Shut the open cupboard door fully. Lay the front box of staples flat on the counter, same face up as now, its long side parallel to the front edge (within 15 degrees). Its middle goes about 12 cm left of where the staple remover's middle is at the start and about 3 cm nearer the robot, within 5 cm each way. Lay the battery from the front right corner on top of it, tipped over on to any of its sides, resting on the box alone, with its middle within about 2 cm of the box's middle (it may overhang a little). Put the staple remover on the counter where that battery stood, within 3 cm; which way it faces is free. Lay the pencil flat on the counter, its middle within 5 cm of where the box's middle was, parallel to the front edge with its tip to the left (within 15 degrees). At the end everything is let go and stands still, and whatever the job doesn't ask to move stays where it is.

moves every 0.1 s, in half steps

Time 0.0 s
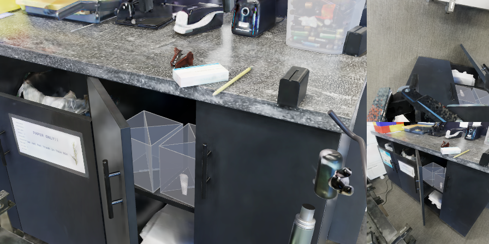C529 R501528356509600501406508534083e416426271

R491510512502502501460
R482520522502502499460
R459548555507506498460
R439572583511510497460
R421594606513512497460
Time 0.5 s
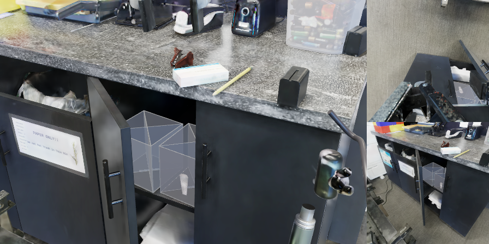C529 R495534363511599503407509536046e417426274

R413604614515514498460
R412608618516514496460
R414606618516516496468
R416606617516516496478
R418606615516516496487
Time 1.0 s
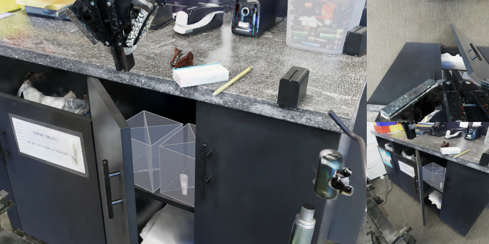C529 R478553385514598512411507544002e422427289

R420606616516514496500
R420608618516514496500
R422606624516514496500
R423606631516514496500
R424608633516516496500
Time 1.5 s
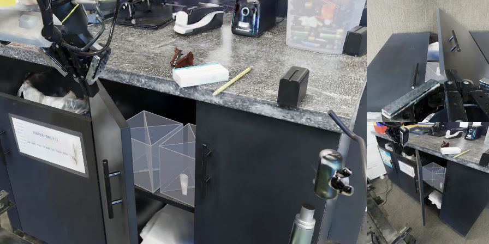C529 R460573404518596520414505551000e427434309

R428610634516516496500
R437612632516516494500
R444616630516514494500
R477626614517514492500
R507636599517512492500
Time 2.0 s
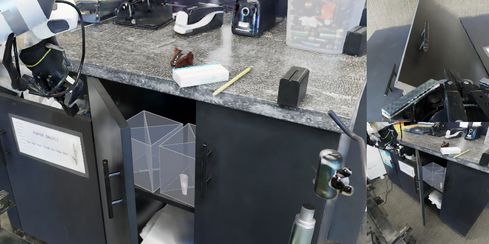C529 R447593423521594527420501560000e422450332

R544638578515510489500
R566634565515510489500
R570602555515506489500
R565572552515502489500
R555540549515500489500
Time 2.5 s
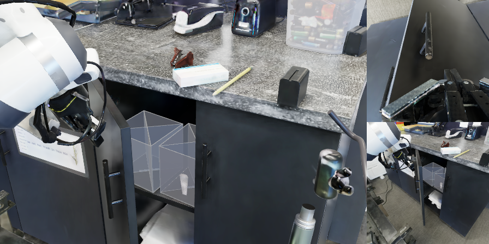C529 R457613431527591532423500564000e414470348

R550520546513500489500
R550510546513500489500
R552506545513500489500
R567504551513500489500
R580504558513500491500
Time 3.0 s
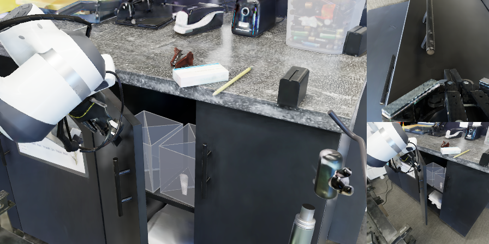C529 R466615436532587538423500564000e412479352

R589502571513500491500
R597502581513500491500
R597500587513500491500
R594502593513498491500
R579502587513498491500
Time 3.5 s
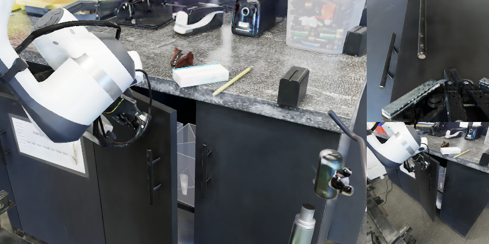C529 R479615447536583543424499564000e419487354

R572502581511498490500
R555502566509500490500
R540502552506500491500
R524504535503500495500
R517504523
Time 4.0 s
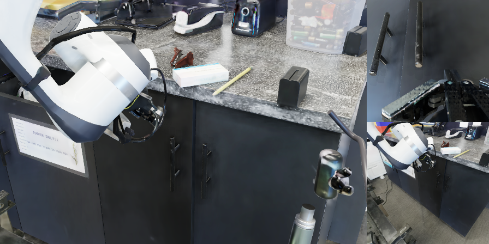C529 R486615455538580547424499564000e423494356

R515502514
R515500512
R514500510
R514500508
R511502507
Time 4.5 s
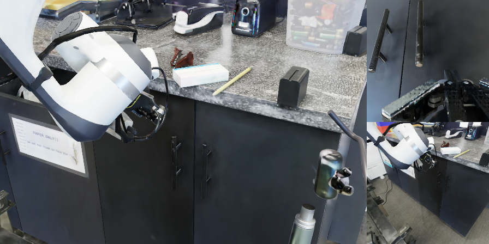C529 R487615456539579547424499565000e423495356

R505504505
R501504502
hold
hold
hold
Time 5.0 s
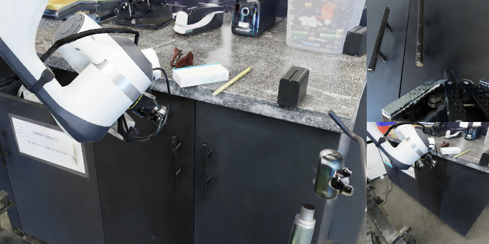C529 R488616457539579547423500564000e423495356

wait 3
R497486489500502500500
R493476480500506500500
R485446453500514500500
R478414426498522499500
R477378412498532499540
R481354406500538500540
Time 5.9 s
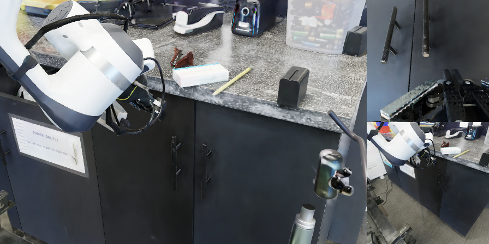C529 R488607452544578544429500570008e417487354

R499336415499542502540
R515330425499542504540
R532336442498542506540
R544346458498542506540
R551376486498538506540
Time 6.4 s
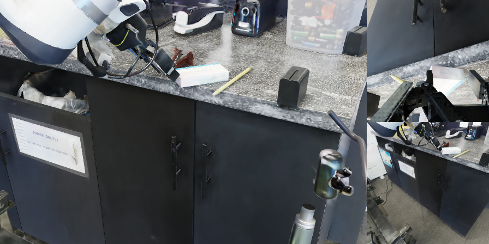C529 R494578447555578532449501586053e413467346

R554406514500534506535
R546444530501526504526
R540468537501520502517
R524490527499512502508
R514500518
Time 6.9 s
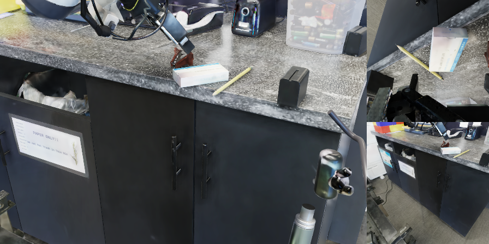C529 R501567450557579523462500592083e417463344

R508506510
R505506505
R503504505
R503502503
hold
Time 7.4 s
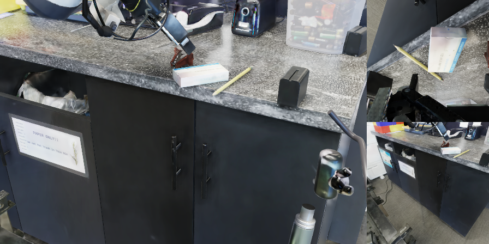C529 R502568451557579523462501593083e418465345

hold
hold
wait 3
R508512502
R515526504502504501500
R529552509502506501500
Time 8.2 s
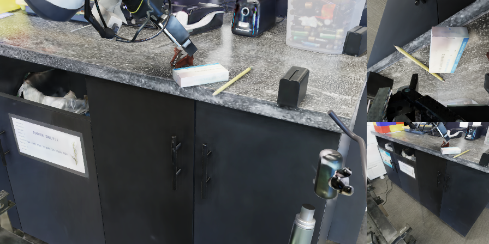C529 R503570451557579522463501593083e419466346

R539574516502506499500
R538580520
R533578523
R523562523
R513546522
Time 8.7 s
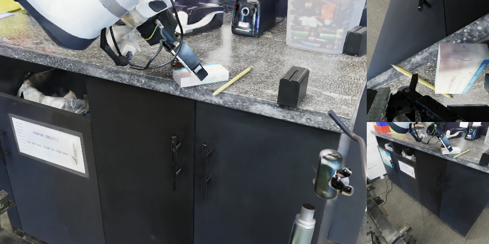C529 R509584452558579519466502594083e422476351

R505528520
R501514519
R500504516506500502460
R499500512506500502460
R499500510504500501460
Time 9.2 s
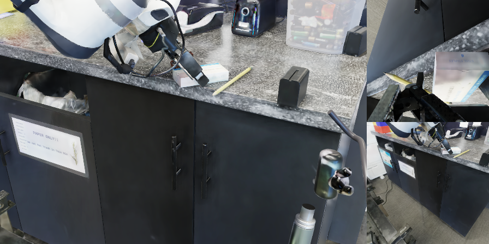C529 R510586453558579520466502594065e423480352

R500500508504500501460
R498502506504500501460
R499504502502500501460
R499490502502500501460
R498476501502500501460
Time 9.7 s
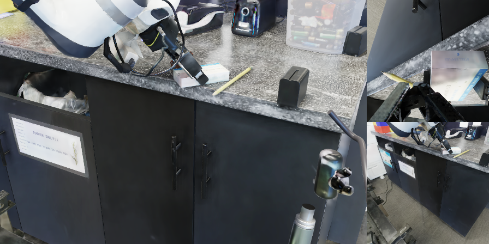C529 R510586454558579520466501594055e423479352

R494442509
R488408515
R484396521
R479396517
R480424507
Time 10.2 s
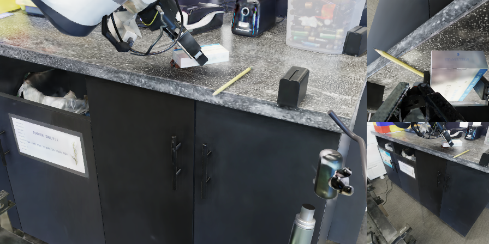C529 R509575458558578522467498594055e423476350

R482452497
R486474490494498500490
R488484489494498500490
R489484487494498500490
R490484489
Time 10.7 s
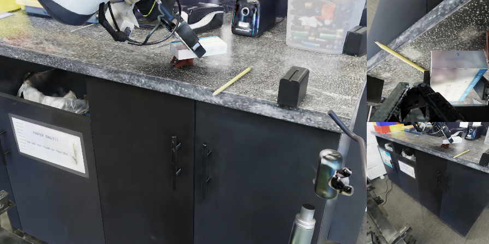C529 R508572459558579521466499594055e423474350

R490484491
R494490490
R496496491
R500500492
R501502496
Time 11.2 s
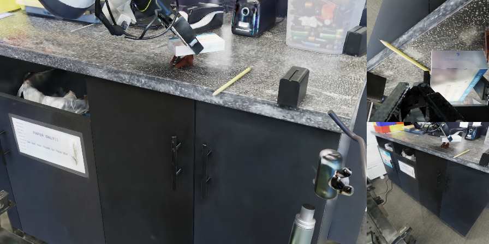C529 R507570458557579520466500594055e422472349

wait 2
R501500504
R503500505
R503500503
R503500503
R503500503
R503500503
R503500503
R498500506501492498490
R494500509501484498490
R484502514501466498490
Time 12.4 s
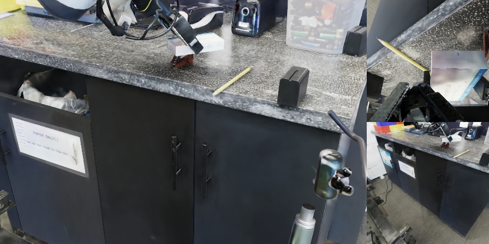C529 R506570459557579523462500593055e422471348

R475502516501452498490
R467502514499440498490
R462500513498432499490
R455496513498428499490
R453492515498426499490
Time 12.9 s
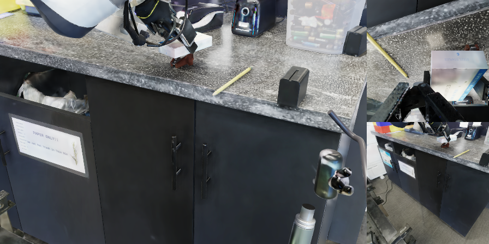C529 R501572463546578543430502572055e429469346

R452490517498426499490
R452488518500424500490
R452486518501424498490
R455484521502424499490
R457482522502426499490
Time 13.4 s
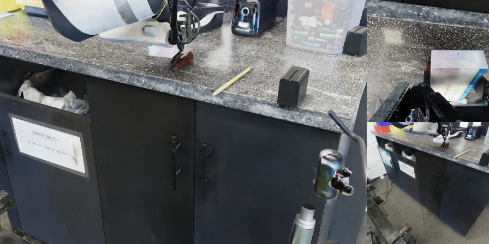C529 R492572467522579558405503532055e449468338

R459482524504426499490
R464488528504428499490
R467494533506428500490
R471494540506428500490
R478494546508430500490
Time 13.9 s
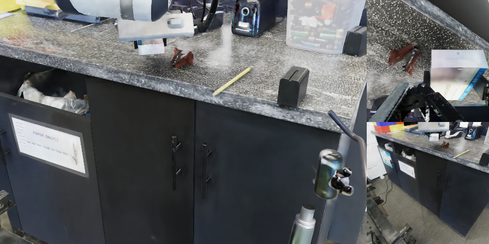C529 R481572468493581559402504483055e470476326

R483492549510430501490
R485490550510432503490
R487490548510432503490
R487490548509434504490
R488492546507434504490
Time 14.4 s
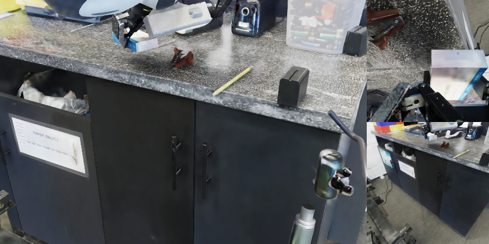C529 R473572472467580550421506439055e477492326

R488494545507436504490
R488512546505446503490
R488530546505456503490
R493556544503474505490
R498576539503488505490
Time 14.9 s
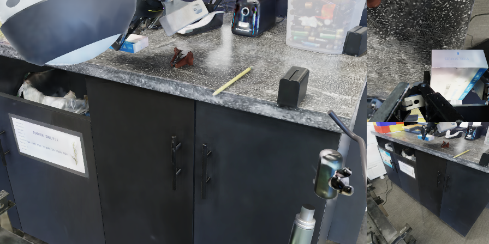C529 R465576477452580536447507415055e469504336

R511574530
R524564519503504505490
R534542511501508502490
R538522506499508502490
R538504506500508500490
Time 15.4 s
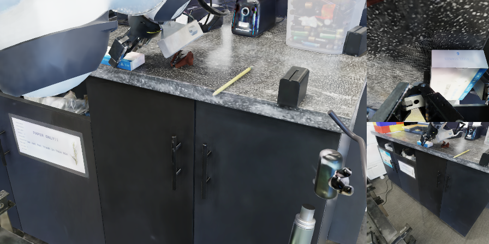C529 R463586480450579536448507415055e462513341

R534502505500506500490
R530502504500506500490
R529502501500506500490e487500509
R529502501498506501490
R531502502498506499490
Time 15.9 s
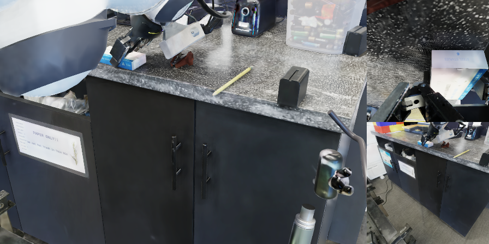C529 R464586480449577538447506415055e462513342

R529502501497504495490
R519502499
R511502497
R505502495
R501502496
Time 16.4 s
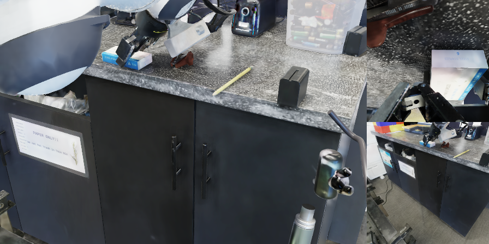C529 R467586481451579538446507416055e460514343

R499502496
R499502496
R497500495
R497502497
R497500497
R497500497
R497500497
R497500497
R497500497
R497500497499500502515
R499500498499500502515
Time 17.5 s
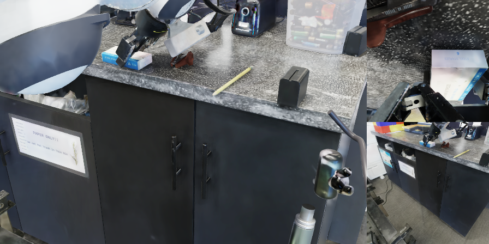C529 R467586480451579537446507416058e460513343

R499500498499500502515
R501500498501502502509
hold
R501496502
R502494507
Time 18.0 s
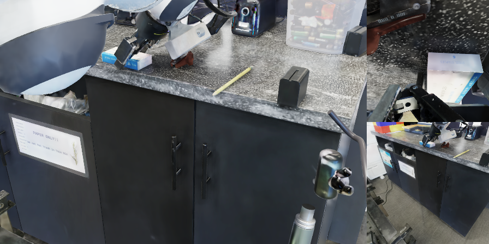C529 R467586479451579536447506416070e461513342

R500494508
R497494510
R496498507
R497498503
R502488499500500500512
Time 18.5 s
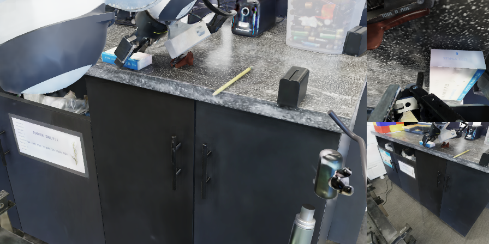C529 R467586480451579538446507416071e462512342

R507478496500500500512
R526454480500504500509
R542434467500510500500
R568430443499526502500
R587436421499538502500
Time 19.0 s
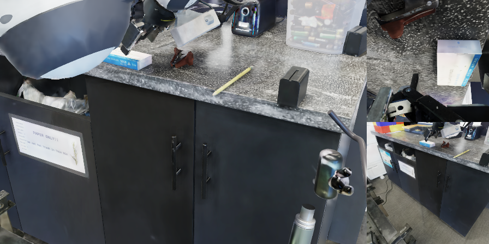C529 R474576479454577544438508422082e469506336

R600452400499550504500
R602464384499556504500e589380362
R600472377499562504500e565378370
R598478377497564503500
R600480377496566501500
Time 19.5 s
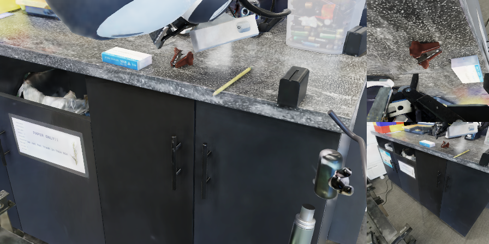C529 R497569462471572563413506452082e484490314

R603480380496566501500
R606478385496568501500
R609474390496568501500
R610474394498568501494
R611472399498568501494
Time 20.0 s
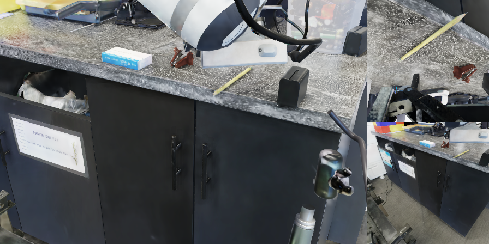C529 R520568442499571570400502496078e485475302

R611474401500568500500
R612474403500568500500
R606476412500566500500
R599474422500562500500
R573472449502548501500
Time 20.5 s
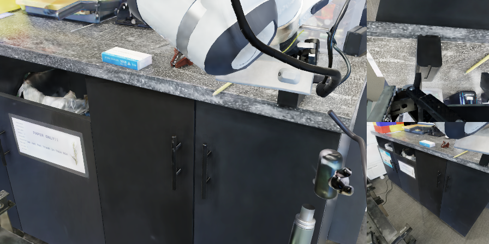C529 R544568420528571564408500540076e478465303

R549472471502534499500
R517476496501518498500
R499482510501508498500
R488486522
R483486525
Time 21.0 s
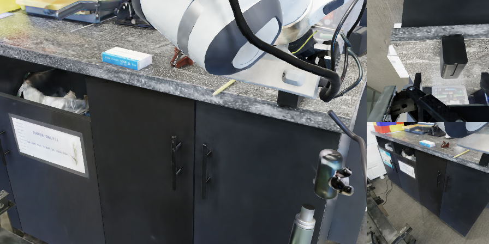C529 R550567416536571561414499552076e475461306

R484488523
R486488523
R486490521
R492492516
R498496508
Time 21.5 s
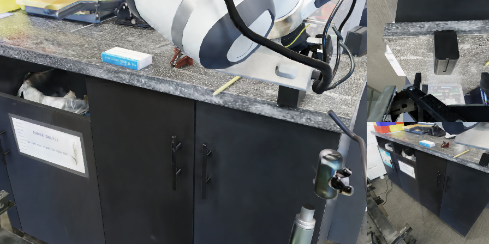C529 R548565418536570561414500550076e473461308

hold
R505504497
R504504499
hold
hold
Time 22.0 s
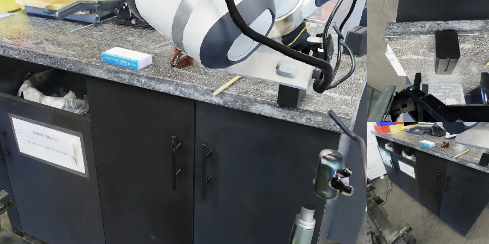C529 R548565418536570561414500551076e473460308

hold
hold
hold
hold
hold
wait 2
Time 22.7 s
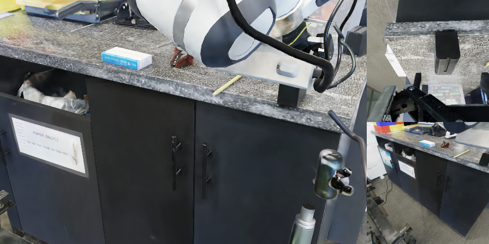C529 R549565418536571561414500550076e473461308

hold
R508518517500498500500
R515532531
R524556550500496500500
R533576562
R533580556
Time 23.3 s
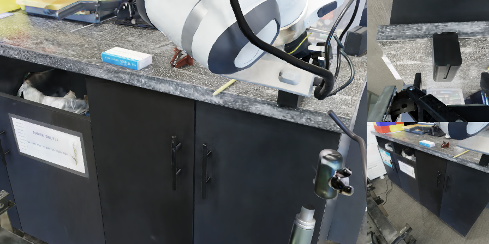C529 R550571423533572561413498550076e476466311

R530576543501496496500
R522558528500496494500
R518538517500496494500
R514518510500498494460
R511506507500498494460
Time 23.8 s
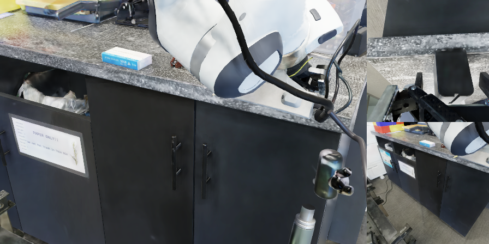C529 R553581427533572562413497550068e479476315

R507500506500498494460
R505500505500496494460
R503502505500496494460
R503504505500496494460
R503504505500498494461
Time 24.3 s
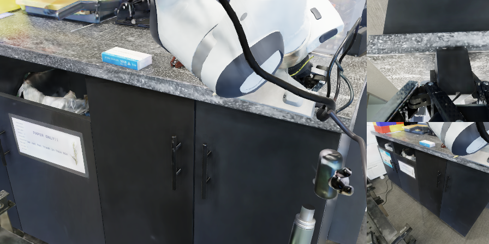C529 R553580427533571562413498549039e479476315

R503506503499498496461
R502490501499500496461
R502476501
R499444512
R498412524
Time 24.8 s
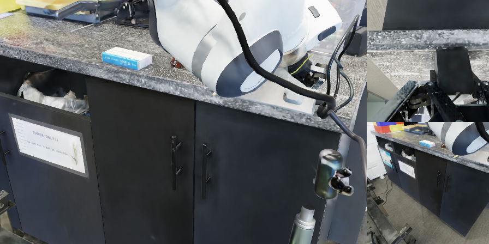C529 R553579429534571562412500548039e478476316

R498398532
R495396536
R494420521
R494448507498504506490
R497468495498506506490
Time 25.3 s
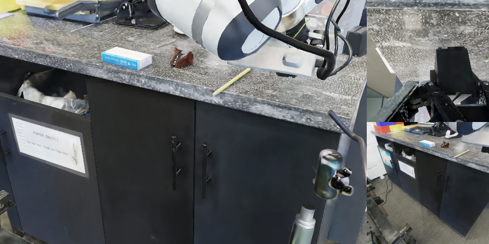C529 R553568436534570563411502546039e474472318

R501480488498506506490
R501480488500506506490
R499478489500506506490
R498478493501504504490
R496480493
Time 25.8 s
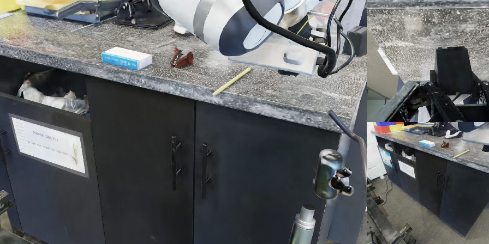C529 R554566435534570562412500548039e474471318

R494488492
R492498492
R494504492
R497506495
R501504496
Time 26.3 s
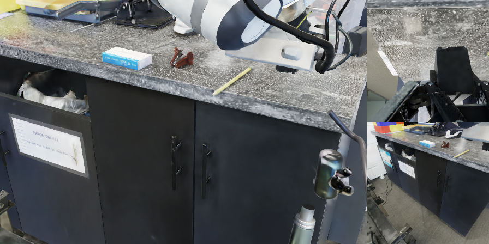C529 R552565434534571562412499548039e473469318

R502502499
R504498499
R503498503
R501498502
R501498504
R501498504
R501498504
R501498504
R501498504
R499498504
hold
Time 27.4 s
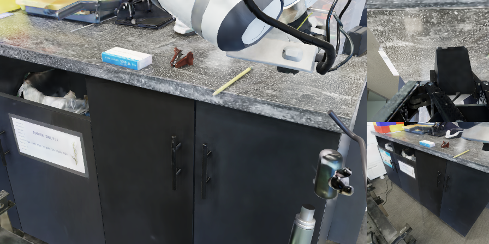C529 R553565434534571562413499549039e473469317

hold
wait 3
R493502504498504506490
R483500510497508512490
R459500522495520526490
R438498533492532539490
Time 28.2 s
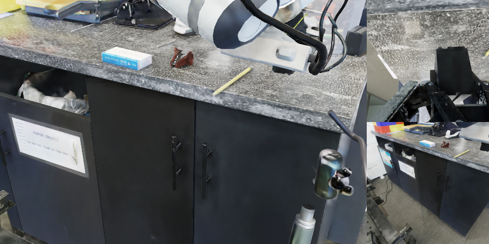C529 R550567435532573560415494552039e471468319

R418490545489540549490
R410482553490544553490
R408478553490548555490
R411480547489550557490
R417486542487550557490
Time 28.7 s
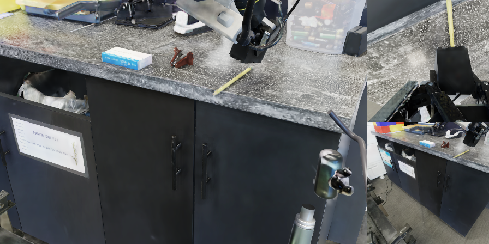C529 R532565445519585549436473572039e458463329

R419490543487550559490
R418492545489550559490
R417492549489550559490
R416494553489550557490
R415500556489548557490
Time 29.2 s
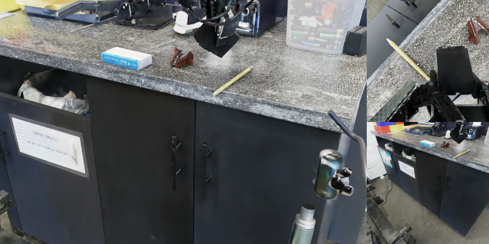C529 R515562452500592540472462588039e453464333

R414504560489548557490
R413506564487548559490
R411506566489548559490
R408504567489548559490
R406502569489548559490
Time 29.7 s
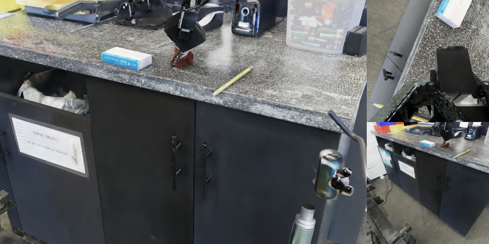C529 R499562460479590537511464593039e452470337

R404500568488548561490
R403498570488548561490
R401498569490548563490
R400498567490548563490
R400496567490546563490
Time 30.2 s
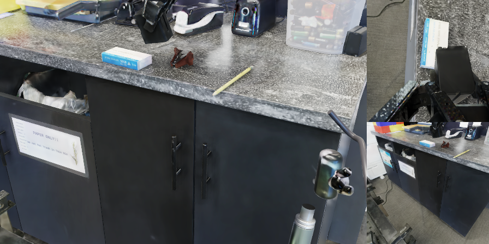C529 R482561471460582542548480585039e452477341

R403508562489542557490
R409518557490538553490
R426540547492526539490
R442560541495518528490
R462560534497512518490
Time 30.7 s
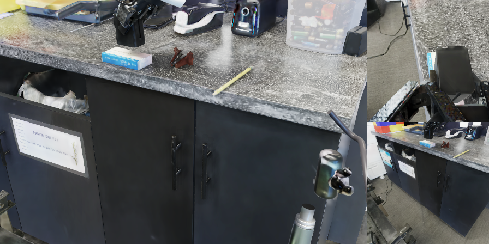C529 R469566477449573546564496577039e452483344

R474554530499510512490e487554526
R481536526499508510490e486544521
R486520521498506508490
R489508520
R489502518
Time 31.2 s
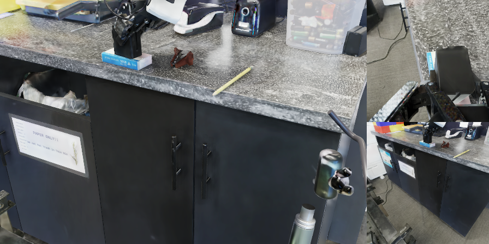C529 R467572479448572547566499575039e452487345

R488502513
R488504513
R487506511
R487506509
R490504506
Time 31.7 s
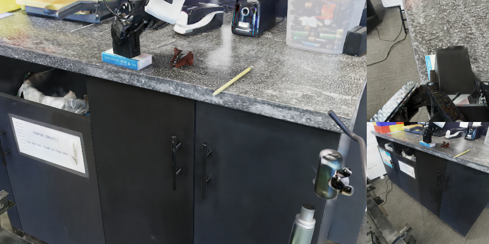C529 R466572480448571547567500574039e451489346

R495502503
hold
R503502497
R503502497
R503502497
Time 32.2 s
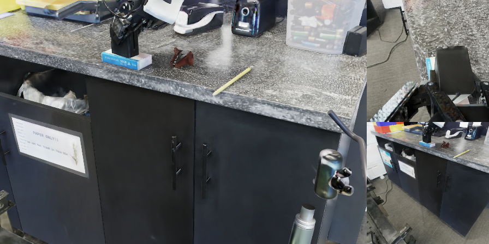C529 R465572481447571547567501574039e450490347

R503502497
R503502497
R503502497
R503502497
R503502497
R503502497501500498520
R503502497501500498520
R503502497501500498520
R501500498501500498513
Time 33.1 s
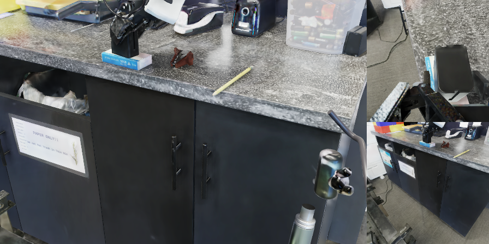C529 R466572481447571547567501574057e450490347

hold
R496500499
R496500499
R496500499
R494500498
R494500498
R494498498
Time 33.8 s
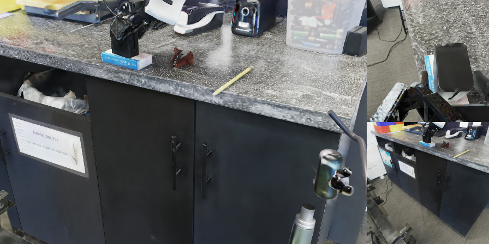C529 R466573481448571547567500574059e450490347

R496496499
R504484493500500500512
R509474488500500500512
R524446477499500502509
R538422464
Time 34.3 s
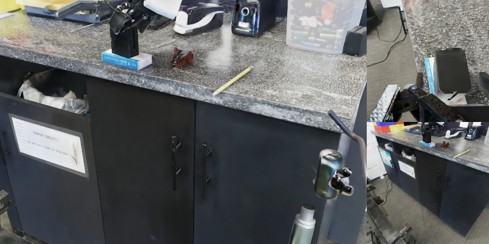C529 R467569480449571548568499574071e450487346

R546418458501492496506
R546422452501484490506
R540454459500470477507
R533486467501460465500
R530512481501452457500
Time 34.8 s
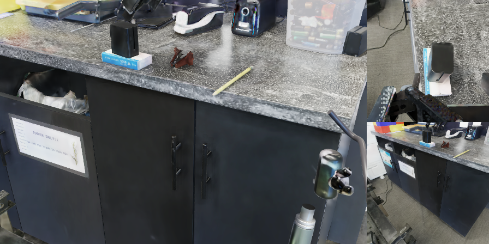C529 R475557474452576543556489582078e452479342

R529524491502448453500
R531528500502446451500
R533530507505444450500
R537532510505444450500
R539534510505444448500
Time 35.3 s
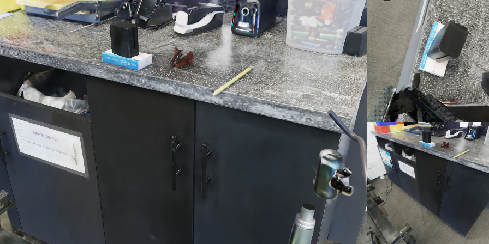C529 R480560472466588532520473594078e449481345

R539534508505444448500
R539532508505446448500
R541532511506446446500
R541532509506446446500
R540534504506446446500
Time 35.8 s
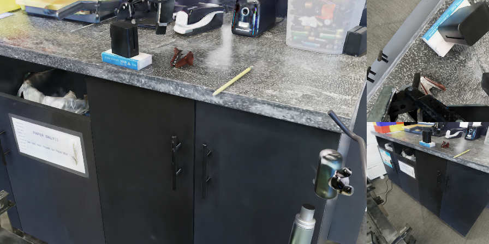C529 R486564473486595528477469592078e445481346

R537530499505446448500
R536526495503446447500
R535520491503446447500
R536516489503446447500
R535516486503446447500
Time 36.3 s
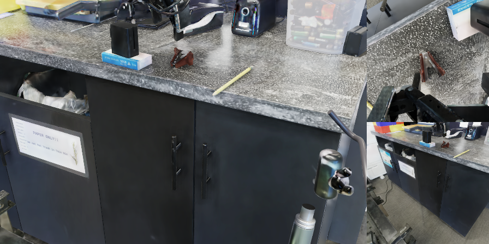C529 R493568475508594533438479576078e442478347

R533516484501448447500
R531516483501448449500
R522514485500458459500
R518510488500468469500
R511504488499482481500
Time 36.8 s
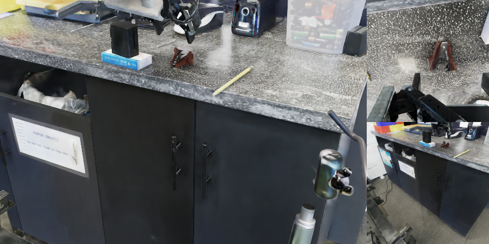C529 R497571474522589540417496556078e440475346

R508498492497490489500
R505496495496494493500
R505496497497496495500
R505498497
R505500497
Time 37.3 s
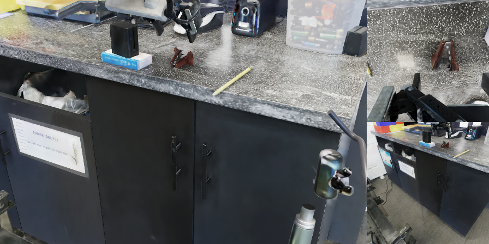C529 R497571473524588541415498553078e440474346

hold
hold
hold
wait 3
R506514510
R510526519
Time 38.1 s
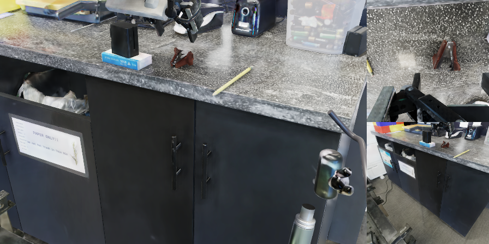C529 R498571473524588540415500552078e439475346

R518550534
R527570548500498500500
R528576551
R529574549
R523558539
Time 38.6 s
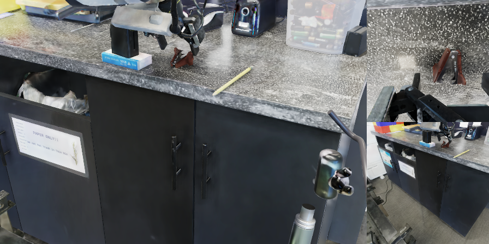C529 R500581476525589539414501552078e441484349

R519542532
R514526524
R513518520
R512512518503500503460
R511510515503500503460
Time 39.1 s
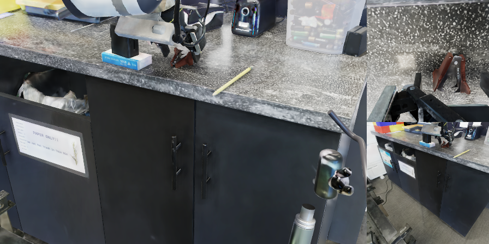C529 R500585478525588539414502551070e442490350

R511510513501500502460
R509510513501500502460
R509510513501500504460
R509512513503500505460
R508512510503500505463
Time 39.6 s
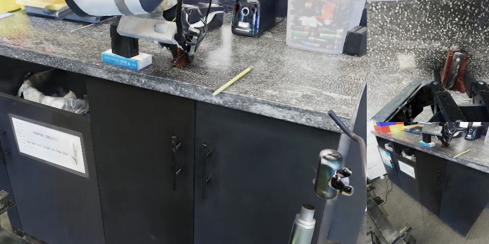C529 R502584479525588540414501551030e442491351

R504514509503500503470
R499514504501500502470
R496514501499500502470
R495490497
R495466495
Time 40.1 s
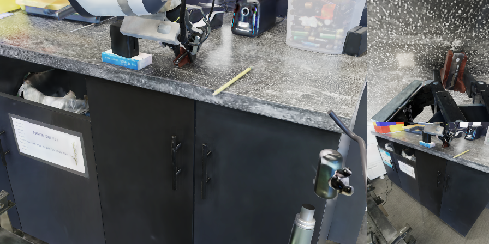C529 R503584481525588541414500551030e443493350

R504442485
R514418477
R512422476
R504436478
R491456479
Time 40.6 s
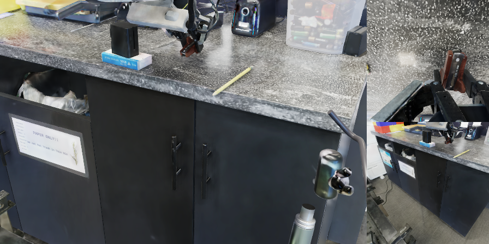C529 R507578480525588541414501551030e445490349

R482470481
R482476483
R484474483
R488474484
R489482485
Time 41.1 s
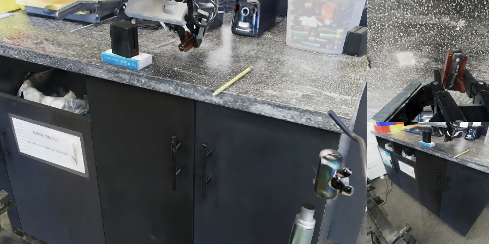C529 R506574479524588541414500551028e444486349

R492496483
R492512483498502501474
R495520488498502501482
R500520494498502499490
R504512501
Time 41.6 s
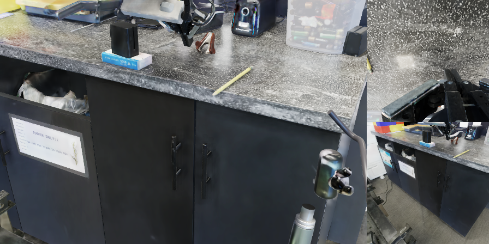C529 R504574477523589540414499551000e444483348

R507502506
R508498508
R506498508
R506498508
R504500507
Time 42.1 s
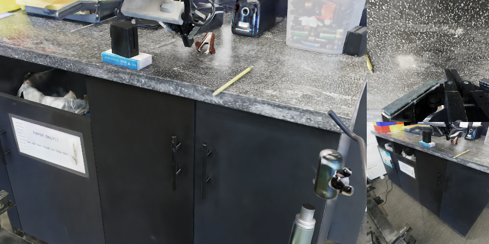C529 R504574477524589540414500551000e443483348

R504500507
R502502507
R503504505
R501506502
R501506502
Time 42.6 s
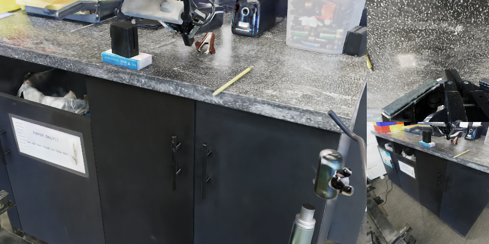C529 R504574477524588540414500552000e443484348

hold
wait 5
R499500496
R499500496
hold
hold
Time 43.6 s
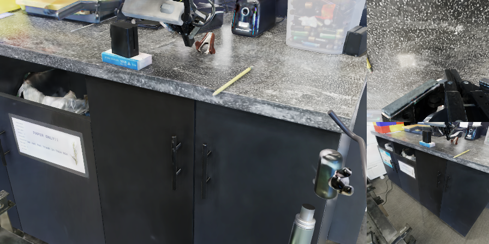C529 R504574478524588540414500552000e443484348

R501498502505498497540
R504496507510498494540
R510494523524498486540
R516494533537500478540
R519498540542500474540
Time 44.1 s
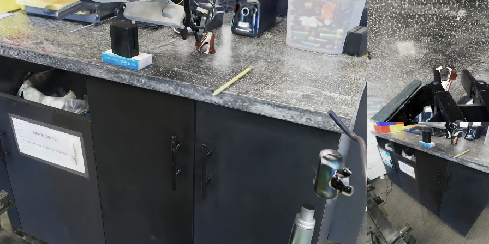C529 R507572482530581550414499552034e443486349

R516502541544500472540
R512502534537498477533
R508502527530498481524
R506500516520498489515
R506494510512498493506
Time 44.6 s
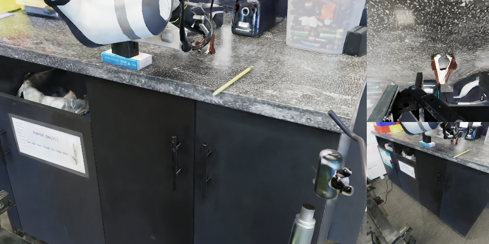C529 R508574487538567563414500552072e440492352

R506490508509500496500
R507490506507500498500
R505492505505500497500
R503496503
hold
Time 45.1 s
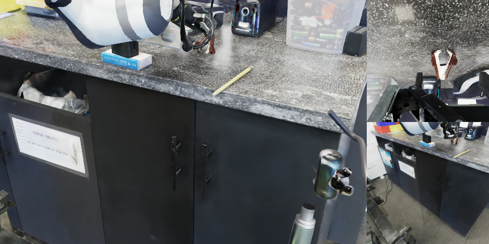C529 R509572487539565565414500552072e440493352

hold
hold
hold
hold
hold
hold
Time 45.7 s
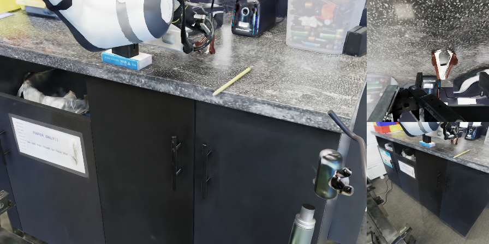C529 R509572488539564566414500551072e440494352

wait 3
R503508505
R506514508
R512524518502502501500
R517536523502504501500
R524542529
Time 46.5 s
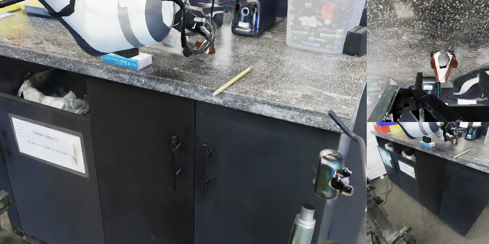C529 R509575489540564566414500552072e440498352

R527544532502506501500
R525538531502506501500
R524532527
R521526522
R520520518
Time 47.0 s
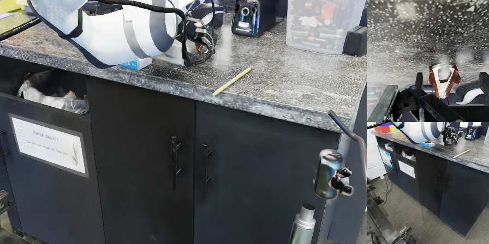C529 R511582494542564565415501553072e442512352

R520514511
R521510507
R520506503
R518502501
R517500498
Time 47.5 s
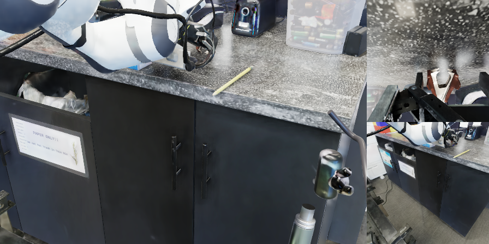C529 R512584495542563566415500553072e444520351

R517500496
R516500496
R511500497
R505502497
hold
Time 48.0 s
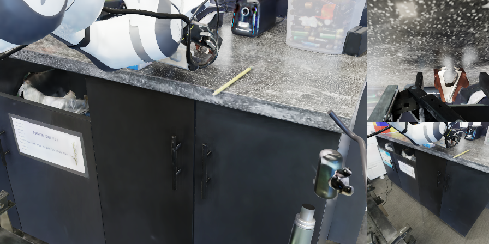C529 R514583495542563565416499555072e445522350

hold
hold
hold
hold
hold
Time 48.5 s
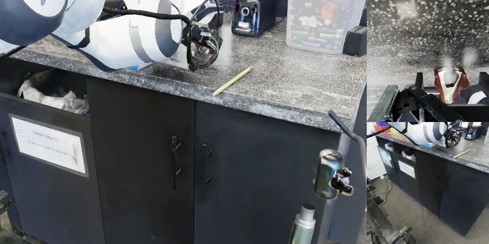C529 R514584495542563565416500554072e445522350

hold
hold
R498500501500500500484
R498500499500500500484
R498500499500500500487
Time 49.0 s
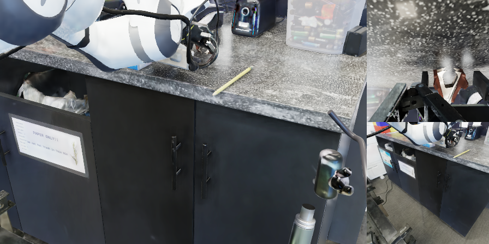C529 R514584495542563565416500554058e445522350

hold
hold
hold
hold
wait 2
R502496501
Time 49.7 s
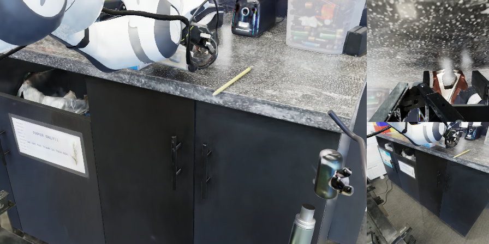C529 R513584495542563565416500554056e445522350

R502496501
R502496501500500500488
R502496501500500500488
R502496501500500500491
hold
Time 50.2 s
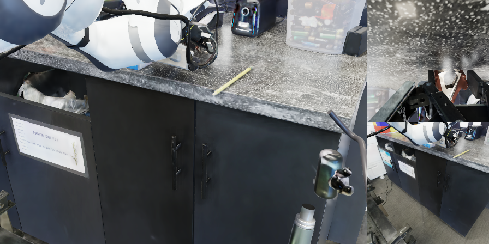C529 R514584495542563565416500554044e445522350

hold
hold
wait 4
R501500498500500500488
R501500498500500500488
R500500500500500500491
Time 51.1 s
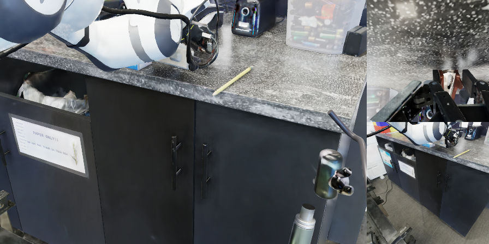C529 R514583495542563565416500554032e445521350

hold
hold
hold
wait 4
R500500500500500500467
R500500500500500500467
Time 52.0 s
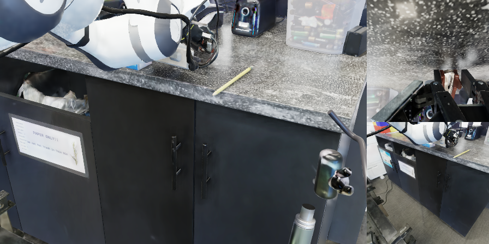C529 R514583495542563565416500554027e445521350

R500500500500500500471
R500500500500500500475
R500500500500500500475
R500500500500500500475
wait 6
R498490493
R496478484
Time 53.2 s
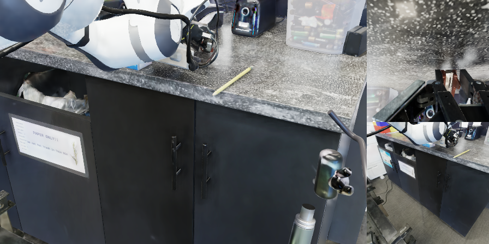C529 R514583495542563566416500554025e444519350

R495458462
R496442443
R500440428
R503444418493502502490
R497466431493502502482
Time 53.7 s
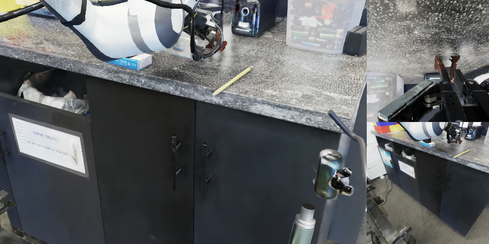C529 R516573489543561567416499554006e442502352

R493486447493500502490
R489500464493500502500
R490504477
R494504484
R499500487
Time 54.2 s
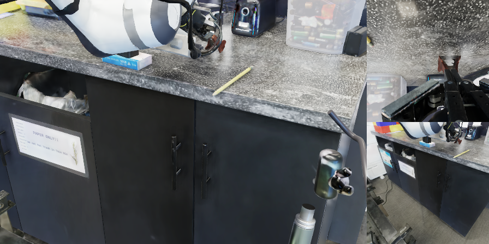C529 R514573484542563566416500554000e441493352

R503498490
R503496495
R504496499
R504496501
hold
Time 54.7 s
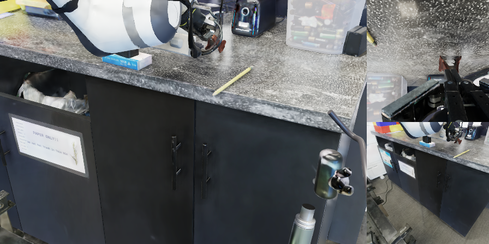C529 R514572483542563565416500554000e440491351

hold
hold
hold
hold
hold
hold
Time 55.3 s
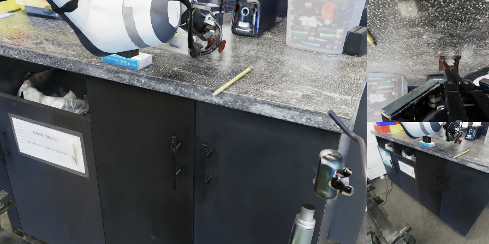C529 R514572483542563565416500554000e440491351

hold
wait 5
R504504486500500500532
R504506468500500500532
R510510422500500500529
R512512381500500500520
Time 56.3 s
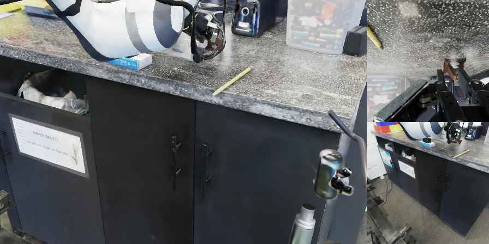C529 R516574479542562566416500554026e441490350

R512510342498500501511
R508508318
R500504310495498505500
R491502312495498505500
R482498347495498505500
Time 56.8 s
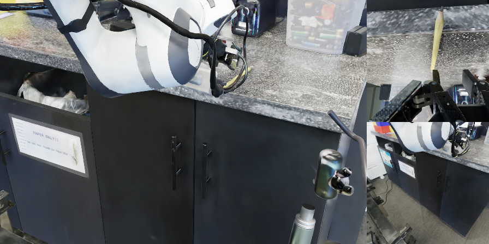C529 R523578451544563565417501555033e446477345

R473492381497498505500
R469488430497496503500
R468484463
R472484480
R478484488
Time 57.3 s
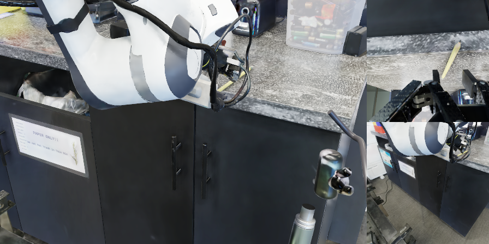C529 R522578440542564564417500556033e447471341

R482486491
R488488491
R494492492
R500496494
hold
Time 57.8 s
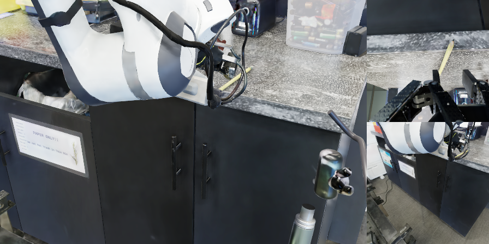C529 R519577439541565564416500554033e447468339

hold
R503502503
R503502505
R503502505
R503502505
R503502505
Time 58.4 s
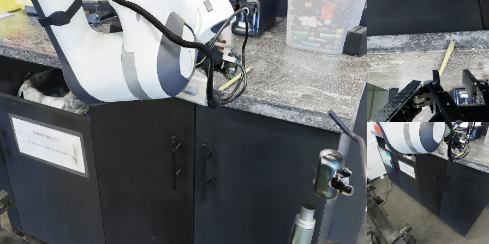C529 R520577438541565564416500554033e447468339

R503502505
R503502505
R503510505
R502516507
R502532509
R503546511
R503550513500500500491
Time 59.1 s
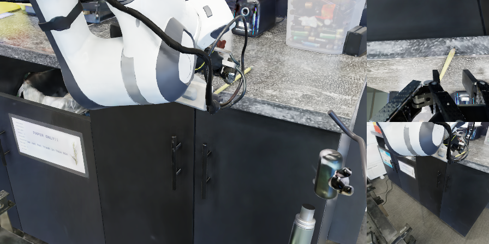C529 R519580438541565564416500554031e447470340

R505550514502500499491
R505538514502500499494
R505528512
R505516512
R505508512
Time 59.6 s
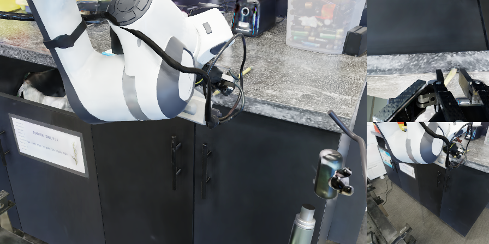C529 R520586438541565563416500555023e448474342

R503504511
R504502509
R502504507
R502504507
R502504507
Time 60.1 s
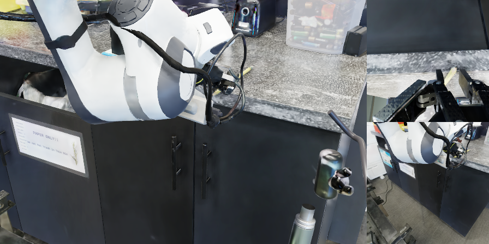C529 R520586439541565564416500554023e448475343

R503504505
R501502502
hold
hold
hold
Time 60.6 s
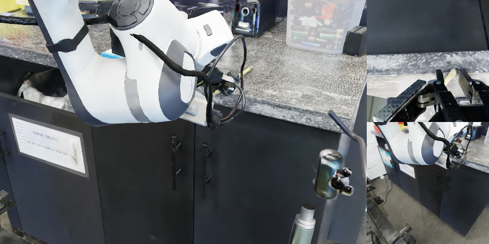C529 R520586440541564564416500554023e448476343

hold
R501498498500500500491
R501498498500500500491
R501500498500500500494
hold
hold
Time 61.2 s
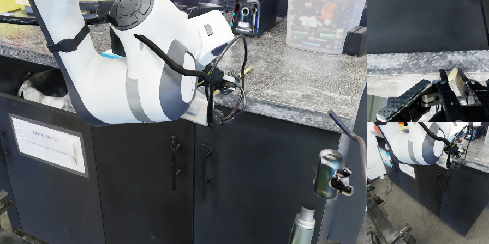C529 R520586440542564564416500554014e448476343

hold
hold
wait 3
R498500499500500500485
R498500499500500500485
R498500499500500500488
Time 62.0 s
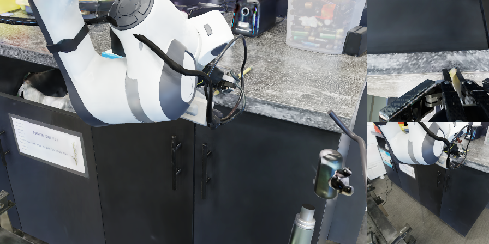C529 R520586440542564564416500554007e448476343

R498500499500500500493
R499500498500500500493
R501500498500500500493
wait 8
R500492500
R500486500
R500470506
R499456510498500501493
R496446530495500505493
R492444546490500506493
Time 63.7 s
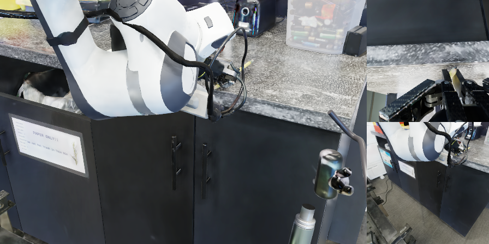C529 R520582442542564564416500554007e447474342

R491450551490500508493
R489458551490500506493
R491474535493500504493
R495488519495500505493
R497496510
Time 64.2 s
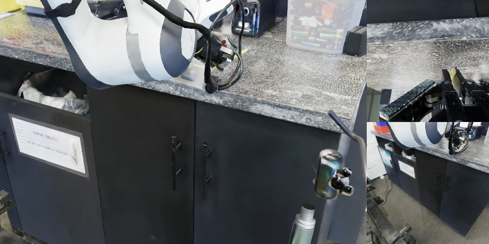C529 R519577448541567562416500554007e446471341

R498498506
R500496506
R500496506
R500494506
R501494504
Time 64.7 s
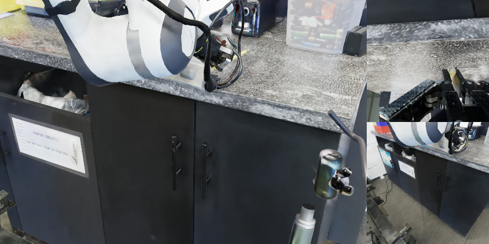C529 R519577449540568561416500555007e446471341

R502494501
hold
hold
hold
R498502499
R499502498
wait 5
R497496505498500501493
R493488513495500503493
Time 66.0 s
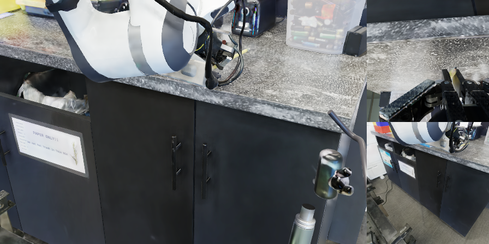C529 R519576449539569561416499555007e447469340

R485468533488500507493
R480448553480502511493
R478430569478502515493
R476418576475504516493
R478420577475504518493
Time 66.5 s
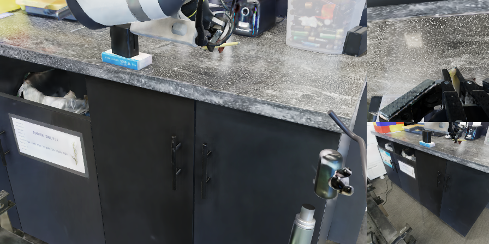C529 R514567457533580550417500555007e446465338

R480426577475504518493
R480440577477504519493
R481452580479504517493
R480478577484502514493
R479500579490502514493
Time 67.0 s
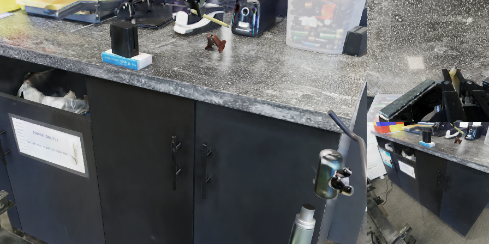C529 R508554467526590534418502557007e445467339

R480522576493502511493
R478530575496502509493
R480528567498500508493
R482522560
R488518546
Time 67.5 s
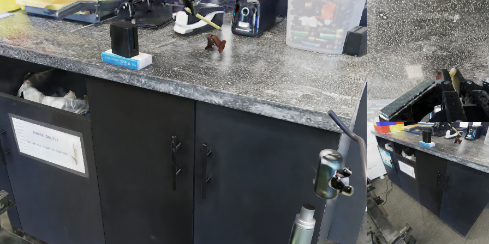C529 R506555474522593530418501557007e446477344

R491514535
R492512529
R490510524
R488510522
R488512522
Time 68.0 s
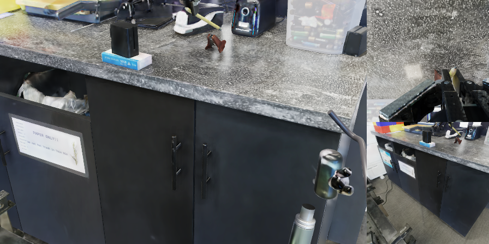C529 R506556476521593530418500557007e446480346

R491510520
R496506515
R502500509
R505496503
R507496498
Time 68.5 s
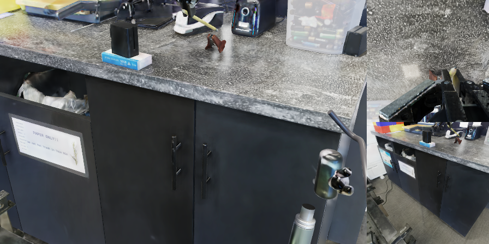C529 R504557479520593532418499557007e446483347

R505496495
R501498496
R499500496
R497500497
R497500495
R499500496
R499500496
R499500496
R499500496
R499500496
R497504495
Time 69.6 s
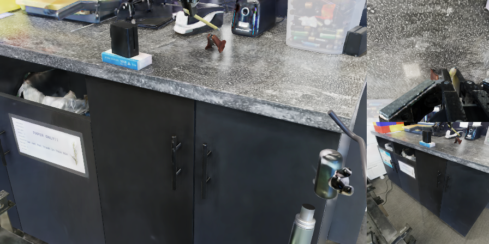C529 R505557478521593531418499557007e446483347

R497506495
R497510495
R499514496
R499518496
R499520496
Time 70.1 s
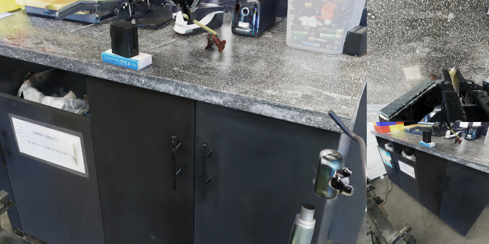C529 R504560477520593530418500557007e446483347

R501520498
R501520498
R500516500
R501512502
R501504502
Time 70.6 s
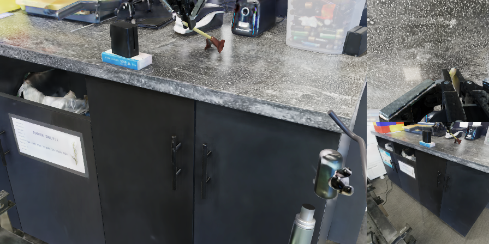C529 R504564476520593530418500557007e446483347

R501500504
R501498504
R501498504
R501498504
hold
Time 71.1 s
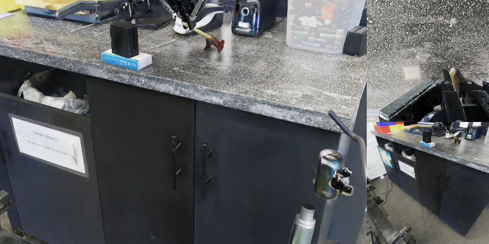C529 R504564477521593531417500556007e446483347

hold
hold
hold
hold
hold
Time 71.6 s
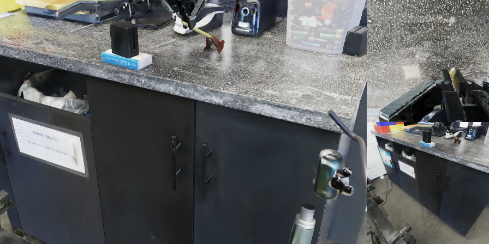C529 R504564477521593531418499557007e446483347

hold
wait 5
R499500498
R498500493
R493500488
R489500480
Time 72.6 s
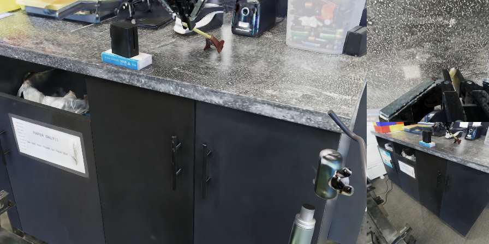C529 R504564476521593532418499557007e446481346

R486498474
R485498469
R484496465
R483496461
R481498456
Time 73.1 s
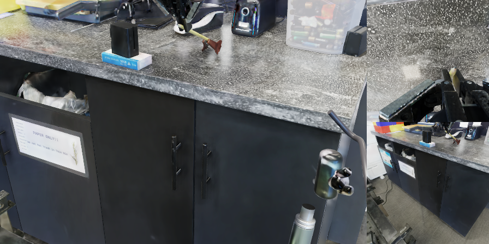C529 R502564472520592532418498557007e445475344

R479498453
R478498451
R478498451
R478498451
R478496451
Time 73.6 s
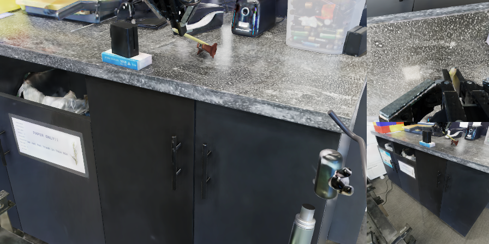C529 R499564465520593532418498557007e443467340

R477496453
R477496453
R479496455
R479496455
R481496462
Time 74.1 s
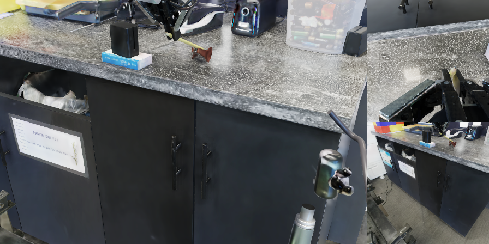C529 R495564457520593532418498557007e441460336

R483496469
R487494480
R490494489
R495494497
R498496501
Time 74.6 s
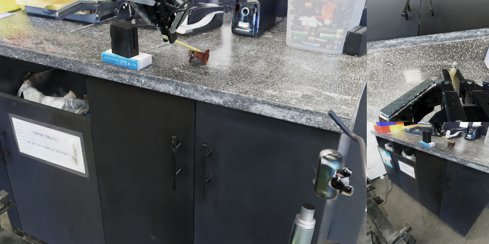C529 R494564453520593531418498557007e440457334

R498496506
R498496506
R498496506
R498498506
R499498504
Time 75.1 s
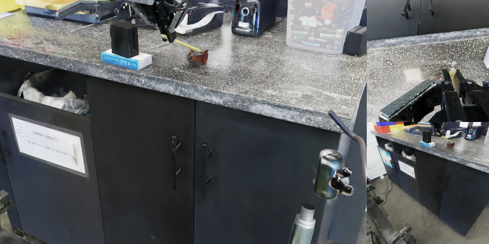C529 R493564454521593531418499557007e440456334

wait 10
R499500498
R496500493
R492500483
R486500474
R480500464
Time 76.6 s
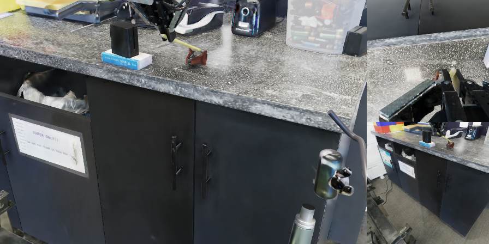C529 R493564453521592532418499557007e439456333

R476500457
R477500455
R477498455
R481492462
R485488469
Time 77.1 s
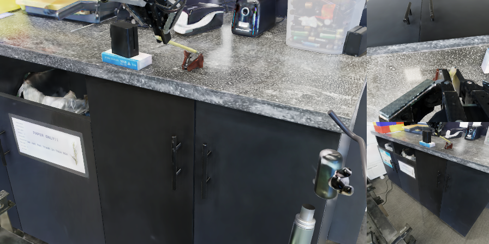C529 R490563449521592532418499557007e438452331

R488484474
R491480479
R492472483
R493464486
R493464486
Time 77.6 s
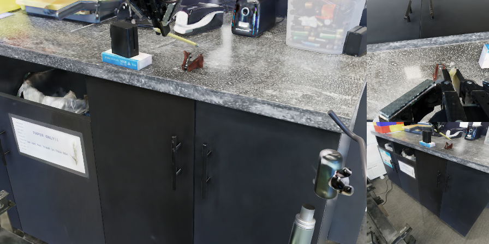C529 R490558448522592533418499557007e437450329

R494468484
R492482483494500500493
R491492485493500502493
R491500485
R493504488
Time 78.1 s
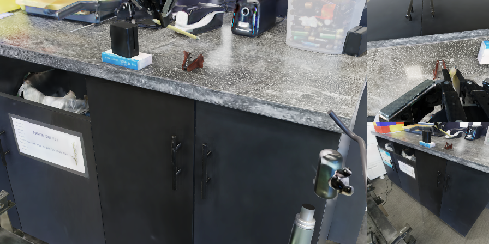C529 R490555448522592532418500557007e436448327

R492504490
R492502490
R494500492
R495500495
R495498497
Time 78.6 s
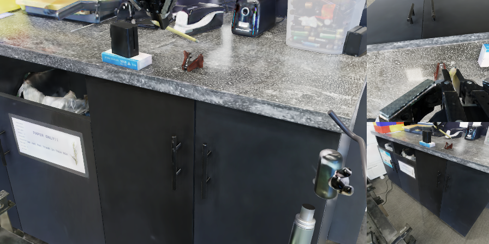C529 R490555447522593530418500557007e436448327

R497500497
hold
hold
hold
hold
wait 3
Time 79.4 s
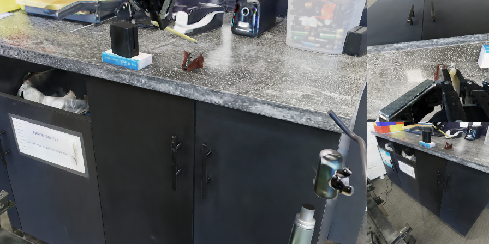C529 R489555446521593530418500557007e436448327

hold
R513506499507500496493
R525512498512498493493
R558530490525498482493
R587546481536498474493
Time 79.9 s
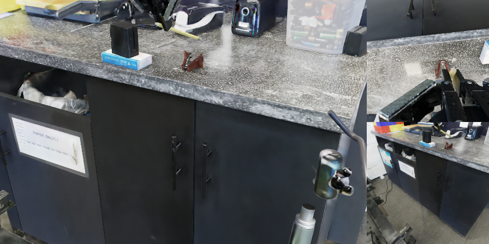C529 R493556446525589537418499557007e437448327

R605568476541498469493
R605586478541498471493
R593602485538496473493
R582610494538496475493
R563606504530494479493
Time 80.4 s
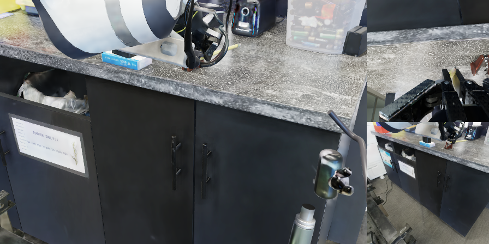C529 R513570438538573557417500556007e440458335

R551602511525496484493
R533580523517496490493
R521560532512498493493
R511542536509498496493
R506532533509498496493e511550521
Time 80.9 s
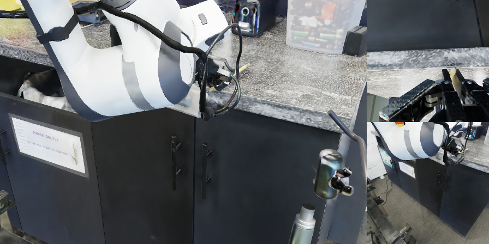C529 R518583437541567562417501555007e443471343

R505524528507498498493
R502522525507498498493
R500518523504496499493
R503514521505496497493
R503512519505496497493
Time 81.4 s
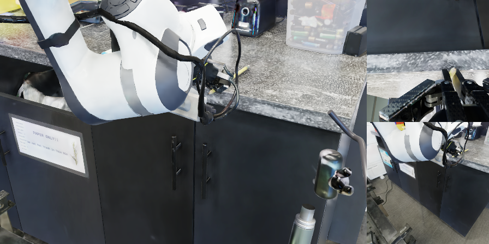C529 R518585438542566562417500556007e444473344

R503512519504496499493
R502512517504496499493
R502512515
R503510511
R502506507
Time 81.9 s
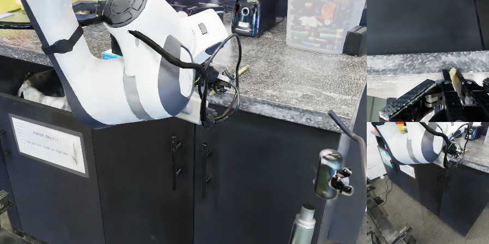C529 R518586440542564564416500555007e445476344

R501500504
hold
R496500499
R497500497
R497500497
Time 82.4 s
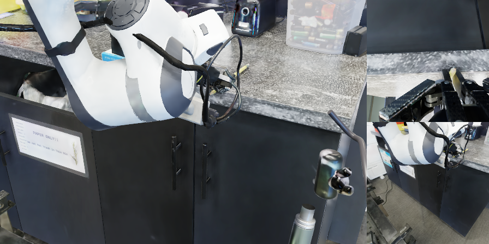C529 R518586441542564565416500554007e445477345

R497500495
R497500495
R497500495
R497500495
R497500495
R497500495499502502517
R497500495499502502517
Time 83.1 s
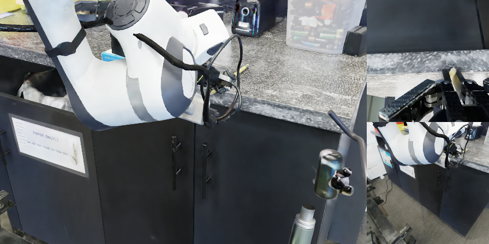C529 R518586441541564565416500554012e445477345

R497500495499502502516
R499498498500502500507
hold
R500496500
R500496500
R500496500
R500496500
hold
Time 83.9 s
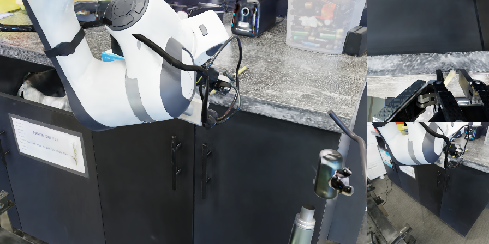C529 R518586441541564565416500554024e445476345

hold
R501490498
R503482497
R500462500498498501500
R498446501
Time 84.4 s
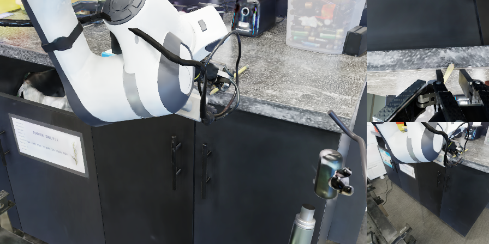C529 R518583441542564564416499555024e444474344

R485440527485496509540
R470442550476494514540
R453450587463490522540
R449454617456488526534
R456460631456488528525
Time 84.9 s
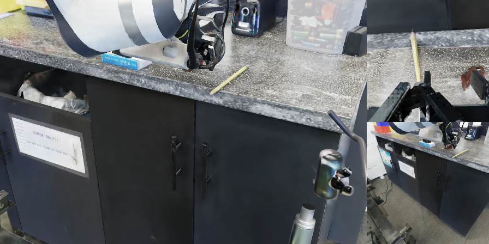C529 R508576452530582549415501552058e446465338

R469466637456486526516
R489482615468488521507
R504502598479492515500
R521522570491494510500
R531532549498496506500
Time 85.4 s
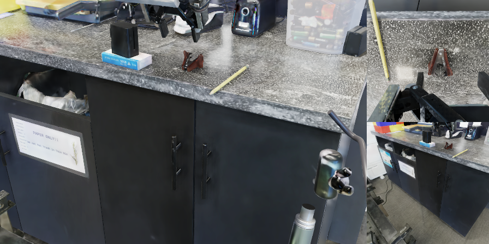C529 R500569466519593531412502547070e449471340

R535528534
R533520525
R529512522
R526506519
R525502517
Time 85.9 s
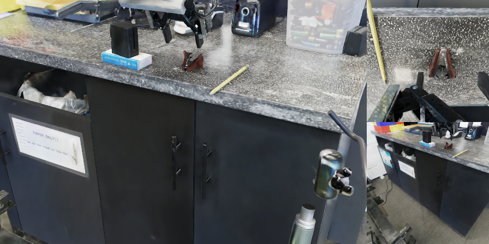C529 R502573468517593531412501547070e451476342

R521496516
R513492512
R504492509
R497494505
R494496500
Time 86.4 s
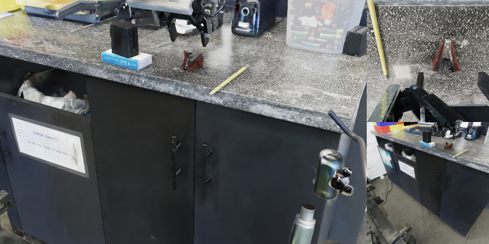C529 R504572470517593533411499547070e453479342

R497500497
R497500495
R499500496
R499500496
R499500496
R499500496
R499500496
R499500496
R499500496
R499500496
R501500496
R501498496
R501496496
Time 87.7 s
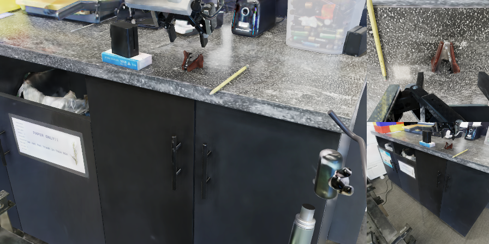C529 R504573470517593533411500546070e452479342

R501496498
R499496498
R499496498
hold
hold
hold
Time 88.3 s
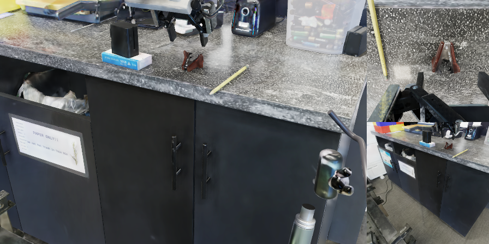C529 R504572470517593533411500546070e452479342

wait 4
R506510510
R508522517502502501500
R516542527502504501500
R521562540
R521568545502504499486
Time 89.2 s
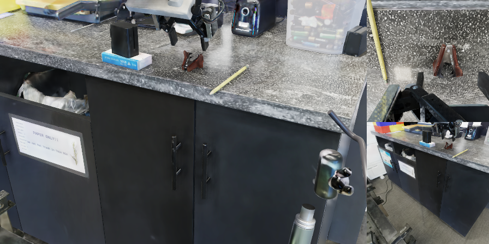C529 R505576470517593532412500547068e452481343

R521570545502502499486
R518560536502502501489
R515546529
R515532522
R514522518
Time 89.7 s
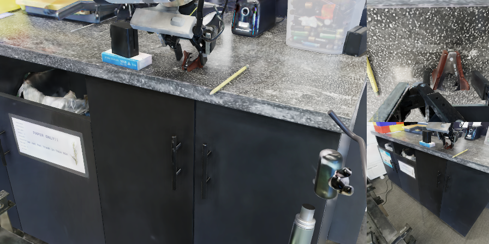C529 R506584474517593533412499548055e452491346

R512514516
R511512513
R510510511
R508512508
R508512508
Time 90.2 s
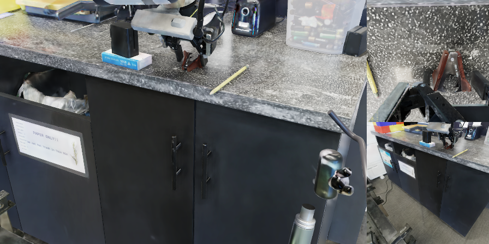C529 R506586474517593532413499549055e452493346

R510508511
R511496513
R510492511
R506492508
R505492505
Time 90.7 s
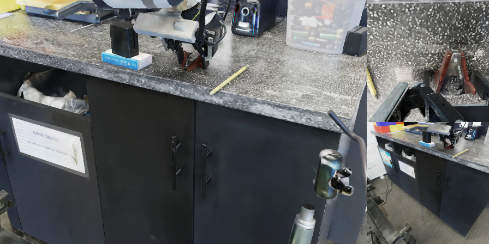C529 R507587475518593532413500549056e452496347

R501492502
R499492502
R498494499
R496496499
R496496499
R496498499
R497498497
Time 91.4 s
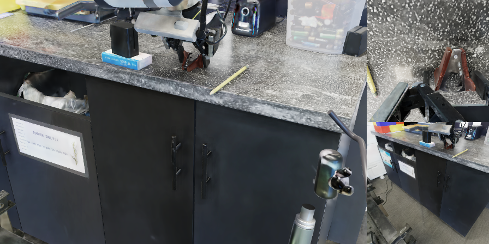C529 R507586476518593533412499548056e452497347

R499498498
R499498498
R499498498
R499498496
R499498496
R501498496
R501498496498500499489
R499498496498500499489
R501498496500500500492
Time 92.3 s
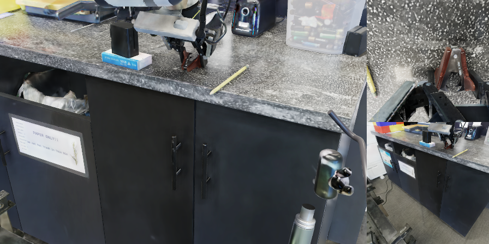C529 R507586476517593533412499548045e452497347

hold
hold
hold
hold
hold
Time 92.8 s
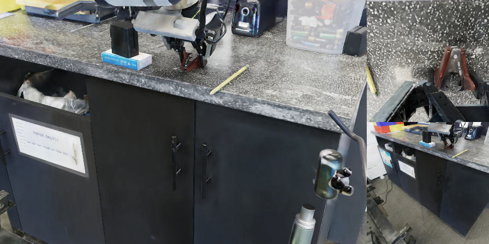C529 R507586475517593532412500548045e452496347

hold
hold
R499500504501500498487
R499500504501500498487
R499500504501500498490
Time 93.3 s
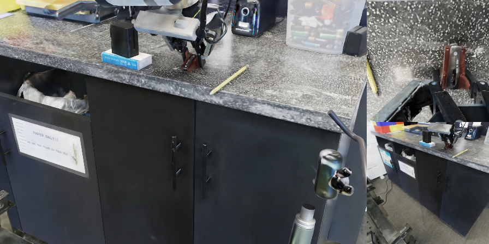C529 R507586475517593533412499548032e452496347

hold
hold
hold
hold
hold
hold
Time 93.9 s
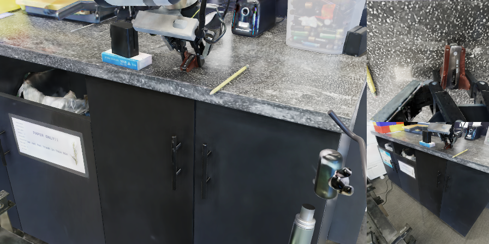C529 R507586475517593533412499548032e452496347

hold
R504502499
R504502499
R504502499
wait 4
R500498500
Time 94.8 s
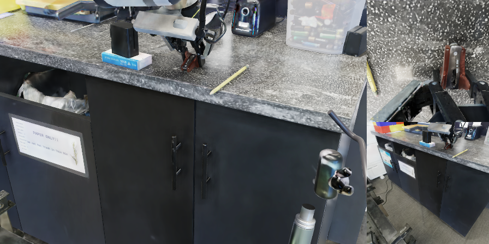C529 R507586475518593533412500548032e452496347

R500494500
R502486499
R503478497
R511468490
R517460482
R516462477
R515466473
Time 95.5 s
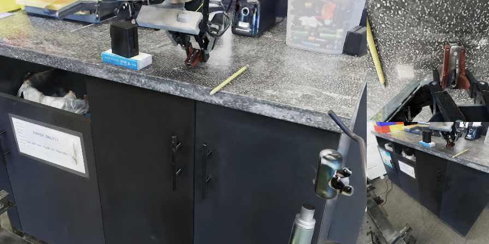C529 R510582475520592533413501549032e453493346

R508476477
R501484482
R495490488
R494492492
R494492492
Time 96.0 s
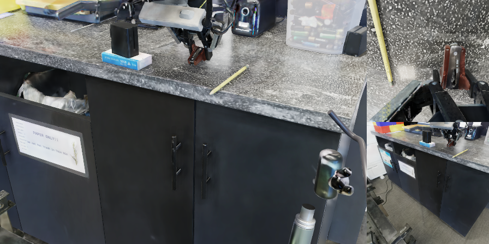C529 R511581473520593532413501549032e453491345

R495492495
R495490495
R497492497
R496496499
R496498501
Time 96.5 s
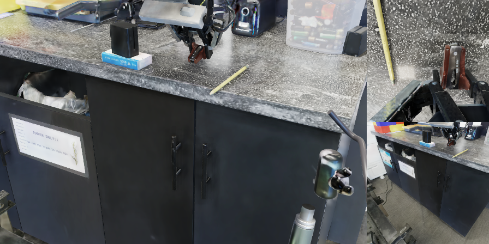C529 R511579472519593532413501549032e454489345

R496502501
R495502503
R497502503
hold
hold
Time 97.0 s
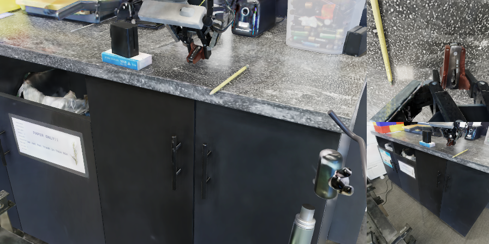C529 R510579472518593532412500548032e454488344

hold
hold
R512500493
R522500485500498500500
R548500465500494500500
R568498445500490500500
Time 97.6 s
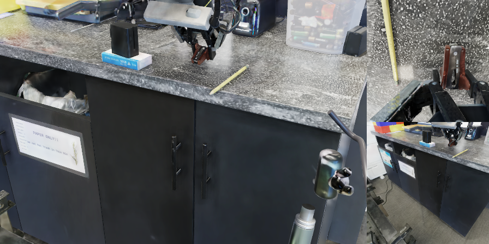C529 R514579470518593533412500547032e456488343

R585498427500486500500
R592494416499486502500
R590494414499484502500
R588492415499484502500
R583492418499484502500
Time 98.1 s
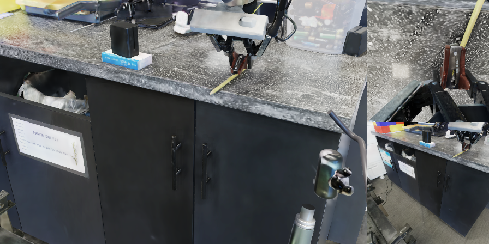C529 R534579455514593535408500539032e466485335

R583494420500484500500
R580496422500484500500
R580496424498484501500
R571502432498486501500
R561508441498488501500
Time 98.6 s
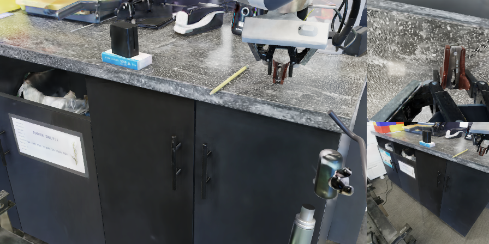C529 R551578440512592536405501530032e474484326

R544520460498492501500
R530530473
R516536488
R509538496
R505536503
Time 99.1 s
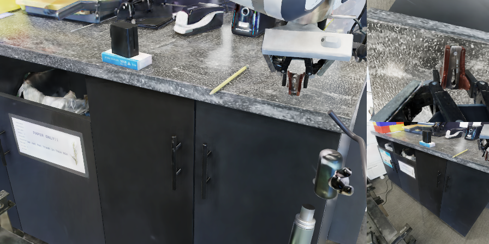C529 R556582435511593536404501527032e477485323

R507532506
R510524509
R512520509
R514514510
R514510510
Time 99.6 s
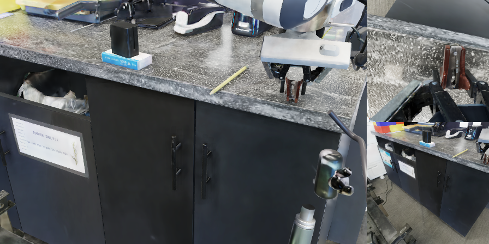C529 R555584434510593535404500527032e477487324

R513508512
R512508511
R510508509
R508506508
R505504505
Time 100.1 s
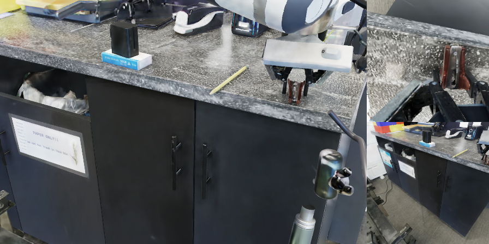C529 R557586435510593536404500527032e478489324

R501500504
hold
hold
hold
R500500494
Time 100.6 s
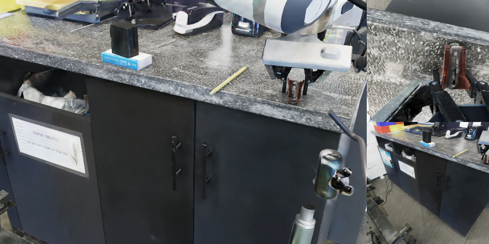C529 R557586436510592537404500527032e477490325

R500500494
R500500494
R500500494
R502500494
R502498494
R502498494498500501528
R502498494500500500528
R501498496500500500524
R501498498500500500515
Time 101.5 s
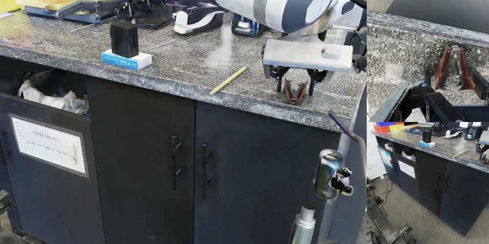C529 R557586436510593536404500527056e477490325

R501498498500500500507
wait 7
R497488495
R496474493
R489442485
R479416476499502502500
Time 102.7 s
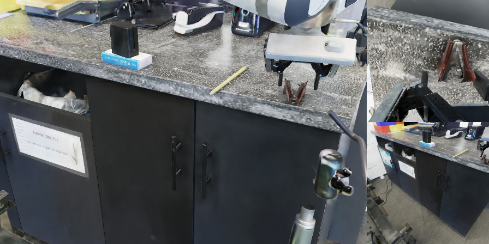C529 R558581435511592536404501527060e477487324

R442410477497510503500
R404414479494516507500
R360440499492526508500
R335466515490532508500
R337498540488536505476
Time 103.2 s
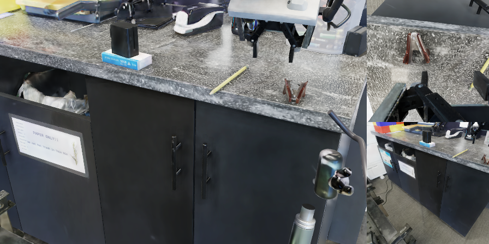C529 R541568437511594532407498538058e469471323

R350520560489536503476
R392526559492530500479
R427528551494524498489
R468522527497516497500
R495516511499510498500
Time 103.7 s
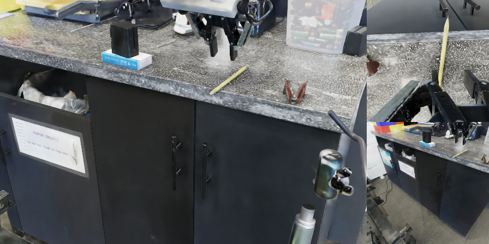C529 R521571446514596526414499551036e459467331

R507512504499506498500
R509510504
R502510509
R499510512
R497510512
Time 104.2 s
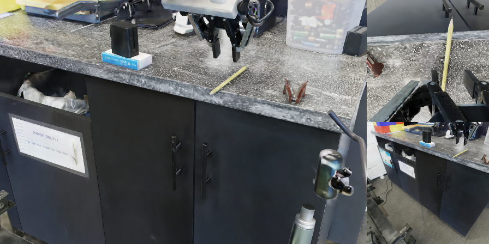C529 R522571445515596525415500552036e458467331

R497508512
R499506512
R502502509
R503500505
hold
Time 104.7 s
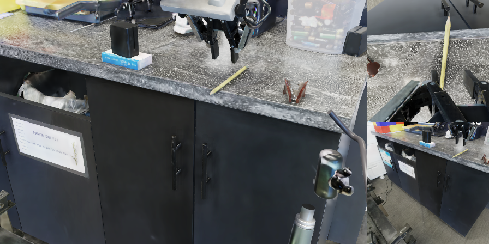C529 R522572447515596525415500553036e459469332

hold
hold
hold
R506514508
R512530518
R519552532
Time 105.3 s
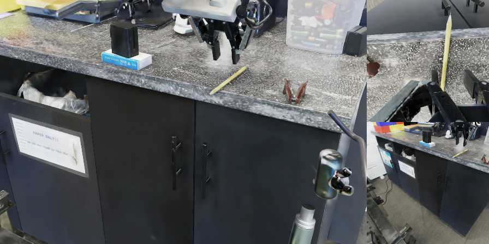C529 R523574447515596524415500553036e459471333

R524570541500502500500
R522568537
R519558532
R515540522
R512524516
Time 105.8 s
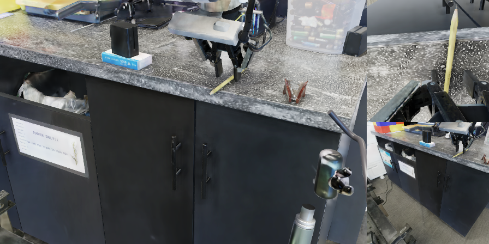C529 R525585452515596524416500553036e461482338

R510512511
R507506506
R505504503501498498492
R505502503501498498492
R503502503501498498487
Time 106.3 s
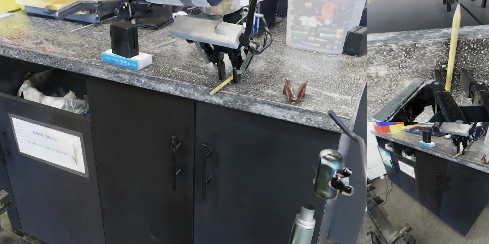C529 R526586453515596524416500554027e461484338

R503504503501498498493
R502504501501500498489
R502504501500500500494
R502504501500500500481
R499506502502500501485
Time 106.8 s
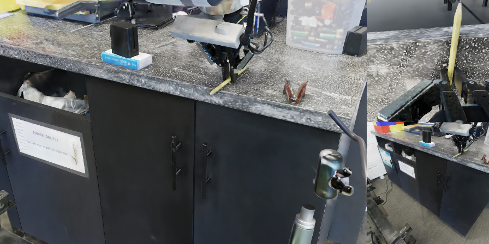C529 R526586453516596524416500553009e461484338

R500506500500500500489
R500506500500500500494
R500506500500500500494
R498506499502500501494
R498506499
R498506499
R498506499
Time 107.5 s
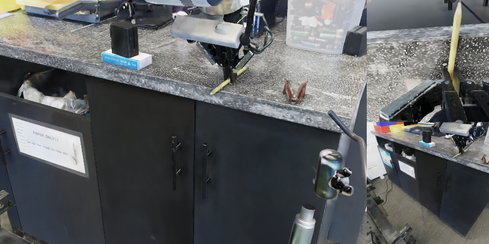C529 R526586453516596524415501553006e461484339

R498506499
R499506498
R499506498
R499506498
R497506497
R497506497
R497506497
R497506497
R497500497
R497494497
R493480496499504502494
R490464497499508502494
R486454498499516502494
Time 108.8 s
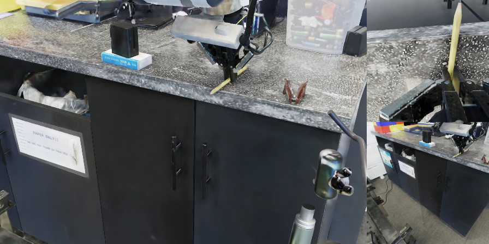C529 R526586453516595525416500555006e461484339

R482446499499522502494
R482446497498518501494
R485450494498512501494
R491458487496508501494
R494462484496506501494
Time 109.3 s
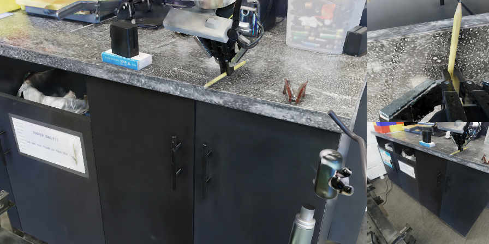C529 R525583455518595525420499560006e459483340

R496466483496504501494
R494466484
R491468485
R491476487
R494486492
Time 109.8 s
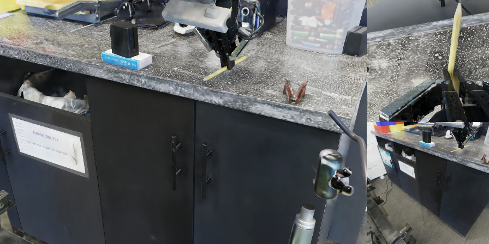C529 R524579454518596523421500561006e458480339

R495498495
R499506498
R501508502
R503506505
R504502507
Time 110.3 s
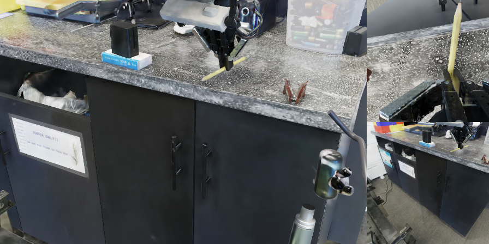C529 R523579452518596522421500562006e458478338

R504500509
R504500509
R504500509
R504500509
R504502507
R504502507
R502502507
R503502505
R503504505
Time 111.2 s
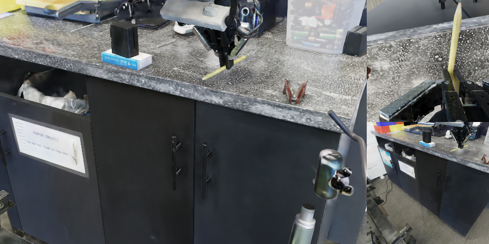C529 R524579453518596523421500562006e458478338

R501504502
R501504502
hold
hold
hold
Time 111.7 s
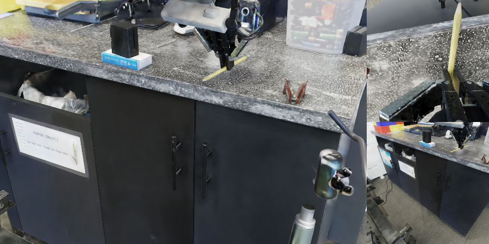C529 R524579453518596523421500562006e458479339

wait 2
R496498499500508500494
R496498499500514500494
R492496498502534501494
R488494499502550501494
R484492498502562501494
R482488497502570501494
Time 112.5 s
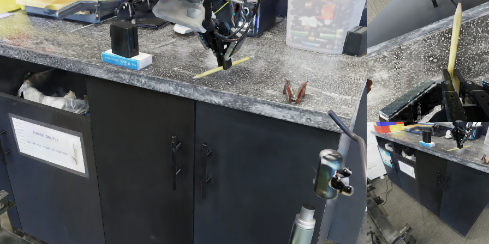C529 R522579454523595521438498578006e454479341

R482488491502574501494
R485488488501576502494
R487490486501576502494
R489490485501576502494
R491494487502578501494
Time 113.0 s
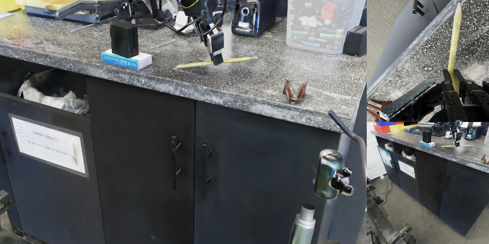C529 R518577455529595512479495598006e446480346

R490498489502578501494
R490500489502578501494
R492502492502578501494
R492508492500574500494
R491514494500570500494
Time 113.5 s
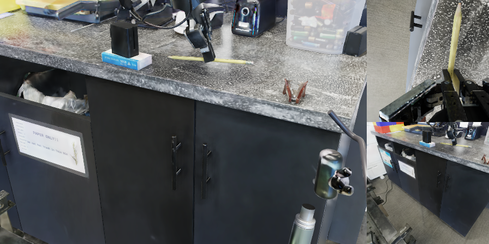C529 R514575454531595499525493597006e442486349

R489534495500554500494
R486550496500540500494
R491556494498524499494
R499554489498516499494
R505538487498510499494
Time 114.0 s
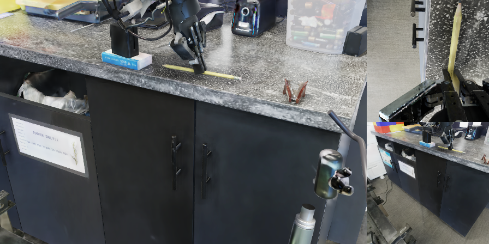C529 R510584455530595495541492591006e441494352

R512524487498508499494
R513510489500508500494
R515504491500508500494
R513502491500506500494
R513502489500506500494
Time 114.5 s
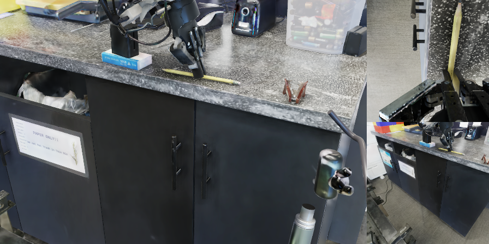C529 R509585455530595494542492590006e441496352

R514504487498506499494
R514504487498506499494
R511504488
R508502492
R504502493
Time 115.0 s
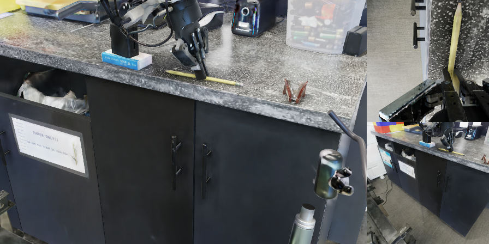C529 R511586454531595493544492589006e441496352

R503500497
hold
hold
hold
hold
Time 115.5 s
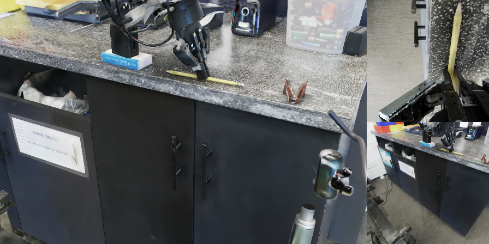C529 R511586454530595493545493589006e442497352

hold
hold
hold
R498496499502500501516
R498494499502500501516
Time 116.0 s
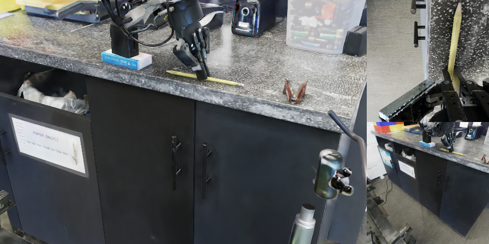C529 R511586454531595493545493589011e442497352

R496484499502500501515
R492472500502500501506
R486442490502500501540
R478412482499500502540
R471390459499500502540
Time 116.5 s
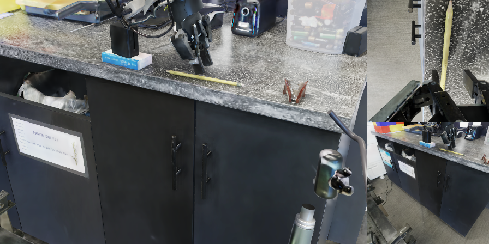C529 R511579455531595495545491589039e441493351

R463378437498500501540
R463398426496500501540
R468420425494498500531
R477454436494496498522
R486482449494496498513
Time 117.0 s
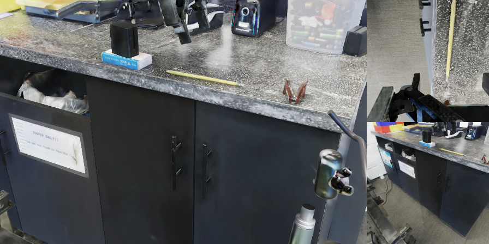C529 R507563449528596494547492588081e437476347

R494496461497496497500
R497500470497496495500
R498498477497494495500
R499494479497494495500
R495496478
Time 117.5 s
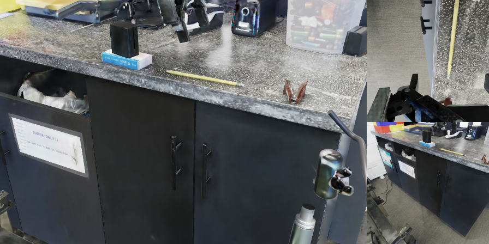C529 R507562448530595495545491589083e436472346

R494506474
R497518472
R500526477
R502524486
R503516495
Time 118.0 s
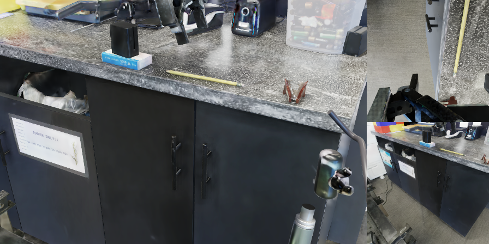C529 R506563444530595493544493589083e435469345

R501506502
R502498507
R502498507
R502498507
R502498507
R502498507
R502498507
R501500504
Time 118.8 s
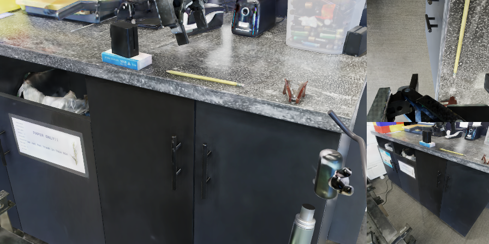C529 R506563445530595493544492589083e435470345

R501504502
R502506501
R502506501
R502504501
hold
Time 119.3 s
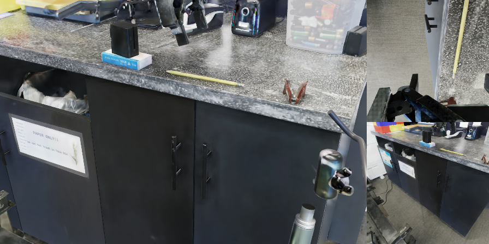C529 R506563445530595493544492590083e435470345

hold
hold
hold
hold
hold
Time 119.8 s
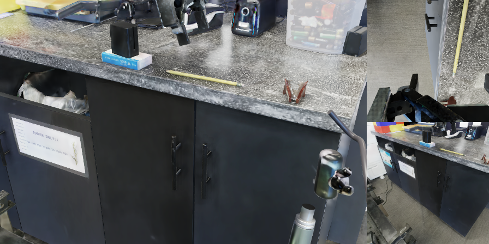C529 R507563445530595493544493589083e435470345

hold
hold
hold
hold
hold
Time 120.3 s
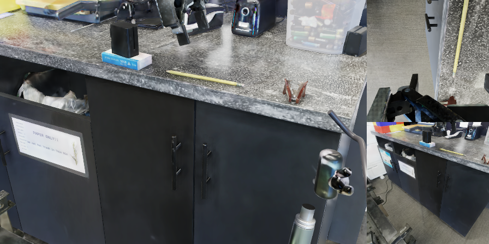C529 R507563445530595493544493589083e435470345

hold
hold
hold
hold
hold
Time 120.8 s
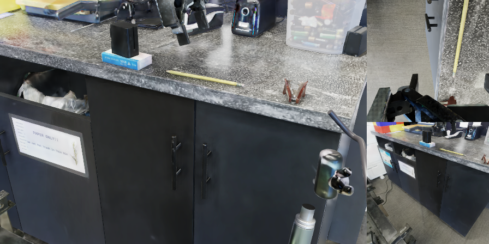C529 R507563445530595493544493589083e435470345

done
